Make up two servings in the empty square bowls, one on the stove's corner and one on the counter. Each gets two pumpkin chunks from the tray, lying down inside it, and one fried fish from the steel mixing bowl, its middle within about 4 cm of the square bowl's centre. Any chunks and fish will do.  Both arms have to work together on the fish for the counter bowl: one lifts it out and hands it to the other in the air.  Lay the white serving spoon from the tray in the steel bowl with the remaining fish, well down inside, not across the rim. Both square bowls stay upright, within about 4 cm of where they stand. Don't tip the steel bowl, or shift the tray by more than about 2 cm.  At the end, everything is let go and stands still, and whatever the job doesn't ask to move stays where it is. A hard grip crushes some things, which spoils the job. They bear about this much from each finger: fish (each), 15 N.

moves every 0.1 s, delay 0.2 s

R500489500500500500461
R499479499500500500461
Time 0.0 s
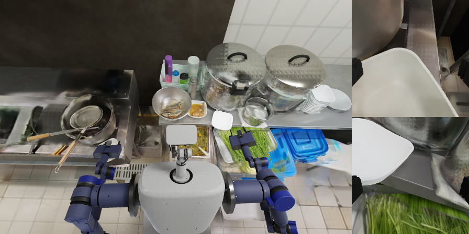C561 R617799386497537593594470514082e645795239 L402804361497563577600501503081e400796227

R499474500500500500473
R499472500500500501490
R499483500501500501495
R500496499
hold
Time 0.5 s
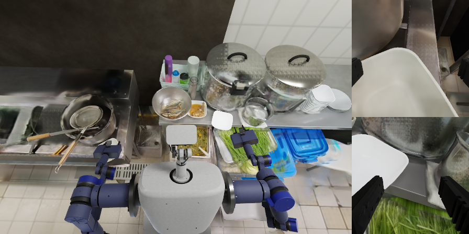C561 R617787387497536593594470514045e647796243 L402804361497563577600501503081e400796227

hold
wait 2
R497500501e502500503
R491501504499499503500e502502508
R483503507498497506500e501504513
R475503510498497509500e501505519
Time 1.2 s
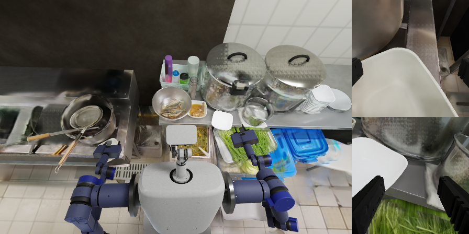C561 R616788387496537593595472515044e648797246 L402804361497563577600501503081e400796227

R466503513497496512500e502506526
R459502514496494513500e503506532
R452502514495493514500e503505537
R446503513494492514500e504504541
R441503510493491513500e505501545
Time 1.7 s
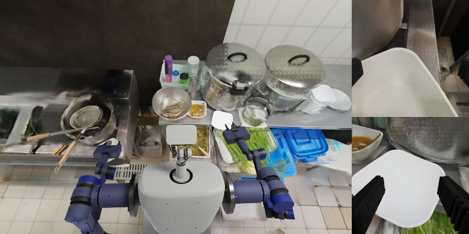C561 R596790393480541589597495524044e648799260 L402804361497563577600501503081e400796227

R440503506492491511500e505498548
R440504501491491509500e506495550
R441506496490491507500e507492551
R445509492489491505500e508488552
R451513488488491501500e509483552
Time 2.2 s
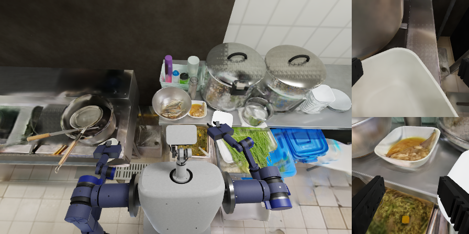C561 R564793394457549575590520538044e651797285 L402804361497563577600501503081e400796227

R461516486489492498500e509480551
R472518486490494496500e511476548
R482522485491496493500e511473546
R492525485492498491500e510472542
R502526488492499489500e510470539
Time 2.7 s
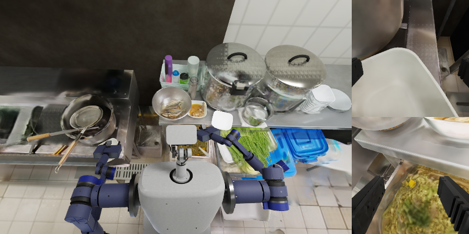C561 R545803385451566557586526544044e655787310 L402804361497563577600501503081e400796227

R511525492494501489500e510470534
R519523496496502489500e510469530
R523521497497502488500e509471525
R526518500498504489500e507473522
R525514502499504491500e507477517
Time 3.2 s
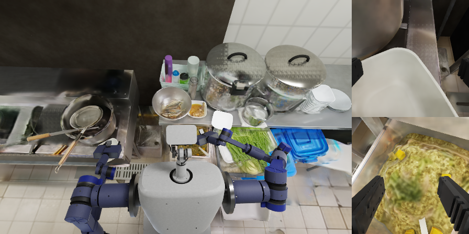C561 R551817381468580550591512539044e659772328 L402804361497563577600501503081e400796227

R522511502499503492500e506481512
R517507502500502495500e504486508
R510504502500501497500e503491504
R504501501e500497502
hold
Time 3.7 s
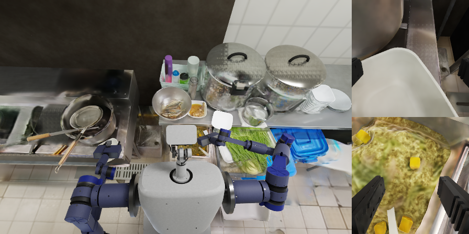C561 R562822382481584551594500534044e661763335 L402804361497563577600501503081e400796227

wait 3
R498506503e497503500
R495519513498502499500e489508502
R492534522495503499500e481513504
R491541524494503499500e478514504
R493538520495503499500e479513503
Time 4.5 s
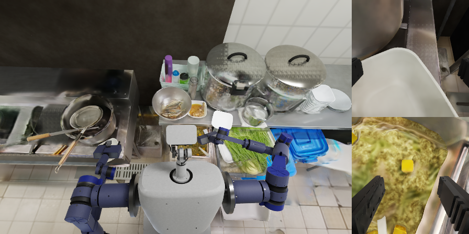C561 R561830388485586549595499532044e659764336 L402804361497563577600501503081e400796227

R496526512497502499500e486509502
R498510504e494503501
R499502501
hold
hold
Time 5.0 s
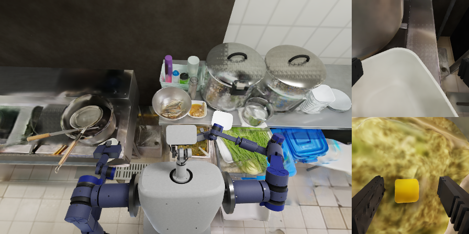C561 R559841394487588545596499529044e652768337 L402804361497563577600501503081e400796227

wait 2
R499500499500500500495
R498500499500500500495
R498500499500500500491
R499500500500500500491
R500501500500500500491
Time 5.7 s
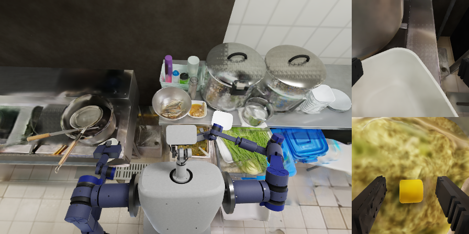C561 R558841393487588545596500529037e651769337 L402804361497563577600501503081e400796227

R500500500500500500491
R500500499500500500491
R500500499500500500491
R500500500500500500491
R500500500500500500491
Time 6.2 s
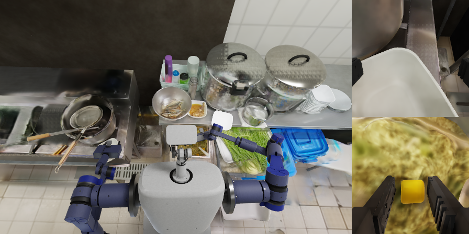C561 R558841393487588545596500529023e651769337 L402804361497563577600501503081e400796227

R500500500500500500493
hold
hold
R502487493
R504473486500500500506
R505462482
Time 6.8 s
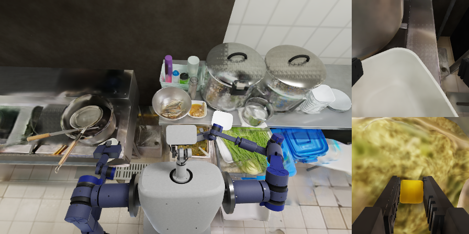C561 R557840391486588545595500530018e652767337 L402804361497563577600501503081e400796227

R508456482500501500500
R512453492499506500500
R516452501499511500500
R517452509499514500500
R517454513498515500500
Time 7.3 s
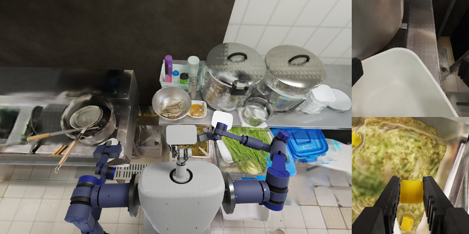C561 R563817385490589545598500521017e655760341 L402804361497563577600501503081e400796227

R516458513498514500500
R515461513498513500500
R508479507499507500500
R502494502
hold
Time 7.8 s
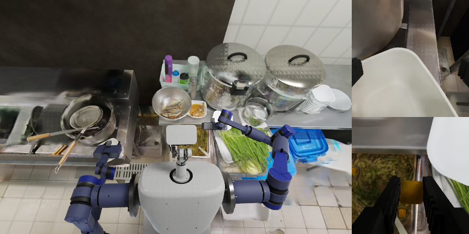C561 R571796392501590543600500497017e654753347 L402804361497563577600501503081e400796227

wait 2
R514501513499507500500e504498498
R547502540497522500500e512494497
R573501555495532501500e517491495
R562499540496526501500e514492496
R529499516499511500500e506496498
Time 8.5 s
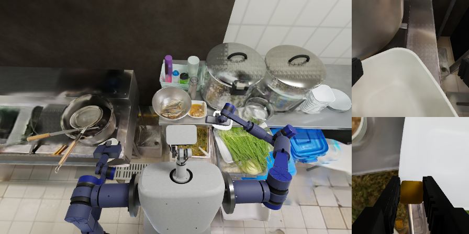C561 R588798406511592537596500470017e656751347 L402804361497563577600501503081e400796227

R506500503
hold
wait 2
R500515501e499506497
R500544501e499519490
R500551498e499521488
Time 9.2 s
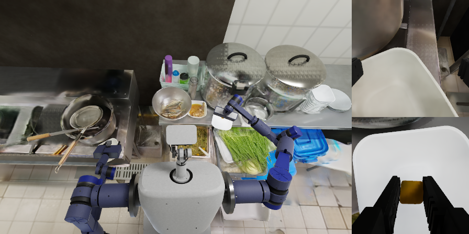C561 R596799411515592535592500460017e659750345 L402804361497563577600501503081e400796227

R500525497e499510494
R500506499
hold
hold
hold
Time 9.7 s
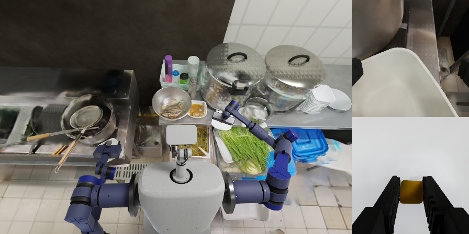C561 R596813410516593534592499461017e659755342 L402804361497563577600501503081e400796227

R500500500500500500519
R500500500500501500519
R500499500500500500510
hold
hold
hold
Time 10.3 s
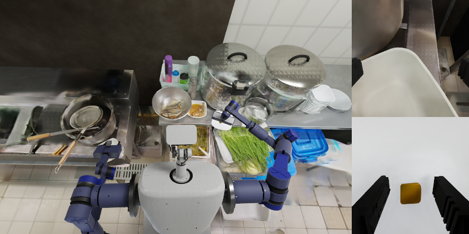C561 R596812410516593534592499460036e659754343 L402804361497563577600501503081e400796227

R500490500
R500479500
R499470499
R499466498
R499469497
R498471496
R498484498
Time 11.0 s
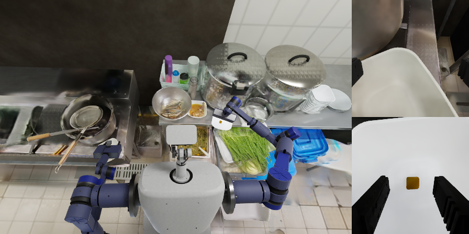C561 R595798409515593535592500461036e659750345 L402804361497563577600501503081e400796227

R500496500
hold
hold
R497498500499499500500e499499501
R491495501499495501500e497497503
R482490501499488501500e497494505
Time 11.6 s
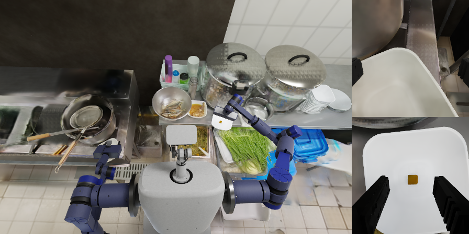C561 R595794408515593534592500461036e658747347 L402804361497563577600501503081e400796227

R474484500498482502500e495490508
R468479500499479502500e494487510
R463475499499475502500e492484511
R458471496499472502500e491482512
R455467494501470503500e490480512
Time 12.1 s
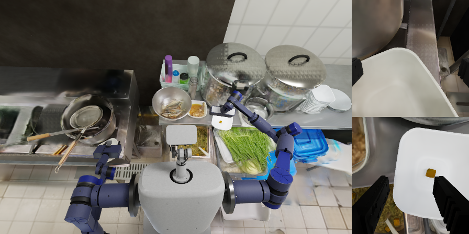C561 R580785408500594534600501495036e656742351 L402804361497563577600501503081e400796227

R455466491502468503500e491480511
R455465488503468502500e490478511
R456463485504468502500e489477511
R459463483504469502500e490478510
R463466483504471502500e491479508
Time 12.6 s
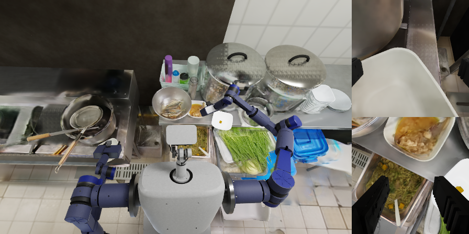C561 R556766402476592530584504554036e650731357 L402804361497563577600501503081e400796227

R467469483505474502500e492480507
R473473483505478502500e493483505
R478477485504482502500e495486504
R484483489503487502500e496490503
R491491494502493501500e498494502
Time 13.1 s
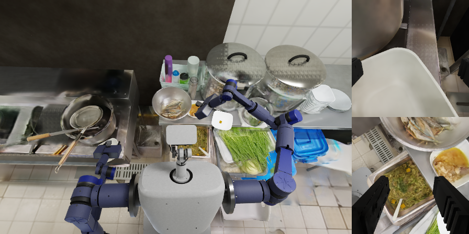C561 R539751392460589522551501586036e646722360 L402804361497563577600501503081e400796227

R497497498e499497501
hold
hold
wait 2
L500485501500500500460
L501470502500501500460
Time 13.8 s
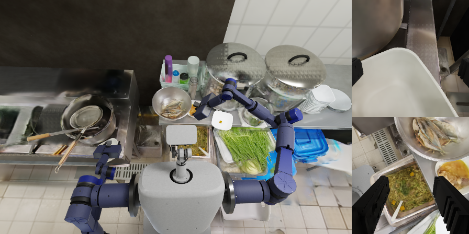C561 R537748391458588521545500589036e645720361 L402804361497563577600501503081e398798231

L505461511498505501466
L508457519497508502482
L510456528497512503492
L512460532496514503500
L512459534496514503500
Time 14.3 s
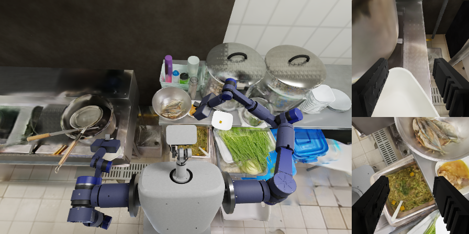C561 R537748391458588521545500589036e645720361 L406786368505568573600502491036e390801259

L514459534496514503500
L513460533495514503500
L513460532495514503500
L512463529496513502500
L511466527496512502500
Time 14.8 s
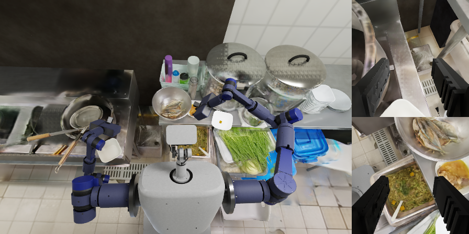C561 R537748391458588521545500589036e645720361 L413767385520576562593505464035e381792305

L506481515498506501500e492477527
L502493505e491492505
hold
hold
hold
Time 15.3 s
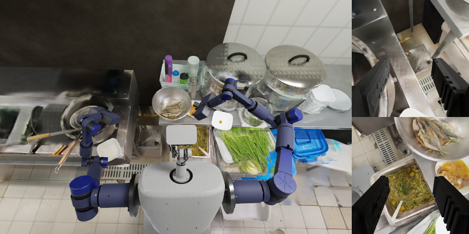C561 R537748391458588521545500589036e645720361 L415758392524578557589505455035e380781323

L504501502500501500500e501499501
L515504507498505501500e504497506
L530508513496510502500e508493512
L545512518495515502500e513490517
L556516521494519502500e517487521
L562518521493520503500e520483524
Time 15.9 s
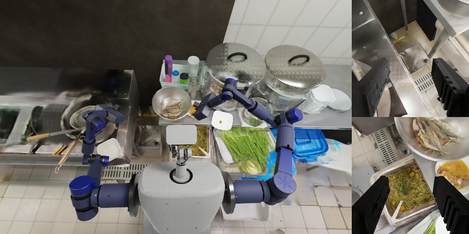C561 R537748391458588521545500589036e645720361 L427762397530582549582504443035e383778327

L569520519493521503500e523479527
L570522516492521503500e524477527
L569524514492521504500e527473528
L564524512493519504500e528472526
L556524511493515503500e527472523
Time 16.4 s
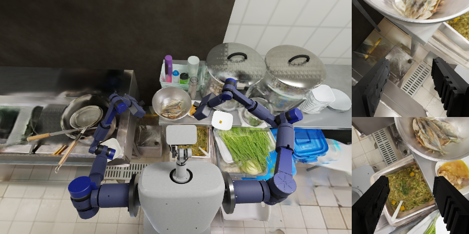C561 R537748391458588521545500589036e645720361 L462774408540589522553497415035e394767340

L550523511494513503500e527471521
L540520512495511503500e525472518
L531518512496508503500e524473515
L524513512498505503500e520476511
L516510512499503502500e516481508
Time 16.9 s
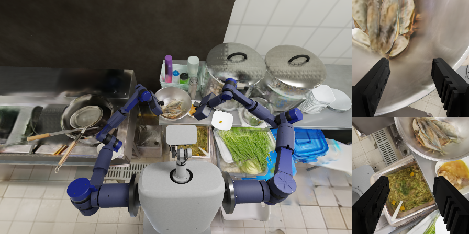C561 R537748391458588521545500589036e645720361 L486787415538593502532489406035e407753351

L510507510500502501500e512486506
L505503506e507492503
L503500502e504496502
hold
hold
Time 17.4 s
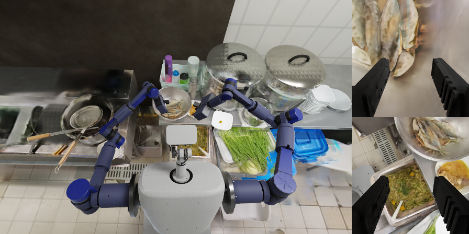C561 R537748391458588521545500589036e645720361 L491790419536593500529489405035e413746354

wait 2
L501504501498500500500e505498500
L506514503494498499500e514498500
L512524504491495498500e524498499
L515531503489493497500e530498498
L515533500488493497500e531497497
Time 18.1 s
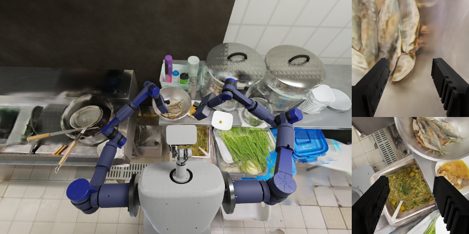C561 R537748391458588521545500589036e645720361 L494796420537593495532482407035e418746354

L512529497490494498500e528497497
L508519497494496499500e518498497
L504508498e508499499
hold
hold
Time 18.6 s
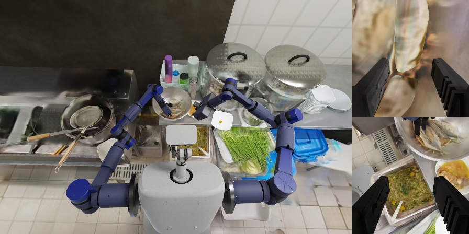C561 R537748391458588521545500589036e645720361 L498808420541590485540468414035e429745353

hold
hold
hold
R500500500500500500512 L500501500
R500500500500500500512 L501502500
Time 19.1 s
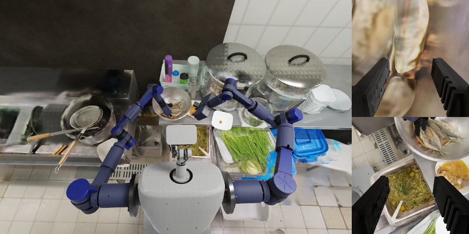C561 R537748391458588521545500589036e645720361 L498808420541590485540468414035e429745353

R500500500500500500505 L501502500
L501503500
L501504500
L501503499
L501503499
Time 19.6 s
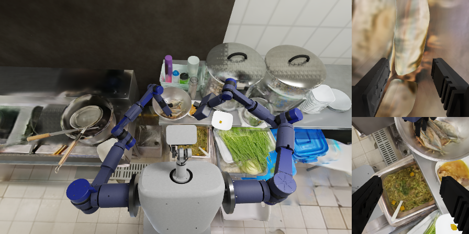C561 R537748391458588521545500589048e645720361 L499809420542590485539468414035e430745353

L501502500
L501502500
L501503500
L501503500
L501503499
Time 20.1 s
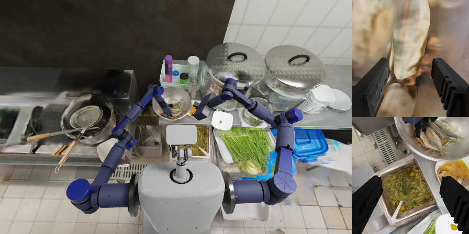C561 R537748391458588521545500589048e645720361 L500810420542590485539468414035e430745353

L501503499
L501503499
L501504500
L501503500
L501502500
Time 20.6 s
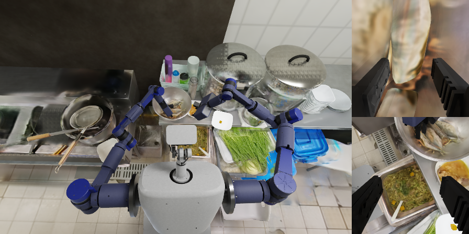C561 R537748391458588521545500589048e645720361 L500811420542590485539468414035e431746353

L501503500
L501503499
L501503499
L500504500
L501504500
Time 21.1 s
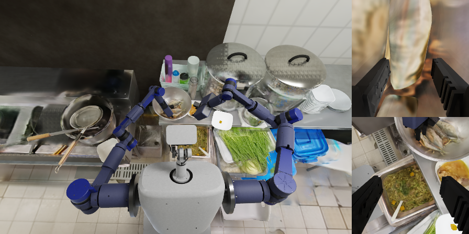C561 R537748391458588521545500589048e645720361 L501812419542590485539468414035e432746353

L500500500
L500500500
hold
hold
hold
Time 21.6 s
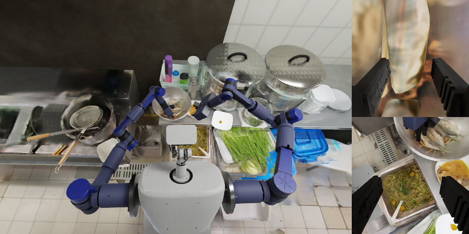C561 R537748391458588521545500589048e645720361 L502812419542589486539468414035e432746352

hold
L499501500500500500495
L499501500500500500495
L499501500500500500495
L499501500500500500495
L500501500500500500495
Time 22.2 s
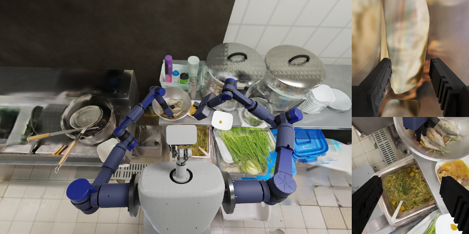C561 R537748391458588521545500589048e645720361 L502812419542589485539468414030e432746352

L500501500500500500495
L499501500500500500495
L499500500500500500495
L500500500500500500495
L500500500500500500495
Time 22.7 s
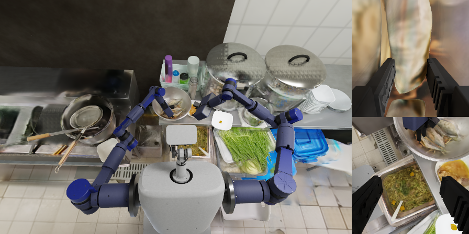C561 R537748391458588521545500589048e645720361 L502812419542589485539467414024e432746352

L499501500500500500495
L499501500500500500495
L500501500500500500495
L500501500500500500507
hold
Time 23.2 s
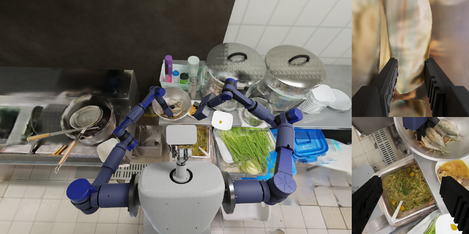C561 R537748391458588521545500589048e645720361 L502812419543589485539467414020e432746352

L499486500
L499471500
L501461498502506498500
L504455497504510496500
L505461495505512495500
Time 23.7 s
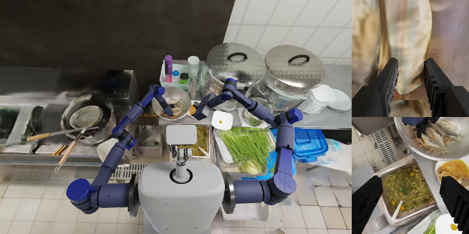C561 R537748391458588521545500589048e645720361 L502803418542589485536468412020e430744354

L505468494505514494500
L505473493505514493500
L506474493506515493500
L507476491505515494500
L509477490505514494500
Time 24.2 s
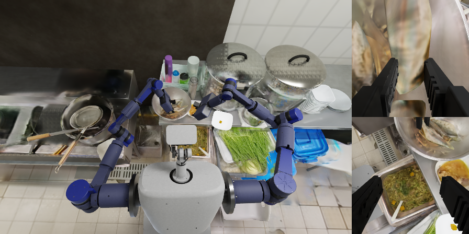C561 R537748391458588521545500589048e645720361 L505786415548586482508475403020e426740356

L511476487505514494500
L513478483505514494500
L516479480505514493500
L517479478505514493500
L518480477506515494500
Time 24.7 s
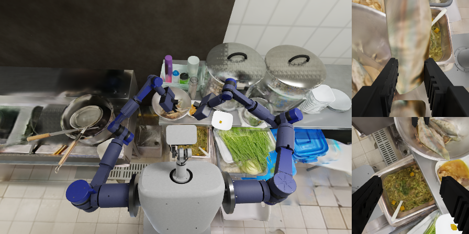C561 R537748391458588521545500589048e645720361 L511774408552582477479486403020e427738356

L518480477506515494500
L517481479504513494500
L515483481504512495500
L508491490502506497500
L502497498
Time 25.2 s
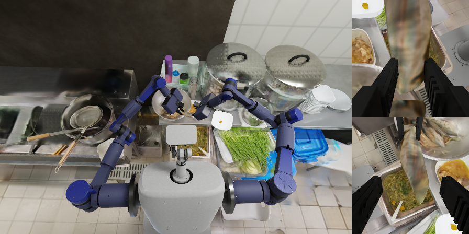C561 R537748391458588521545500589048e645720361 L521765397554579471454499411020e429738356

hold
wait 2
R494513502e496507501
R483537504e489520502
R481541503e488522502
R490521500e493511501
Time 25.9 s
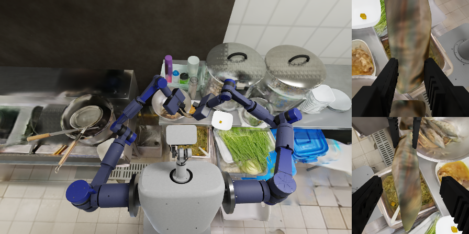C561 R534755392458588522545500589048e644722361 L522764396554579470452499412020e430737356

R498505499
hold
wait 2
R500500500500500500495
R500499500500500500495
R500500501500500500495
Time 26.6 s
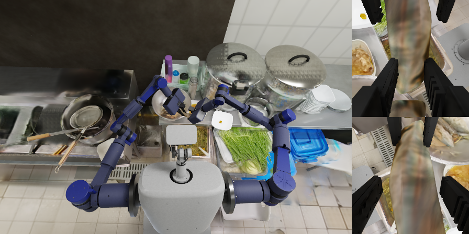C561 R531761391458589521545500589046e642726361 L522764396554579470452499412020e430737356

R500500500500500500495
R500499500500500500495
R500500500500500500495
R500500500500500500495
R500500500500500500495
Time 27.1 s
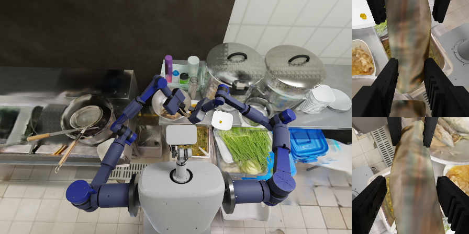C561 R531761391458589521545500589039e642726361 L522764396554579470452499412020e430737356

R500500500500500500495
R500500500500500500495
R500500500500500500495
R500500500500500500495
R500500500500500500495
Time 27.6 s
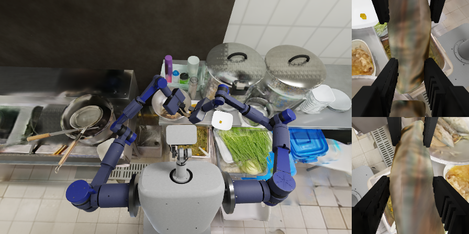C561 R531761391458589521545500589033e642726361 L522764396554579470452499412020e430737356

R500500500500500500495
hold
hold
hold
R500500500500500500495 L500500500500500500527
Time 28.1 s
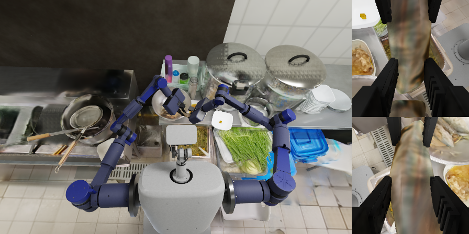C561 R531761391458589521545500589029e642726361 L522764396554579470452499412020e430737356

R499500500500500500507 L500500500501500500527
L500500500500500500515
hold
hold
hold
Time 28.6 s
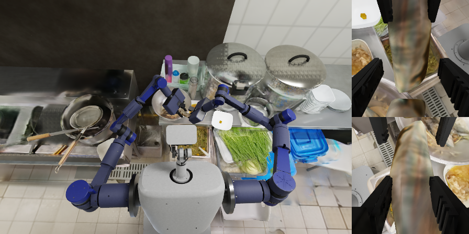C561 R531761391458589521545500589028e642726361 L521764396554579470453499412046e429737356

L494491503
L488483506
L484476510
L481472512
L482472511
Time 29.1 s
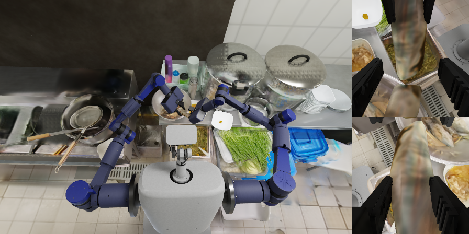C561 R531761391458589521545500589028e642726361 L517757398554579470453499412046e428733357

L483474510
L491486505
L497496502
hold
hold
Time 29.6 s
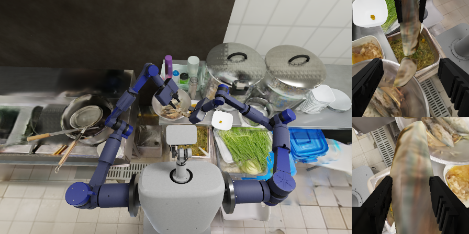C561 R531761391458589521545500589028e643726360 L511747402554579471453500412046e426726359

R506504505501502500500e505500498
R522515517503509500500e521499492
R544529530506517501500e540499482
R564539535509522502500e556498471
R580545532510524503500e566495460
R589546520510523504500e568492449
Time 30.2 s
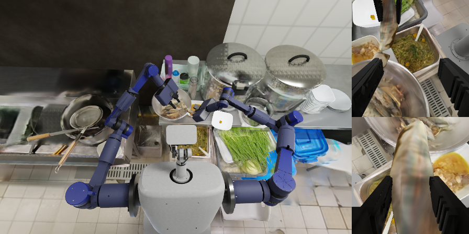C561 R547771403462585538564494577028e657725353 L511747402554579471453500412046e426726359

R592544505509521505500e565489441
R584538488508516506500e559486436
R572532474505512507500e549484436
R556524469503509507500e537485442
R539517470501506506500e525487454
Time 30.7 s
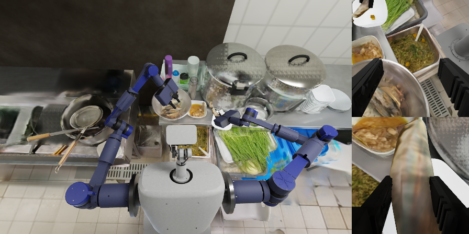C561 R590792404470573561587494549028e688720328 L511747402554579471453500412046e426726359

R523509481500504504500e514491472
R509503493e505497489
R502501499
hold
hold
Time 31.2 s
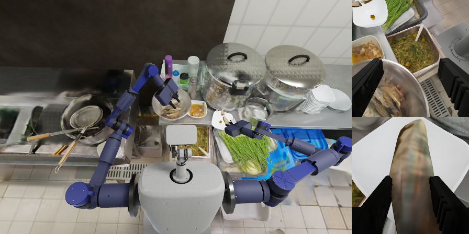C561 R602797396470571564590500543028e697717313 L511747402554579471453500412046e426726359

hold
R497510506e496506508
R492531517e489517521
R490535518e487520523
R495518508e493510511
R498504501
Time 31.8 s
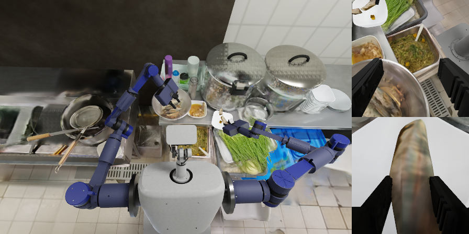C561 R599806401470571564590500543028e695720317 L511747402554579471453500412046e426726359

hold
hold
hold
R500500500500500500514
R500500500500500500514
R500500500500500500507
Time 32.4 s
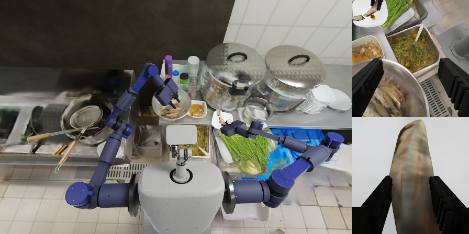C561 R598808401469571563590500544035e693722319 L511747402554579471453500412046e426726359

hold
hold
hold
R503486493
R506473486
R509461483
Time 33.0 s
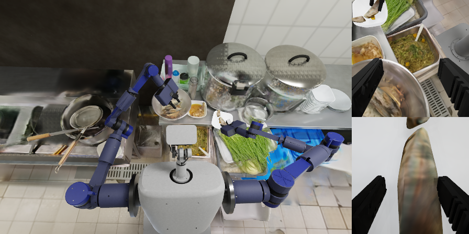C561 R598806400469571563590501544042e694720317 L511747402554579471453500412046e426726359

R509455482
R503451487499500499500
R496450491496499498500
R484458495493498496500
R476466498491498495500
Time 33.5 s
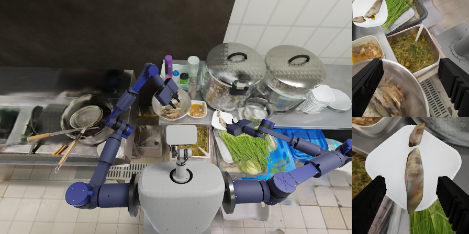C561 R601783392470574561590500544042e698711311 L511747402554579471453500412046e426726359

R483480501495498497500
R495494501
hold
hold
hold
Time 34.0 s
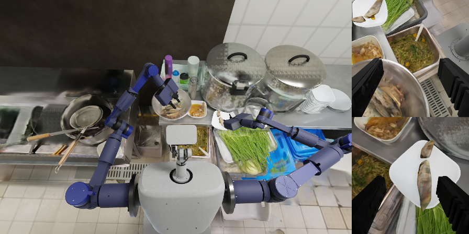C561 R594773392472579555589499546042e694706318 L511747402554579471453500412046e426727359

L501506504500497501500e500502500
L501522516499488504500e499509498
L499542530498478508500e498518497
L497557539498471509500e497525495
L494565542499468509500e495530493
L490564540500469507500e495530492
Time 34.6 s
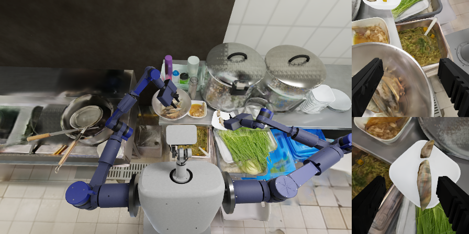C561 R594773392472579555589499546042e694706318 L510763413553583485482494402046e425733358

L489558535501473506500e495527492
L490547526501479504500e497521493
L494527514501488502500e498513495
L498510505500496501500e500505498
L500502501
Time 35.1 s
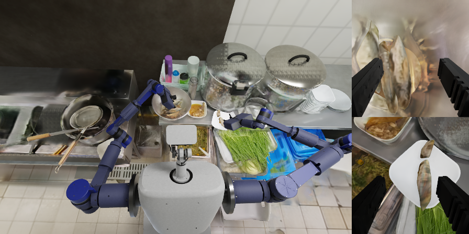C561 R594773392472579555589499546042e694706318 L505789429547588507526494404046e423744355

hold
hold
hold
L504505501e503501499
L515519504500500498500e514503497
L525533506499499496500e524505494
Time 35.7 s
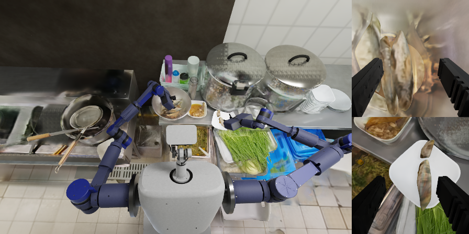C561 R594773392472579555589499546042e694706318 L505791429546588508527494404046e425746354

L528540505499499496500e530505492
L524538503500500497500e529504491
L515525501e518503494
L507510499e507501497
L502501499
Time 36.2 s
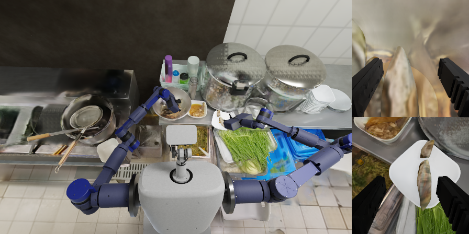C561 R594773392472579555589499546042e694706318 L516808433551586508528493404046e435747351

hold
hold
hold
R500500500500500500490 L500502500
R500500500500500500490 L500503500
R500500500500500500495 L500503499
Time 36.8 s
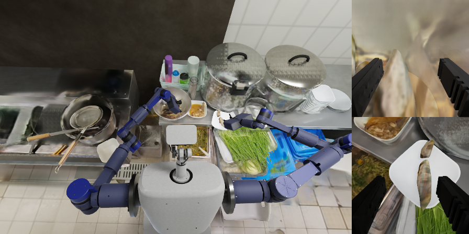C561 R594773392472579555589499546038e694706318 L517808433551586508528493404046e437747351

L501503499
L500503500
L500502500
L500503499
L500503500
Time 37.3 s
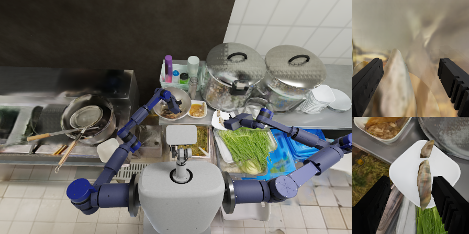C561 R594773392472579555589499546034e694706318 L517810433551586508528493404046e437747351

L500503500
L500503500
L500503500
L500503500
L500503500
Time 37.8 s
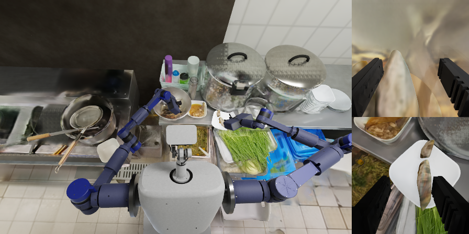C561 R594773392472579555589499546034e694706318 L517811433551586508528493404046e438748350

L500503500
L500503500
L500500500
L500500500
L499500500
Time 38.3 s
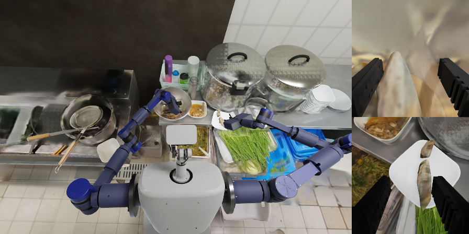C561 R594773392472579555589499546034e694706318 L517812433551585509528493404046e438748350

hold
hold
L499498497
L498496494
L498497492
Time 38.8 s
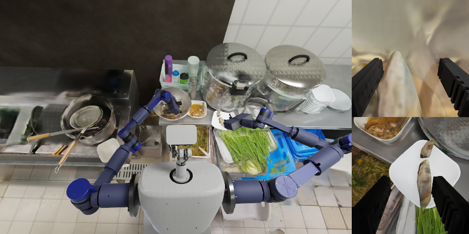C561 R594773392472579555589499546034e694706318 L518812432551585508527493404046e437748350

L497499492
L495501494499500501500
L493502496
L492502498499501502500
L490503500499501503500
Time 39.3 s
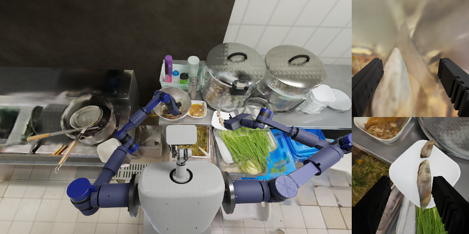C561 R594773392472579555589499546034e694706318 L516811429551586508527492404046e433751350

L491502501499501503500
L491502500498502503500
L491502500498502503500
L491502500498501503500
L491502500499501503500
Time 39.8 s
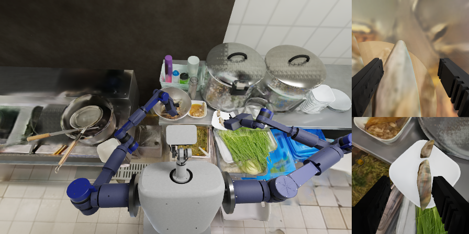C561 R594773392472579555589499546034e694706318 L511813428546589503525491403046e433750351

L491502500499502503500
L492501499499502503500
L492500498499501502500
L495500499
L495500499499501501500
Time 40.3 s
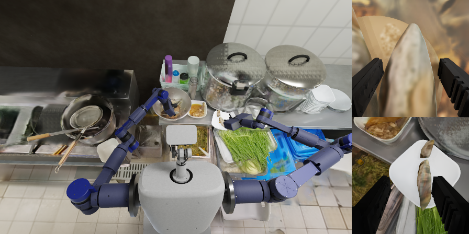C561 R594773392472579555589499546034e694706318 L506814427542591500522490403046e434748351

L494500498499501502500
L495499498
L495500499499501501500
L495500499
L496500498499500501500
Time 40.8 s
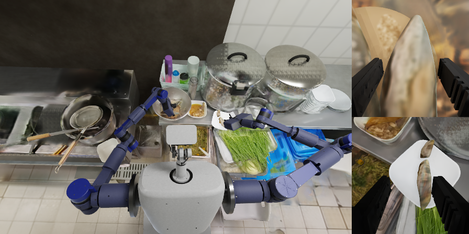C561 R594773392472579555589499546034e694706318 L503814427540592498521488403046e433747352

L496500498500501502500
L496500499
L496500499
L497500499499500501500
L497500500e503497501
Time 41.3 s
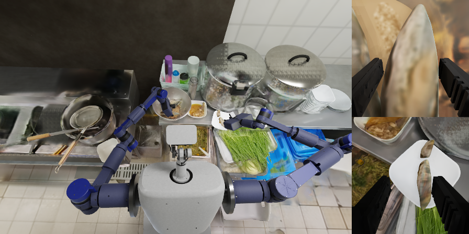C561 R594773392472579555589499546034e694706318 L502813426538593497520489403046e433747352

L497499500
L497500499500501501500
L497501499
L497501499
L498501499
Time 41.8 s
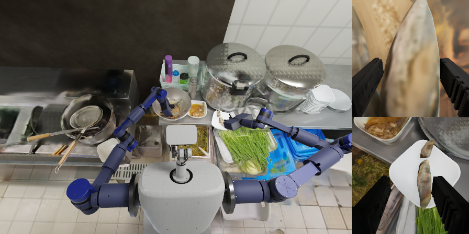C561 R594773392472579555589499546034e694706318 L500814425537593496520488403046e432747352

L497501499
L497501499
L497501499
hold
Le503497500
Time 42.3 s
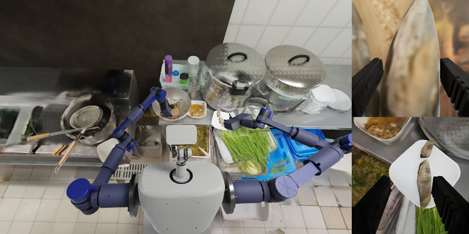C561 R594773392472579555589499546034e694706318 L499814425537593496519489403046e431748352

Le504497501
Le504497501
Le504497501
Le504496501
L500500500499500501495e504497500
L500500500499500501495e505497500
L501500500500500500495
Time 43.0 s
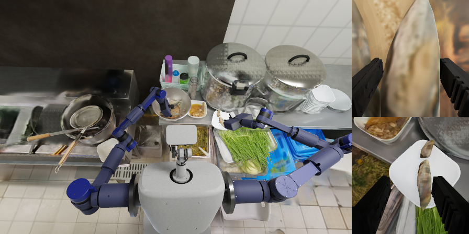C561 R594773392472579555589499546034e694706318 L499814425536593496520488403044e430748352

L500500500500500500495
L500500500500500500495
hold
hold
hold
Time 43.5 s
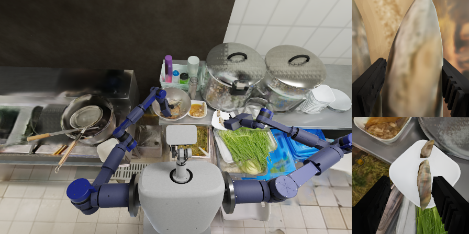C561 R594773392472579555589499546034e694706318 L499814425536593496519488403039e431748352

L500500500500500500495
L500500500500500500495
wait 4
L500485500500500500495
L500469500500500500507
L499458500
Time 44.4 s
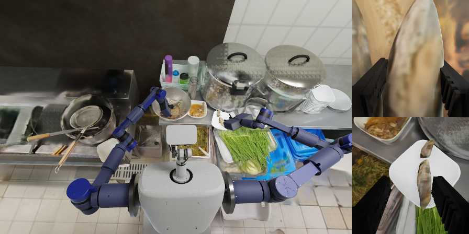C561 R594773392472579555589499546034e694706318 L498813424535593495519487403036e430747353

L498450500
L495449497
L492449495
L489453489501497500500
L488454483501493501500
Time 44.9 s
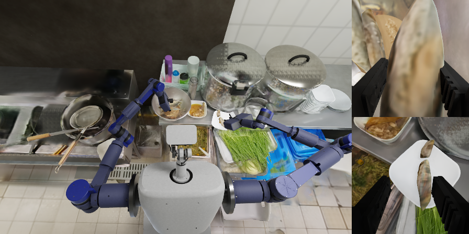C561 R594773392472579555589499546034e694706318 L497788423535593495520487403036e424741355

L487460476502489502500
L486461471503486502500
L486464469504486503500
L487464469504486503500
L489467471503487502500
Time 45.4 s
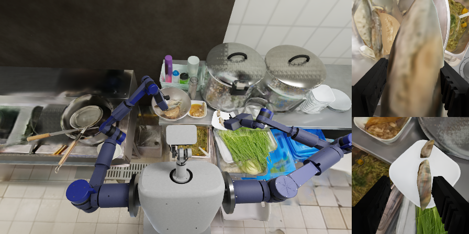C561 R594773392472579555589499546034e694706318 L490765409531595506541492409036e413741356

L489470474503488502500
L494483486502494501500
L499495497
hold
hold
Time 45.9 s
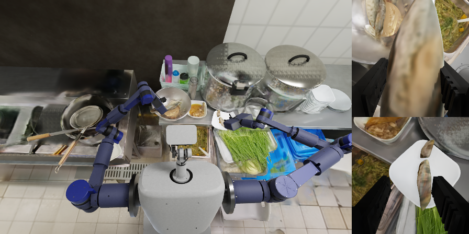C561 R594773392472579555589499546034e694706318 L487753399527595514555497417036e409741356

L498503500e499503499
L491511500500498499500e494514495
L482522499500496498500e488529489
L473533498500494497500e483542482
L464541495500492497500e478551473
L454548491500489497500e474559463
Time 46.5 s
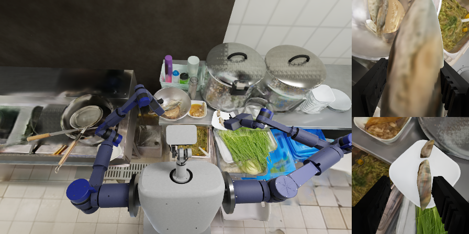C561 R594773392472579555589499546034e694706318 L480761399529594517560496420036e404752350

L445553486500487498500e471562453
L438554479501485499500e470560444
L431554472501483500500e468557433
L425548465501482502500e468548428
L422544457500481504500e469540423
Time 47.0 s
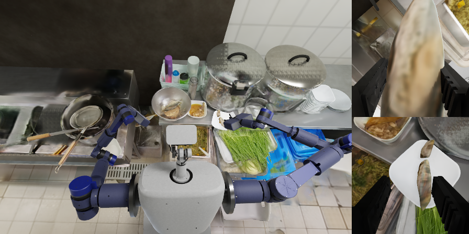C561 R594773392472579555589499546034e694706318 L450787389526593527578496437036e391780325

L421535453501481506500e470530421
L424526450501482507500e472521423
L430518450501484508500e475512429
L441511454501487507500e479505437
L451504461501489507500e483500448
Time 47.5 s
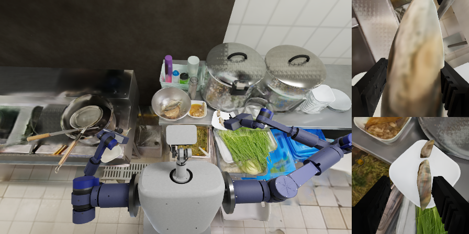C561 R594773392472579555589499546034e694706318 L410803364505594535594507466036e377796288

L465502470500492505500e488498463
L480500483500496503500e493498478
L492500493e497499491
hold
hold
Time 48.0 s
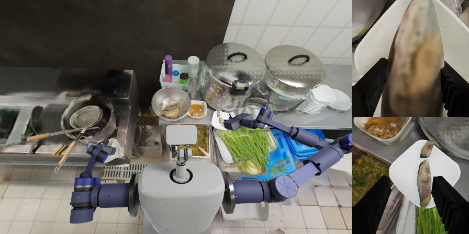C561 R594773392472579555589499546034e694706318 L394804351494593536597515478036e371796268

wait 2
L501511501e500500489
L501534502e500500468
L500552499e501498453
L499545496e501497460
L499520496e500498482
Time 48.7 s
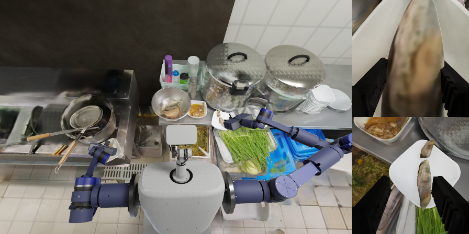C561 R594773392472579555589499546034e694706318 L394816352494593537597515479036e371796262

L500505498
hold
hold
hold
L500500500501500500514
L500500500500500500511
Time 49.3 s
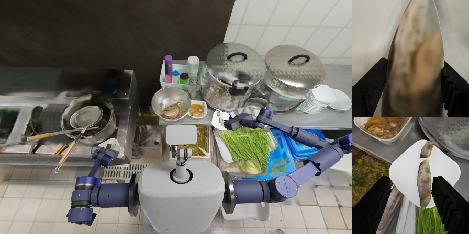C561 R594773392472579555589499546034e694706318 L394821351493593535597515479036e372795254

hold
hold
hold
hold
L500488500
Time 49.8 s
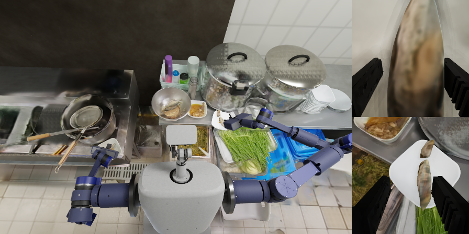C561 R594773392472579555589499546034e694706318 L394821351493593536597515479047e371796256

L500476500
L500467499
L500462497
L501464497
L501468495
L501482498
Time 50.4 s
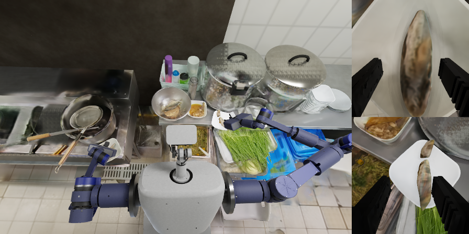C561 R594773392472579555589499546034e694706318 L394805349493593535596515478047e371796265

L500496501e495497502
Le495497498
hold
hold
hold
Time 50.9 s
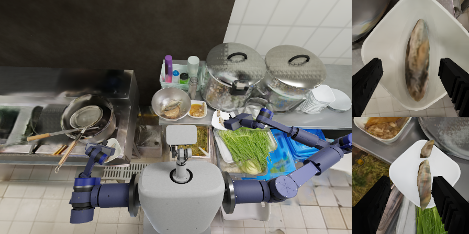C561 R594773392472579555589499546034e694707320 L395800349493593536596515479047e370796271

R498505500499500499500e498502505
R493517498495499497500e491506518
R485533495489499494500e481513534
R477546490485498492500e470522547
R469553483482497491500e460530551
R462557473480496490500e450538553
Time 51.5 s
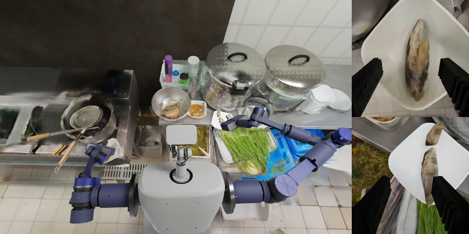C561 R590786390479588543588498547034e685713330 L395800349494593536597515479047e370796271

R456556464480495489500e443544548
R454550459481495490500e439547540
R456542455481494491500e441546530
R463531457484494492500e448539519
R471521465488496494500e459530511
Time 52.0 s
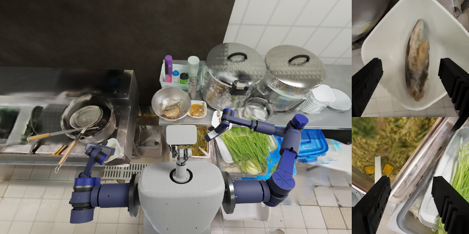C561 R570814371497600508584498555034e660732351 L395800349494593536597515479047e370796271

R483511479493498497500e476518505
R492504491e490507502
R498501498
hold
hold
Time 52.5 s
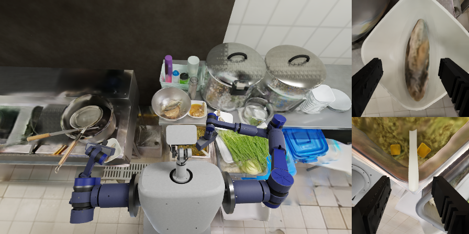C561 R561819360503600496581500559034e645744355 L395800349494593536597515479047e370796271

hold
R500523501e499510496
R503567499500499500500e498530488
R506576494e498534485
R504539494e499518492
R500507497
hold
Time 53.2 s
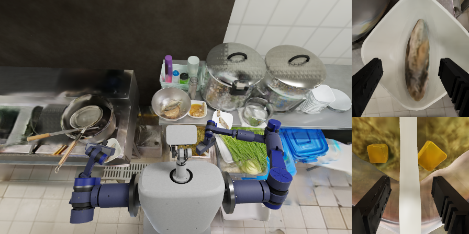C561 R564843359504600495581500559034e645752351 L395800349494593536597515479047e370796271

hold
hold
R500500500500499500475
R500500500500499500475
R500500501500500500487
R500500500500500500493
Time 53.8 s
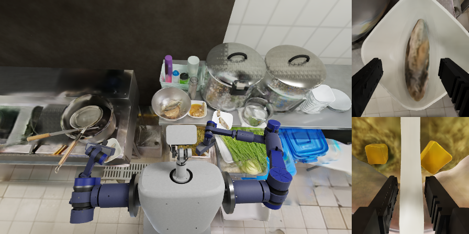C561 R563843359504600495580500559016e645752351 L395800349494593536597515479047e370796271

R500500500500500500493
R500500500500500500493
R500485500
R500471500
R500461501
R500455501501500500490
R500451502504501502490
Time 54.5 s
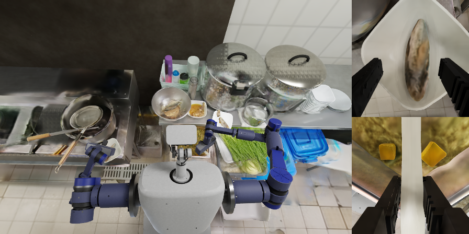C561 R562832358503600495580500560016e646748353 L395800349494593536597515479047e370796271

R500451502507501504490
R500453502510502506490
R500452502512503508490
R500452502512503508490
R500452502512503507490
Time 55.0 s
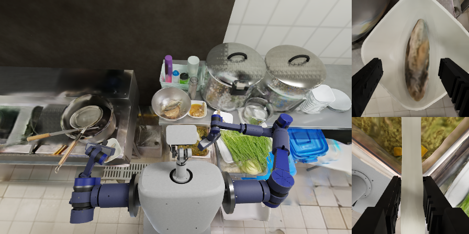C561 R562806359494599509582500557016e652736354 L395800349494593536597515479047e370796271

R500455502512502507490
R500460502511502507490
R501478502506502504490
R501495501
hold
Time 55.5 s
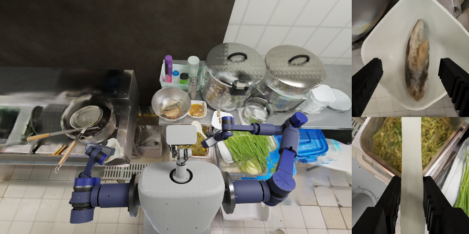C561 R561785360483595527584500554016e658726354 L395800349494593536597515479047e370796271

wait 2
R496499505e497501502
R486495520503499501490e489504506
R472489539506499503490e479508511
R461484553507500504490e469512514
R453480564508500504490e458516517
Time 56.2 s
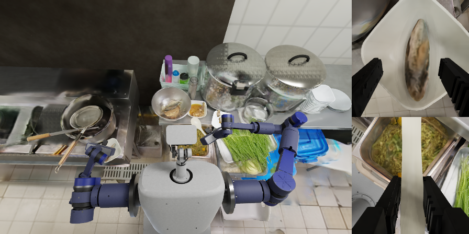C561 R556783369481593532585499553016e653728356 L395800349494593536597515479047e370796271

R449478569507501504490e451518516
R450479570506502504490e446519514
R451482567504502503490e441519511
R457490560e439518507
R460497549499502500490e439516503
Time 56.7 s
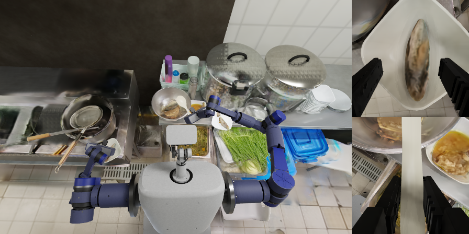C561 R529772405476587543585498552016e629736361 L395800349494593536597515479047e370796271

R465506538496502499490e441514499
R469514526494500498490e446512495
R474519516493499498490e452510493
R479520507493499498490e461507493
R484517502495499498490e471504494
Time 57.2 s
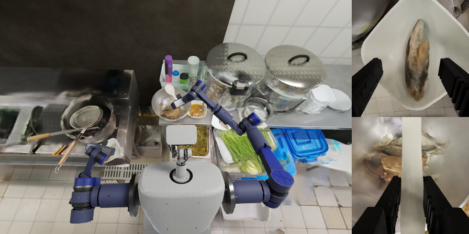C561 R512776424479590537586499551016e601743361 L395800349494593536597515479047e370796271

R491510500497499499490e483502496
R496503499e493501498
hold
hold
hold
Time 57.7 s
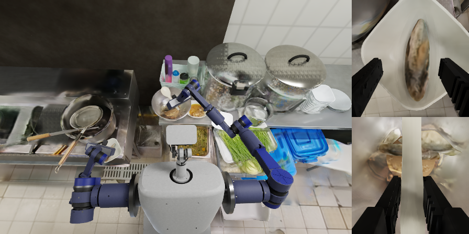C561 R507781424480593532585500553016e592747358 L395800349494593536597515479047e370796271

hold
R500527502e501512495
R500578502e504535485
R501590497e505539482
R502547495e502519490
R500510499
hold
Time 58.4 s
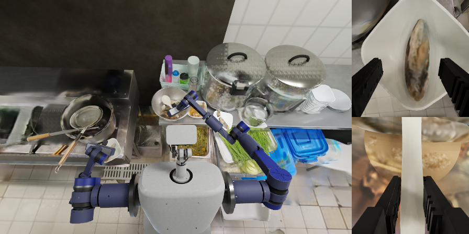C561 R508809423481593531585500552016e593757353 L395800349494593536597515479047e370796271

hold
hold
hold
R500500500500500500527
R500500500500500500527
R500500500500500500518
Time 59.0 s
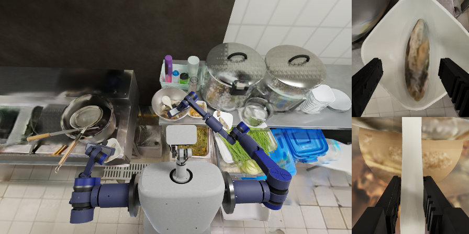C561 R508808423481593532585500553025e593757353 L395800349494593536597515479047e370796271

hold
hold
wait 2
R503486495
R505472490
R508461488
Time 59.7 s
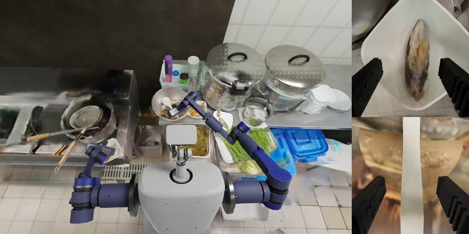C561 R508806423480593532585500553042e594756354 L395800349494593536597515479047e370796271

R510456486
R510454487
R511453488
R513454485498502499500
R514457483497505499500
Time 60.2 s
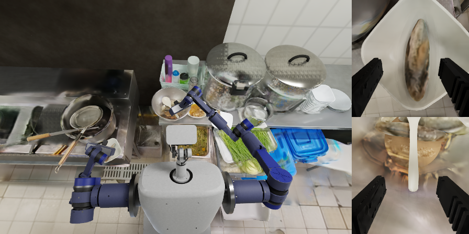C561 R512783415480593532585500553042e597751357 L395800349494593536597515479047e370796271

R514463481495507499500
R515468479493508498500
R508483489497504499500
R501495497
hold
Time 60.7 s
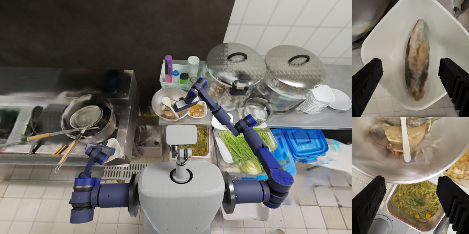C561 R520765407486595526590501543042e598744360 L395800349494593536597515479047e370796271

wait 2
R504511497498502500500e503507498
R516538488494508500500e514526492
R531571472489514500500e527548481
R541594454485518498500e537562469
R546603436484519497500e542566458
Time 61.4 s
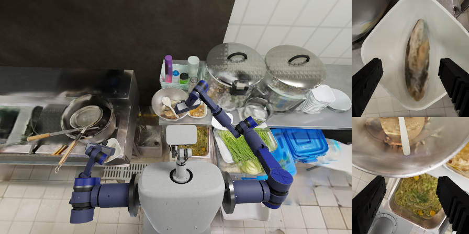C561 R526780402488597520594505532042e604754355 L395800349494593536597515479047e370796271

R548601422483519496500e544564449
R543584419484517495500e539552448
R534562429487513495500e531537455
R522537453492507497500e520521470
R508514481497502499500e507508488
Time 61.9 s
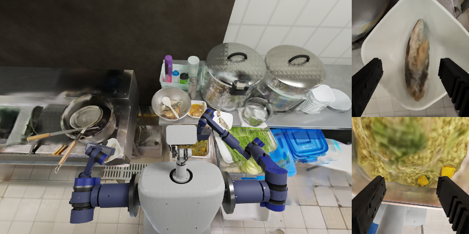C561 R550827364498600494600501498042e622781336 L395800349494593536597515479047e370796271

R502502497
hold
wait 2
R499514499e501504495
R498545496e503511484
R500566491e505515476
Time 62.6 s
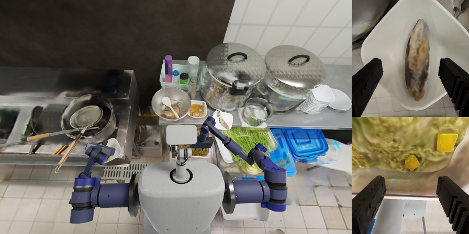C561 R553832360500600492600500496042e627786328 L395800349494593536597515479047e370796271

R502554489e504512480
R502523494e501505491
R500505499
hold
hold
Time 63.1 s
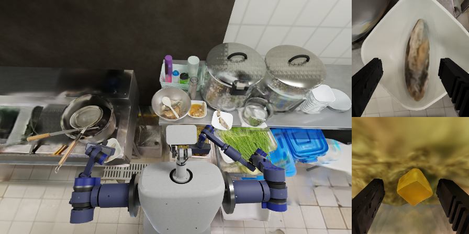C561 R553853356500600491600500496042e629791322 L395800349494593536597515479047e370796271

hold
R501500500500500500495
R502500500500500500495
R502500499500500500491
R501500500500500500491
R500500500500500500491
R500500500500500500491
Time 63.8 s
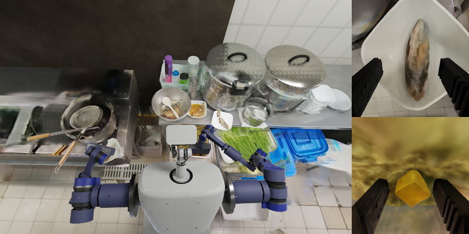C561 R553853356500600491600500496033e629791322 L395800349494593536597515479047e370796271

R500500500500500500491
R500500500500500500491
R500500500500500500491
R500500500500500500495
R500485502500500500495
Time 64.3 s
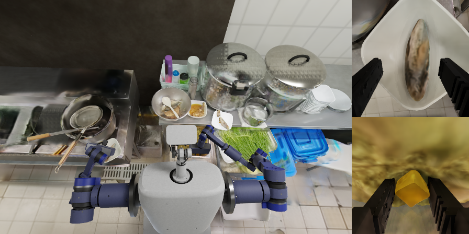C561 R553853356500600491600500496026e629790323 L395800349494593536597515479047e370796271

R500470504500500500495
R501458507501501500506
R502451508
R505451512501505499500
R508451515502509499500
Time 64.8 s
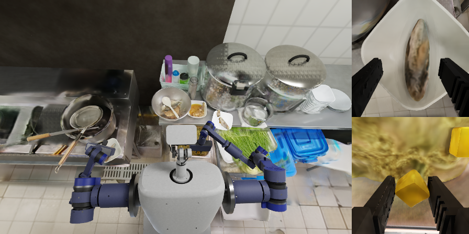C561 R554837358500600491600500495026e628787327 L395800349494593536597515479047e370796271

R512454516503512499500
R514455517503515498500
R515454518503516498500e505476525
R514454519503515498500e508471527
R514459516503513498500
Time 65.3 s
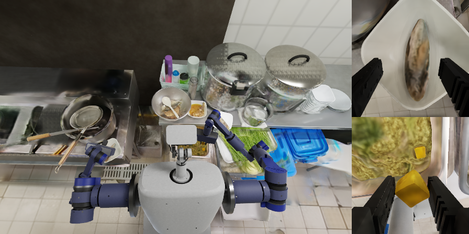C561 R559812367500600496596498471026e628780337 L395800349494593536597515479047e370796271

R512461516503512498500
R507478508502507499500e505483513
R501494502e508490506
hold
hold
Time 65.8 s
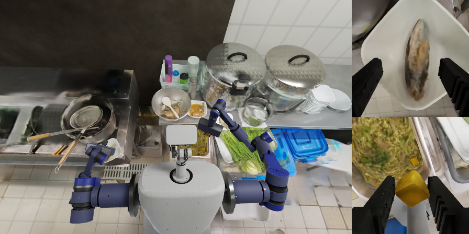C561 R564796373503600500589497455026e629769346 L395800349494593536597515479047e370796271

hold
R503501506500502499500e505493504
R512501521502510497500e518477512
R525500538504520496500e532457518
R539497550506528495500e541443519
R547493552507532496500e541440513
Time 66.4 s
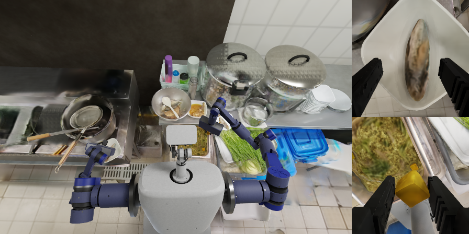C561 R569797381507600502581496441026e636760349 L395800349494593536597515479047e370796271

R548491547507529497500e536446507
R535491531505519498500e523465502
R515496511501507500500e509487500
R502499502
hold
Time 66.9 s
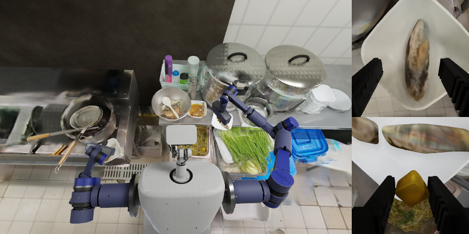C561 R588794401513599507549500413026e651739354 L395800349494593536597515479047e370796271

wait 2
R500515500e500507498
R500544501e500519493
R501551499e499522492
R501526498e499512495
R500505499
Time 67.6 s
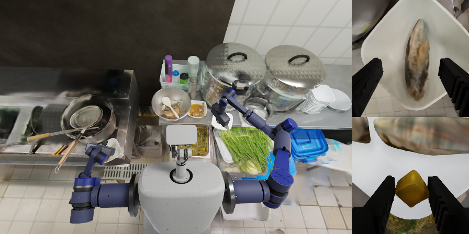C561 R588808401513599506549499413026e652742353 L395800349494593536597515479047e370796271

hold
hold
hold
R500500500500500500514
R500500500500500500511
hold
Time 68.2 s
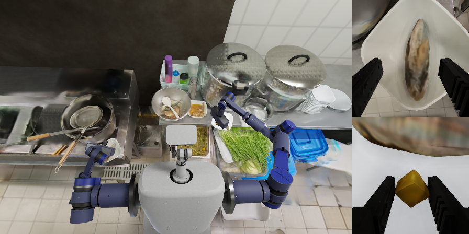C561 R588810401513599506549499413032e652745352 L395800349494593536597515479047e370796271

hold
hold
hold
R500486500
R499471499
R498459500
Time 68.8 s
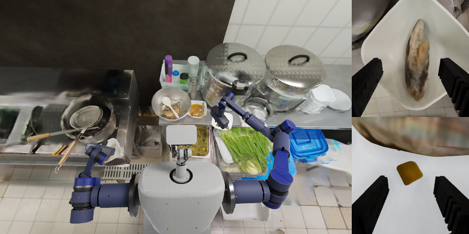C561 R587808401513599506550499413037e652743352 L395800349494593536597515479047e370796271

R497453499
R497456499
R496459499
R498477500
R499494500
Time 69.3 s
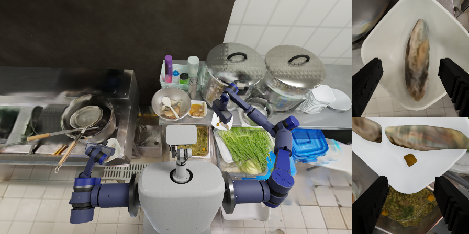C561 R586785400513599506550499413037e651736355 L395800349494593536597515479047e370796271

hold
hold
L500500500500500500495
L500500500501500500495
hold
hold
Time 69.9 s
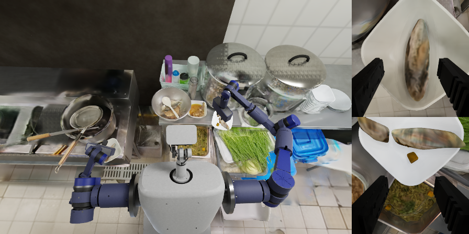C561 R586783401512599507550500413037e650733356 L395800349494593536597515479044e370796271

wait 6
L506502503499502499500e502501504
L523509511498506497500e509503511
L547517521497512495500e517506520
L572524528497519492500e526508530
L593526531496524490500e533507537
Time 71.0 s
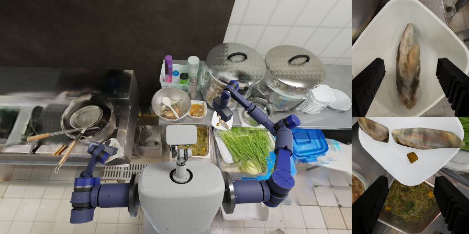C561 R586783401512599507550500413037e650733356 L404805353501594534595510469043e375797276

L610524529496527490500e540504546
L627521525497530490500e547500553
L636516517497532490500e551494555
L639512507498533491500e556487557
L633507498500531493500e558480554
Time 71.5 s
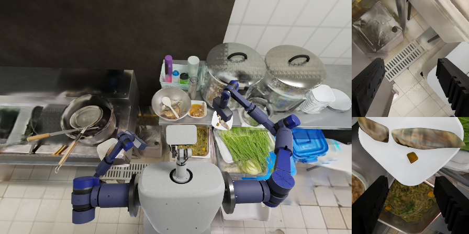C561 R586783401512599507550500413037e650733356 L465818368533593518566491425043e395797299

L623507490500529496500e558474551
L610506486501526498500e558468546
L594507486503523499500e555466538
L580506489505520500500e551464532
L566505492505516501500e547464525
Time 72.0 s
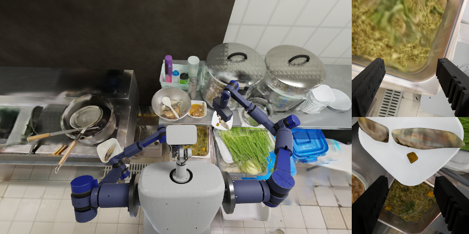C561 R586783401512599507550500413037e650733356 L528823365544590498517489402043e423784325

L550506498506512502500e540467518
L539504501506509502500e533471513
L526502502504506501500e523479508
L515500502503503501500e514488504
L505500501e505495501
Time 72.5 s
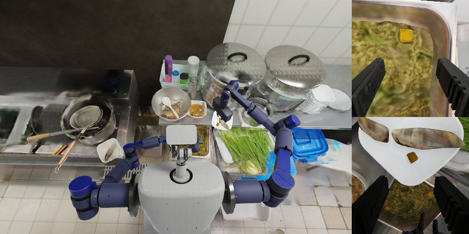C561 R586783401512599507550500413037e650733356 L554826364541591497496498400043e442770335

hold
hold
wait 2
L504506500e504500498
L512522501499501500500e514501492
L520538500e525502484
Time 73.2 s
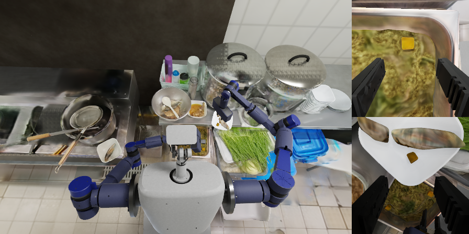C561 R586783401512599507550500413037e650733356 L555827365540592498496500400043e447767335

L521544500e529502480
L517540499e526502481
L510526499e517501487
L504510499e506501495
L502501499
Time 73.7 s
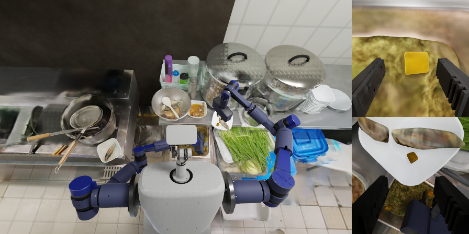C561 R586783401512599507550500413037e650733356 L564846366540592497495499400043e457767329

hold
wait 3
L500501499501500500495
L500501497501500500495
L501501496500500500493
L500502498500500500493
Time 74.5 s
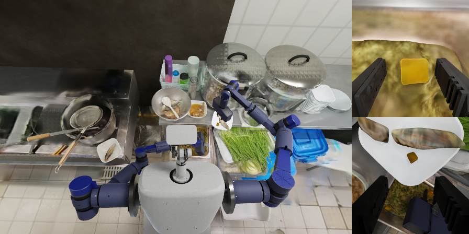C561 R586783401512599507550500413037e650733356 L565846365540592497494500400040e459767328

L500501499500500500493
L499501500500500500493
L500500500500500500493
L500500500500500500493
L499501501501500500493
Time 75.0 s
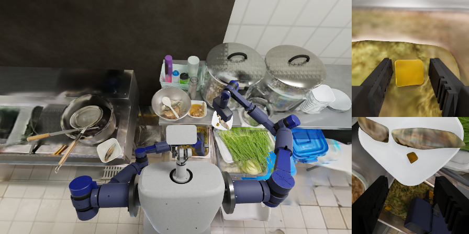C561 R586783401512599507550500413037e650733356 L564846365540592497494499400028e458768327

L500500500500500500493
L500500500500499500493
L500500500500500500495
hold
hold
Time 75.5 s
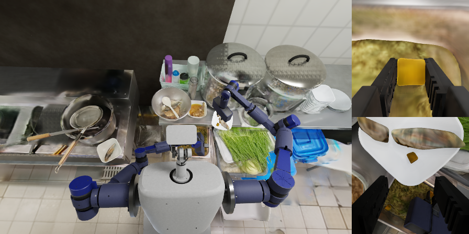C561 R586783401512599507550500413037e650733356 L564847365540592497494500400020e458768327

hold
L500500500500500500507
L495489501
L490477501
L485469503
L483464503
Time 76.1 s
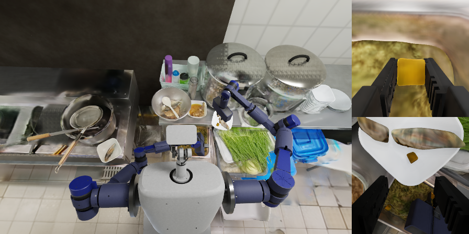C561 R586783401512599507550500413037e650733356 L563842364540591497494499400020e455768330

L482463503502501501500
L482464502504503501500
L483466502506505502500
L484470502506505503500e487486516
L491484501503503502500e493490510
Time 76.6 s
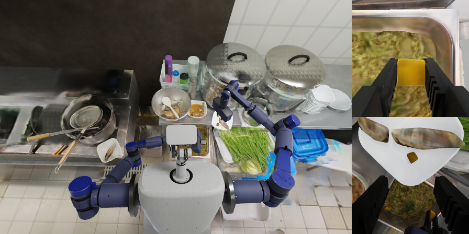C561 R586783401512599507550500413037e650733356 L554823364538592500490504401020e444766337

L497496501
L500500500
hold
L497500500e497503500
L489498500498501498500e489509498
L478497500496503497500e478516496
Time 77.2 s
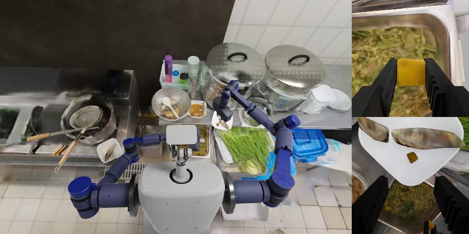C561 R586783401512599507550500413037e650733356 L551819365537593502488507401020e439765340

L466496501495503496500e469523493
L452494504495503495500e459529488
L438495507495504494500e452533482
L425495509497503494500e445535475
L413496511499502494500e442533468
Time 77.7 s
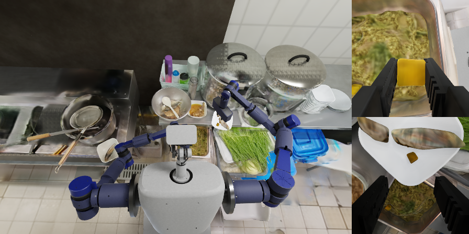C561 R586783401512599507550500413037e650733356 L530815366545589492480501402020e423776333

L401497510501501495500e439531461
L389497507504500497500e437527455
L383498500506500500500e438521450
L378499493507499503500e440514447
L380496486508499506500e444507447
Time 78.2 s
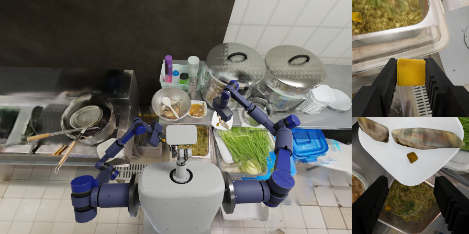C561 R586783401512599507550500413037e650733356 L476812368551586495477508403020e392790312

L387493479508499508500e449501448
L398490475508500510500e456496452
L414488475507501510500e464493460
L432488476505501509500e472492468
L450490480504501508500e479493476
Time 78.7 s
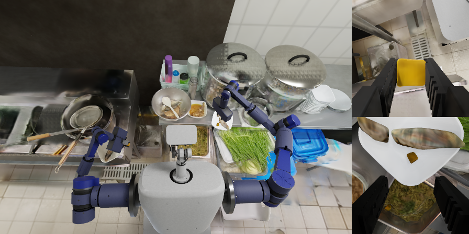C561 R586783401512599507550500413037e650733356 L419807356538592508474519405020e369792287

L472494489502500504500e488495486
L490498496e495498495
hold
hold
hold
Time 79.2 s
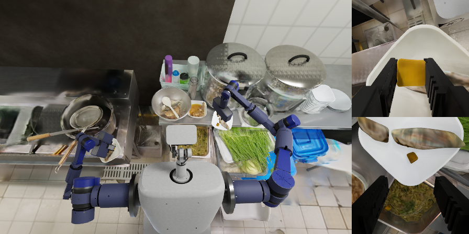C561 R586783401512599507550500413037e650733356 L405804351531594511473520406020e362790277

hold
L500515501e501502490
L500544501e504505471
L500550498e504505467
L500525497e502502483
L499506498
hold
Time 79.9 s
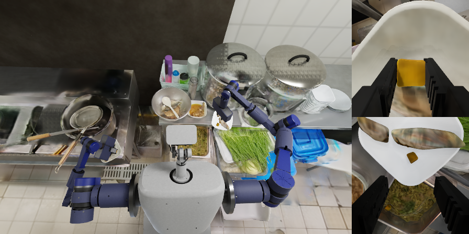C561 R586783401512599507550500413037e650733356 L405819350531594510472519406020e362792269

hold
hold
L500500500500500500522
L500500500500500500522
L500500500500500500511
hold
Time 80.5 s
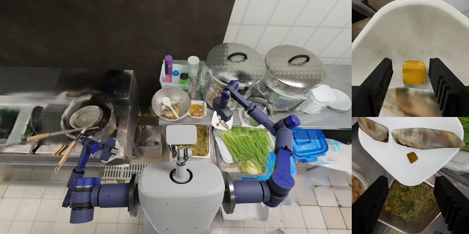C561 R586783401512599507550500413037e650733356 L405819350531594511472520406041e363792268

hold
hold
L501488501
L502477501
L508469503500497499500
L513464504500494498500
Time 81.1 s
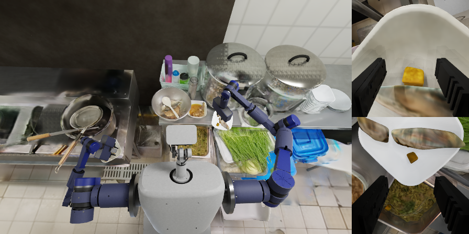C561 R586783401512599507550500413037e650733356 L406815350531594510472520406041e363792272

L518468506501492498500
L520474507501491498500
L512486504500496498500
L503496501e496497503
Le494496499
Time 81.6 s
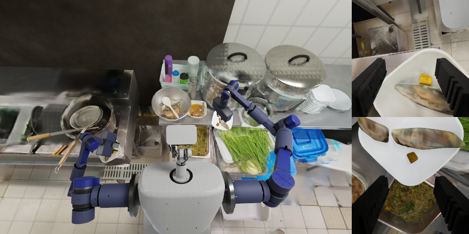C561 R586783401512599507550500413037e650733356 L413800353533593515485521403041e365792282

hold
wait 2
L501501501e500500500
L504503503499498500500e502501502
L508505505498495500500e504502504
L513507507497493499500e507502506
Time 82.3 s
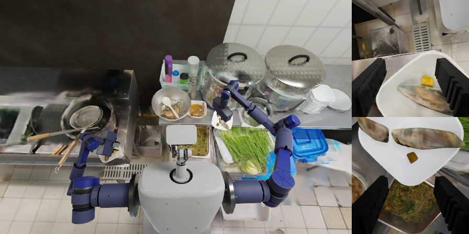C561 R586783401512599507550500413037e650733356 L414801353533593514486520403041e366792284

L517509510497492498500e510503508
L521512512496490498500e512504510
L525513513495489498500e514504512
L529514515495488499500e517504514
L533516516495486499500e519504516
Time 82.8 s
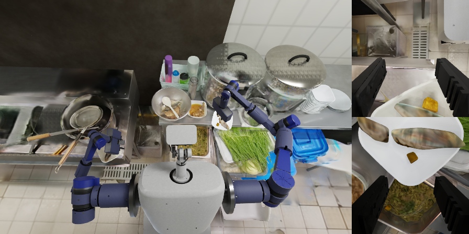C561 R586783401512599507550500413037e650733356 L423807358533593513504512401041e371793288

L536516516495485499500e520504515
L539517516495485499500e522503517
L542517516496484499500e524503517
L543516515496484500500e525502518
L545516515496484500500e527501519
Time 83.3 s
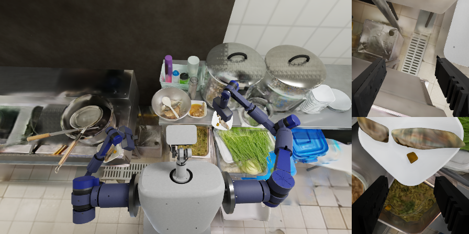C561 R586783401512599507550500413037e650733356 L443816368531594514534502406041e382795297

L548515515498483500500e528500519
L549513513499484500500e529499518
L550512512500484500500e530498518
L549510511501484500500e530497517
L550508511502485500500e531495517
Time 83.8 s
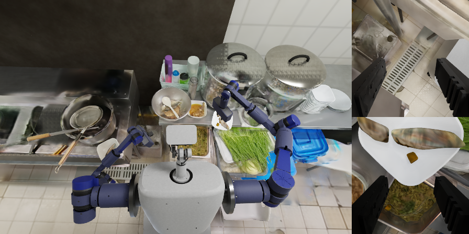C561 R586783401512599507550500413037e650733356 L468824375525595519563499422041e396795307

L549507510503486500500e530494516
L547505508504486499500e529494514
L546502507505487498500e528493512
L544500506506488498500e527493511
L543499506507489498500e527492511
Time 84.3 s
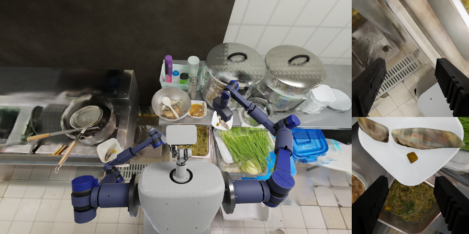C561 R586783401512599507550500413037e650733356 L493827381519593531583501444041e412792315

L540498505507490497500e524492509
L537497504506491496500e522492508
L534496503506493496500e521493506
L530495502506494496500e518493505
L526495501505495497500e516494505
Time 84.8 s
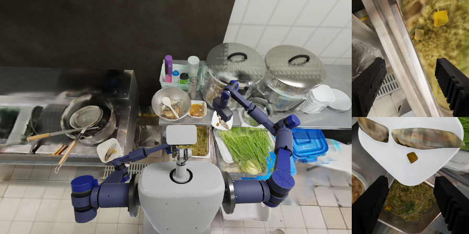C561 R586783401512599507550500413037e650733356 L514827384517588545592502461041e424788320

L522496501505496497500e514494504
L518496500504497497500e511496503
L512497500502498498500e508497502
L506498501e505498501
L502500500e502499500
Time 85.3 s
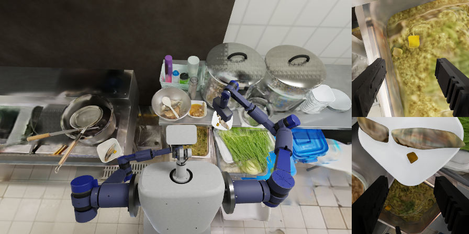C561 R586783401512599507550500413037e650733356 L525824385518583553595500468041e430786322

hold
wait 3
L502506504e502500500
L507520513500498500500e507498500
L510533523500497500500e513496500
L509539527500497500500e515495500
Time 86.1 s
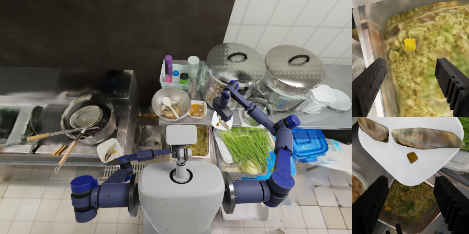C561 R586783401512599507550500413037e650733356 L527828387517583553595500470041e433785322

L506536525501497500500e514495500
L503524516e510496500
L501508506e504498500
hold
hold
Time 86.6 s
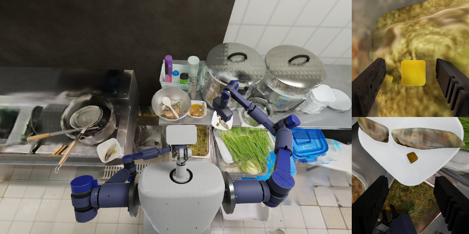C561 R586783401512599507550500413037e650733356 L529843397515582555596500473041e438783322

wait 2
L500502500500500500495
L500502500500500500495
L500501500500500500491
L500501500500500500491
L500501500500500500491
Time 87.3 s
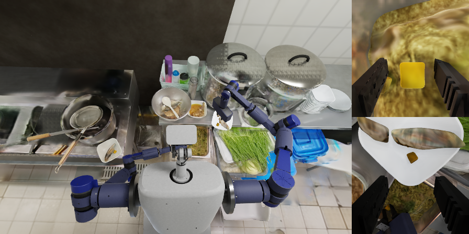C561 R586783401512599507550500413037e650733356 L529843398515582555596500473034e438783322

L500500499500500500491
L500500500500500500491
L500500500500500500491
L500500500500500500492
L500500500500500500495
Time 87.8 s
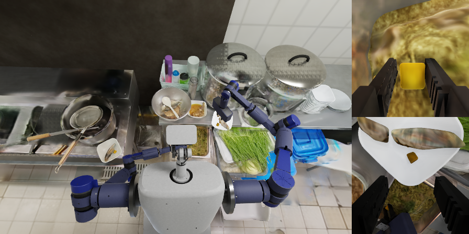C561 R586783401512599507550500413037e650733356 L529843398515582555596500473019e438783322

hold
hold
L498489493
L496479486500500500506
L493471481
L492466478
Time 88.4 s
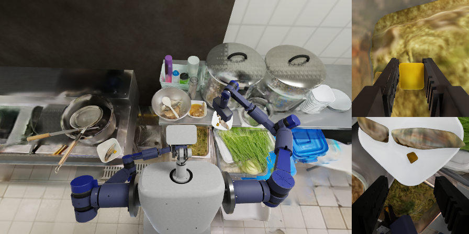C561 R586783401512599507550500413037e650733356 L529838395516582555596500473018e437784322

L487465480500496500500
L482466483499493499500
L480470489499492498500
L478474494499491498500
L487486497500495499500
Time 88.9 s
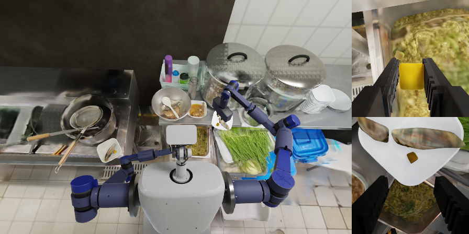C561 R586783401512599507550500413037e650733356 L522820385512582556598498481018e433786321

L497497499
hold
hold
hold
L498498501499499499500e499501499
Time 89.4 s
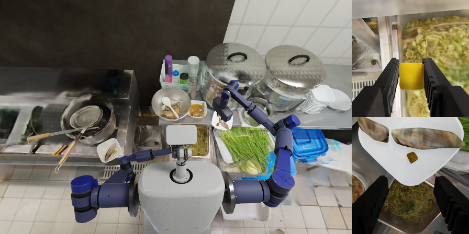C561 R586783401512599507550500413037e650733356 L518817384510582556599497486018e431787320

L492494502499498497500e496505495
L483488503498496495500e492510489
L470484505497494494500e489514483
L458482507497492492500e486517478
L444483509497489491500e483519473
L427484510497486491500e482520467
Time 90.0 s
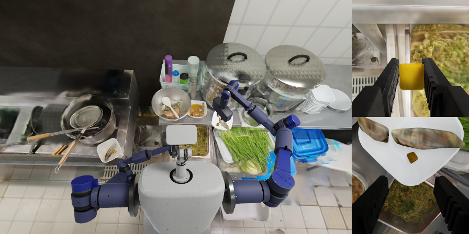C561 R586783401512599507550500413037e650733356 L506809386514583554599486495018e428792313

L411487507497483492500e481520463
L396493501497481494500e480519460
L388498493497480495500e481517458
L380502483497478497500e481515455
L380504472497478499500e483512456
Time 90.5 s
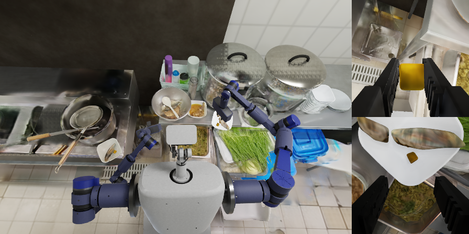C561 R586783401512599507550500413037e650733356 L457803387508583554593473527018e418801294

L387504462497479501500e484509458
L397503456497480502500e486506461
L409502453497482503500e488504465
L427501456498485503500e491502470
L448500465498489502500e494501478
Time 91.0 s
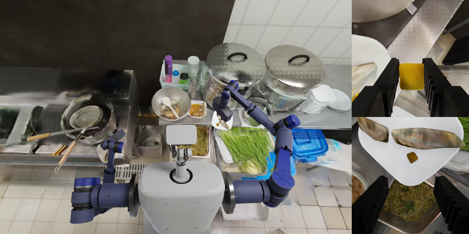C561 R586783401512599507550500413037e650733356 L399804366487586549576477561018e411806274

L471500478498494502500e496500488
L490500492e498500495
L498500499
hold
hold
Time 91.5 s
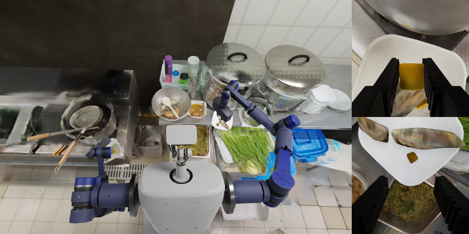C561 R586783401512599507550500413037e650733356 L385804356480587546570480569018e410807265

hold
L500509501e503500489
L500529501e506499470
L500545499e508497455
L500538496e506496463
L501518496e503498482
L500504498
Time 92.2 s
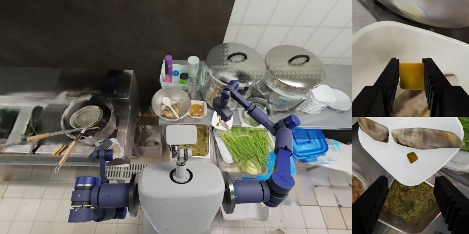C561 R586783401512599507550500413037e650733356 L385818356480587545570481569018e411806256

hold
hold
hold
L500500500501500500518
L500500500501500500518
L500500500500500499509
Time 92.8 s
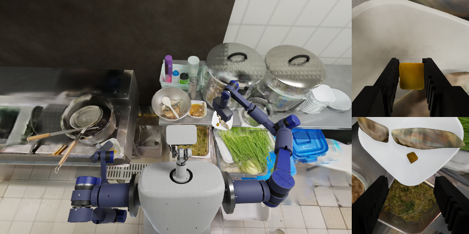C561 R586783401512599507550500413037e650733356 L385819356479586546570480569027e412806252

hold
hold
hold
L501486499
L501471499
L503461496
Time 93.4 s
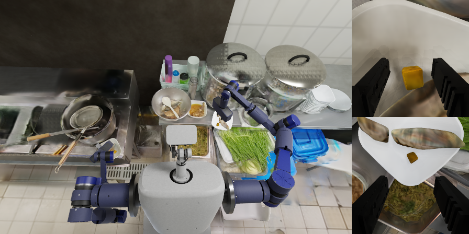C561 R586783401512599507550500413037e650733356 L385817355480587545569480569035e411806255

L504456491
L505458489
L505462488
L503480494
L501494500
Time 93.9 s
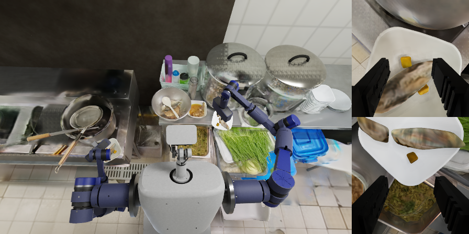C561 R586783401512599507550500413037e650733356 L388796350480587545570480569035e409807269

hold
hold
hold
hold
hold
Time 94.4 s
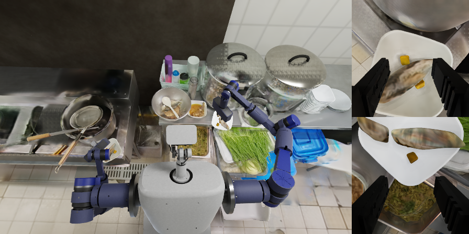C561 R586783401512599507550500413037e650733356 L388794350480586546570479569035e409806273

hold
hold
hold
hold
hold
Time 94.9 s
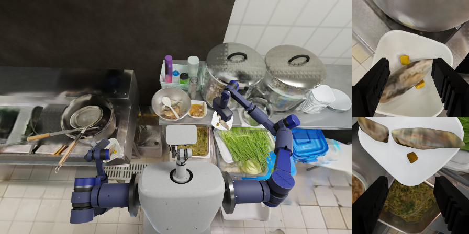C561 R586783401512599507550500413037e650733356 L388794350480586546570479569035e409806273

hold
hold
hold
hold
hold
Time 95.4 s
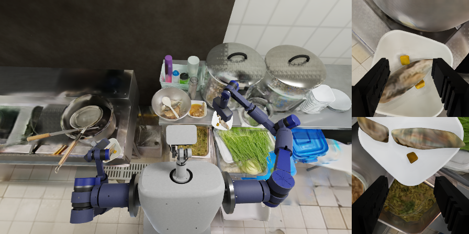C561 R586783401512599507550500413037e650733356 L388794350480586546570479569035e409806273

done
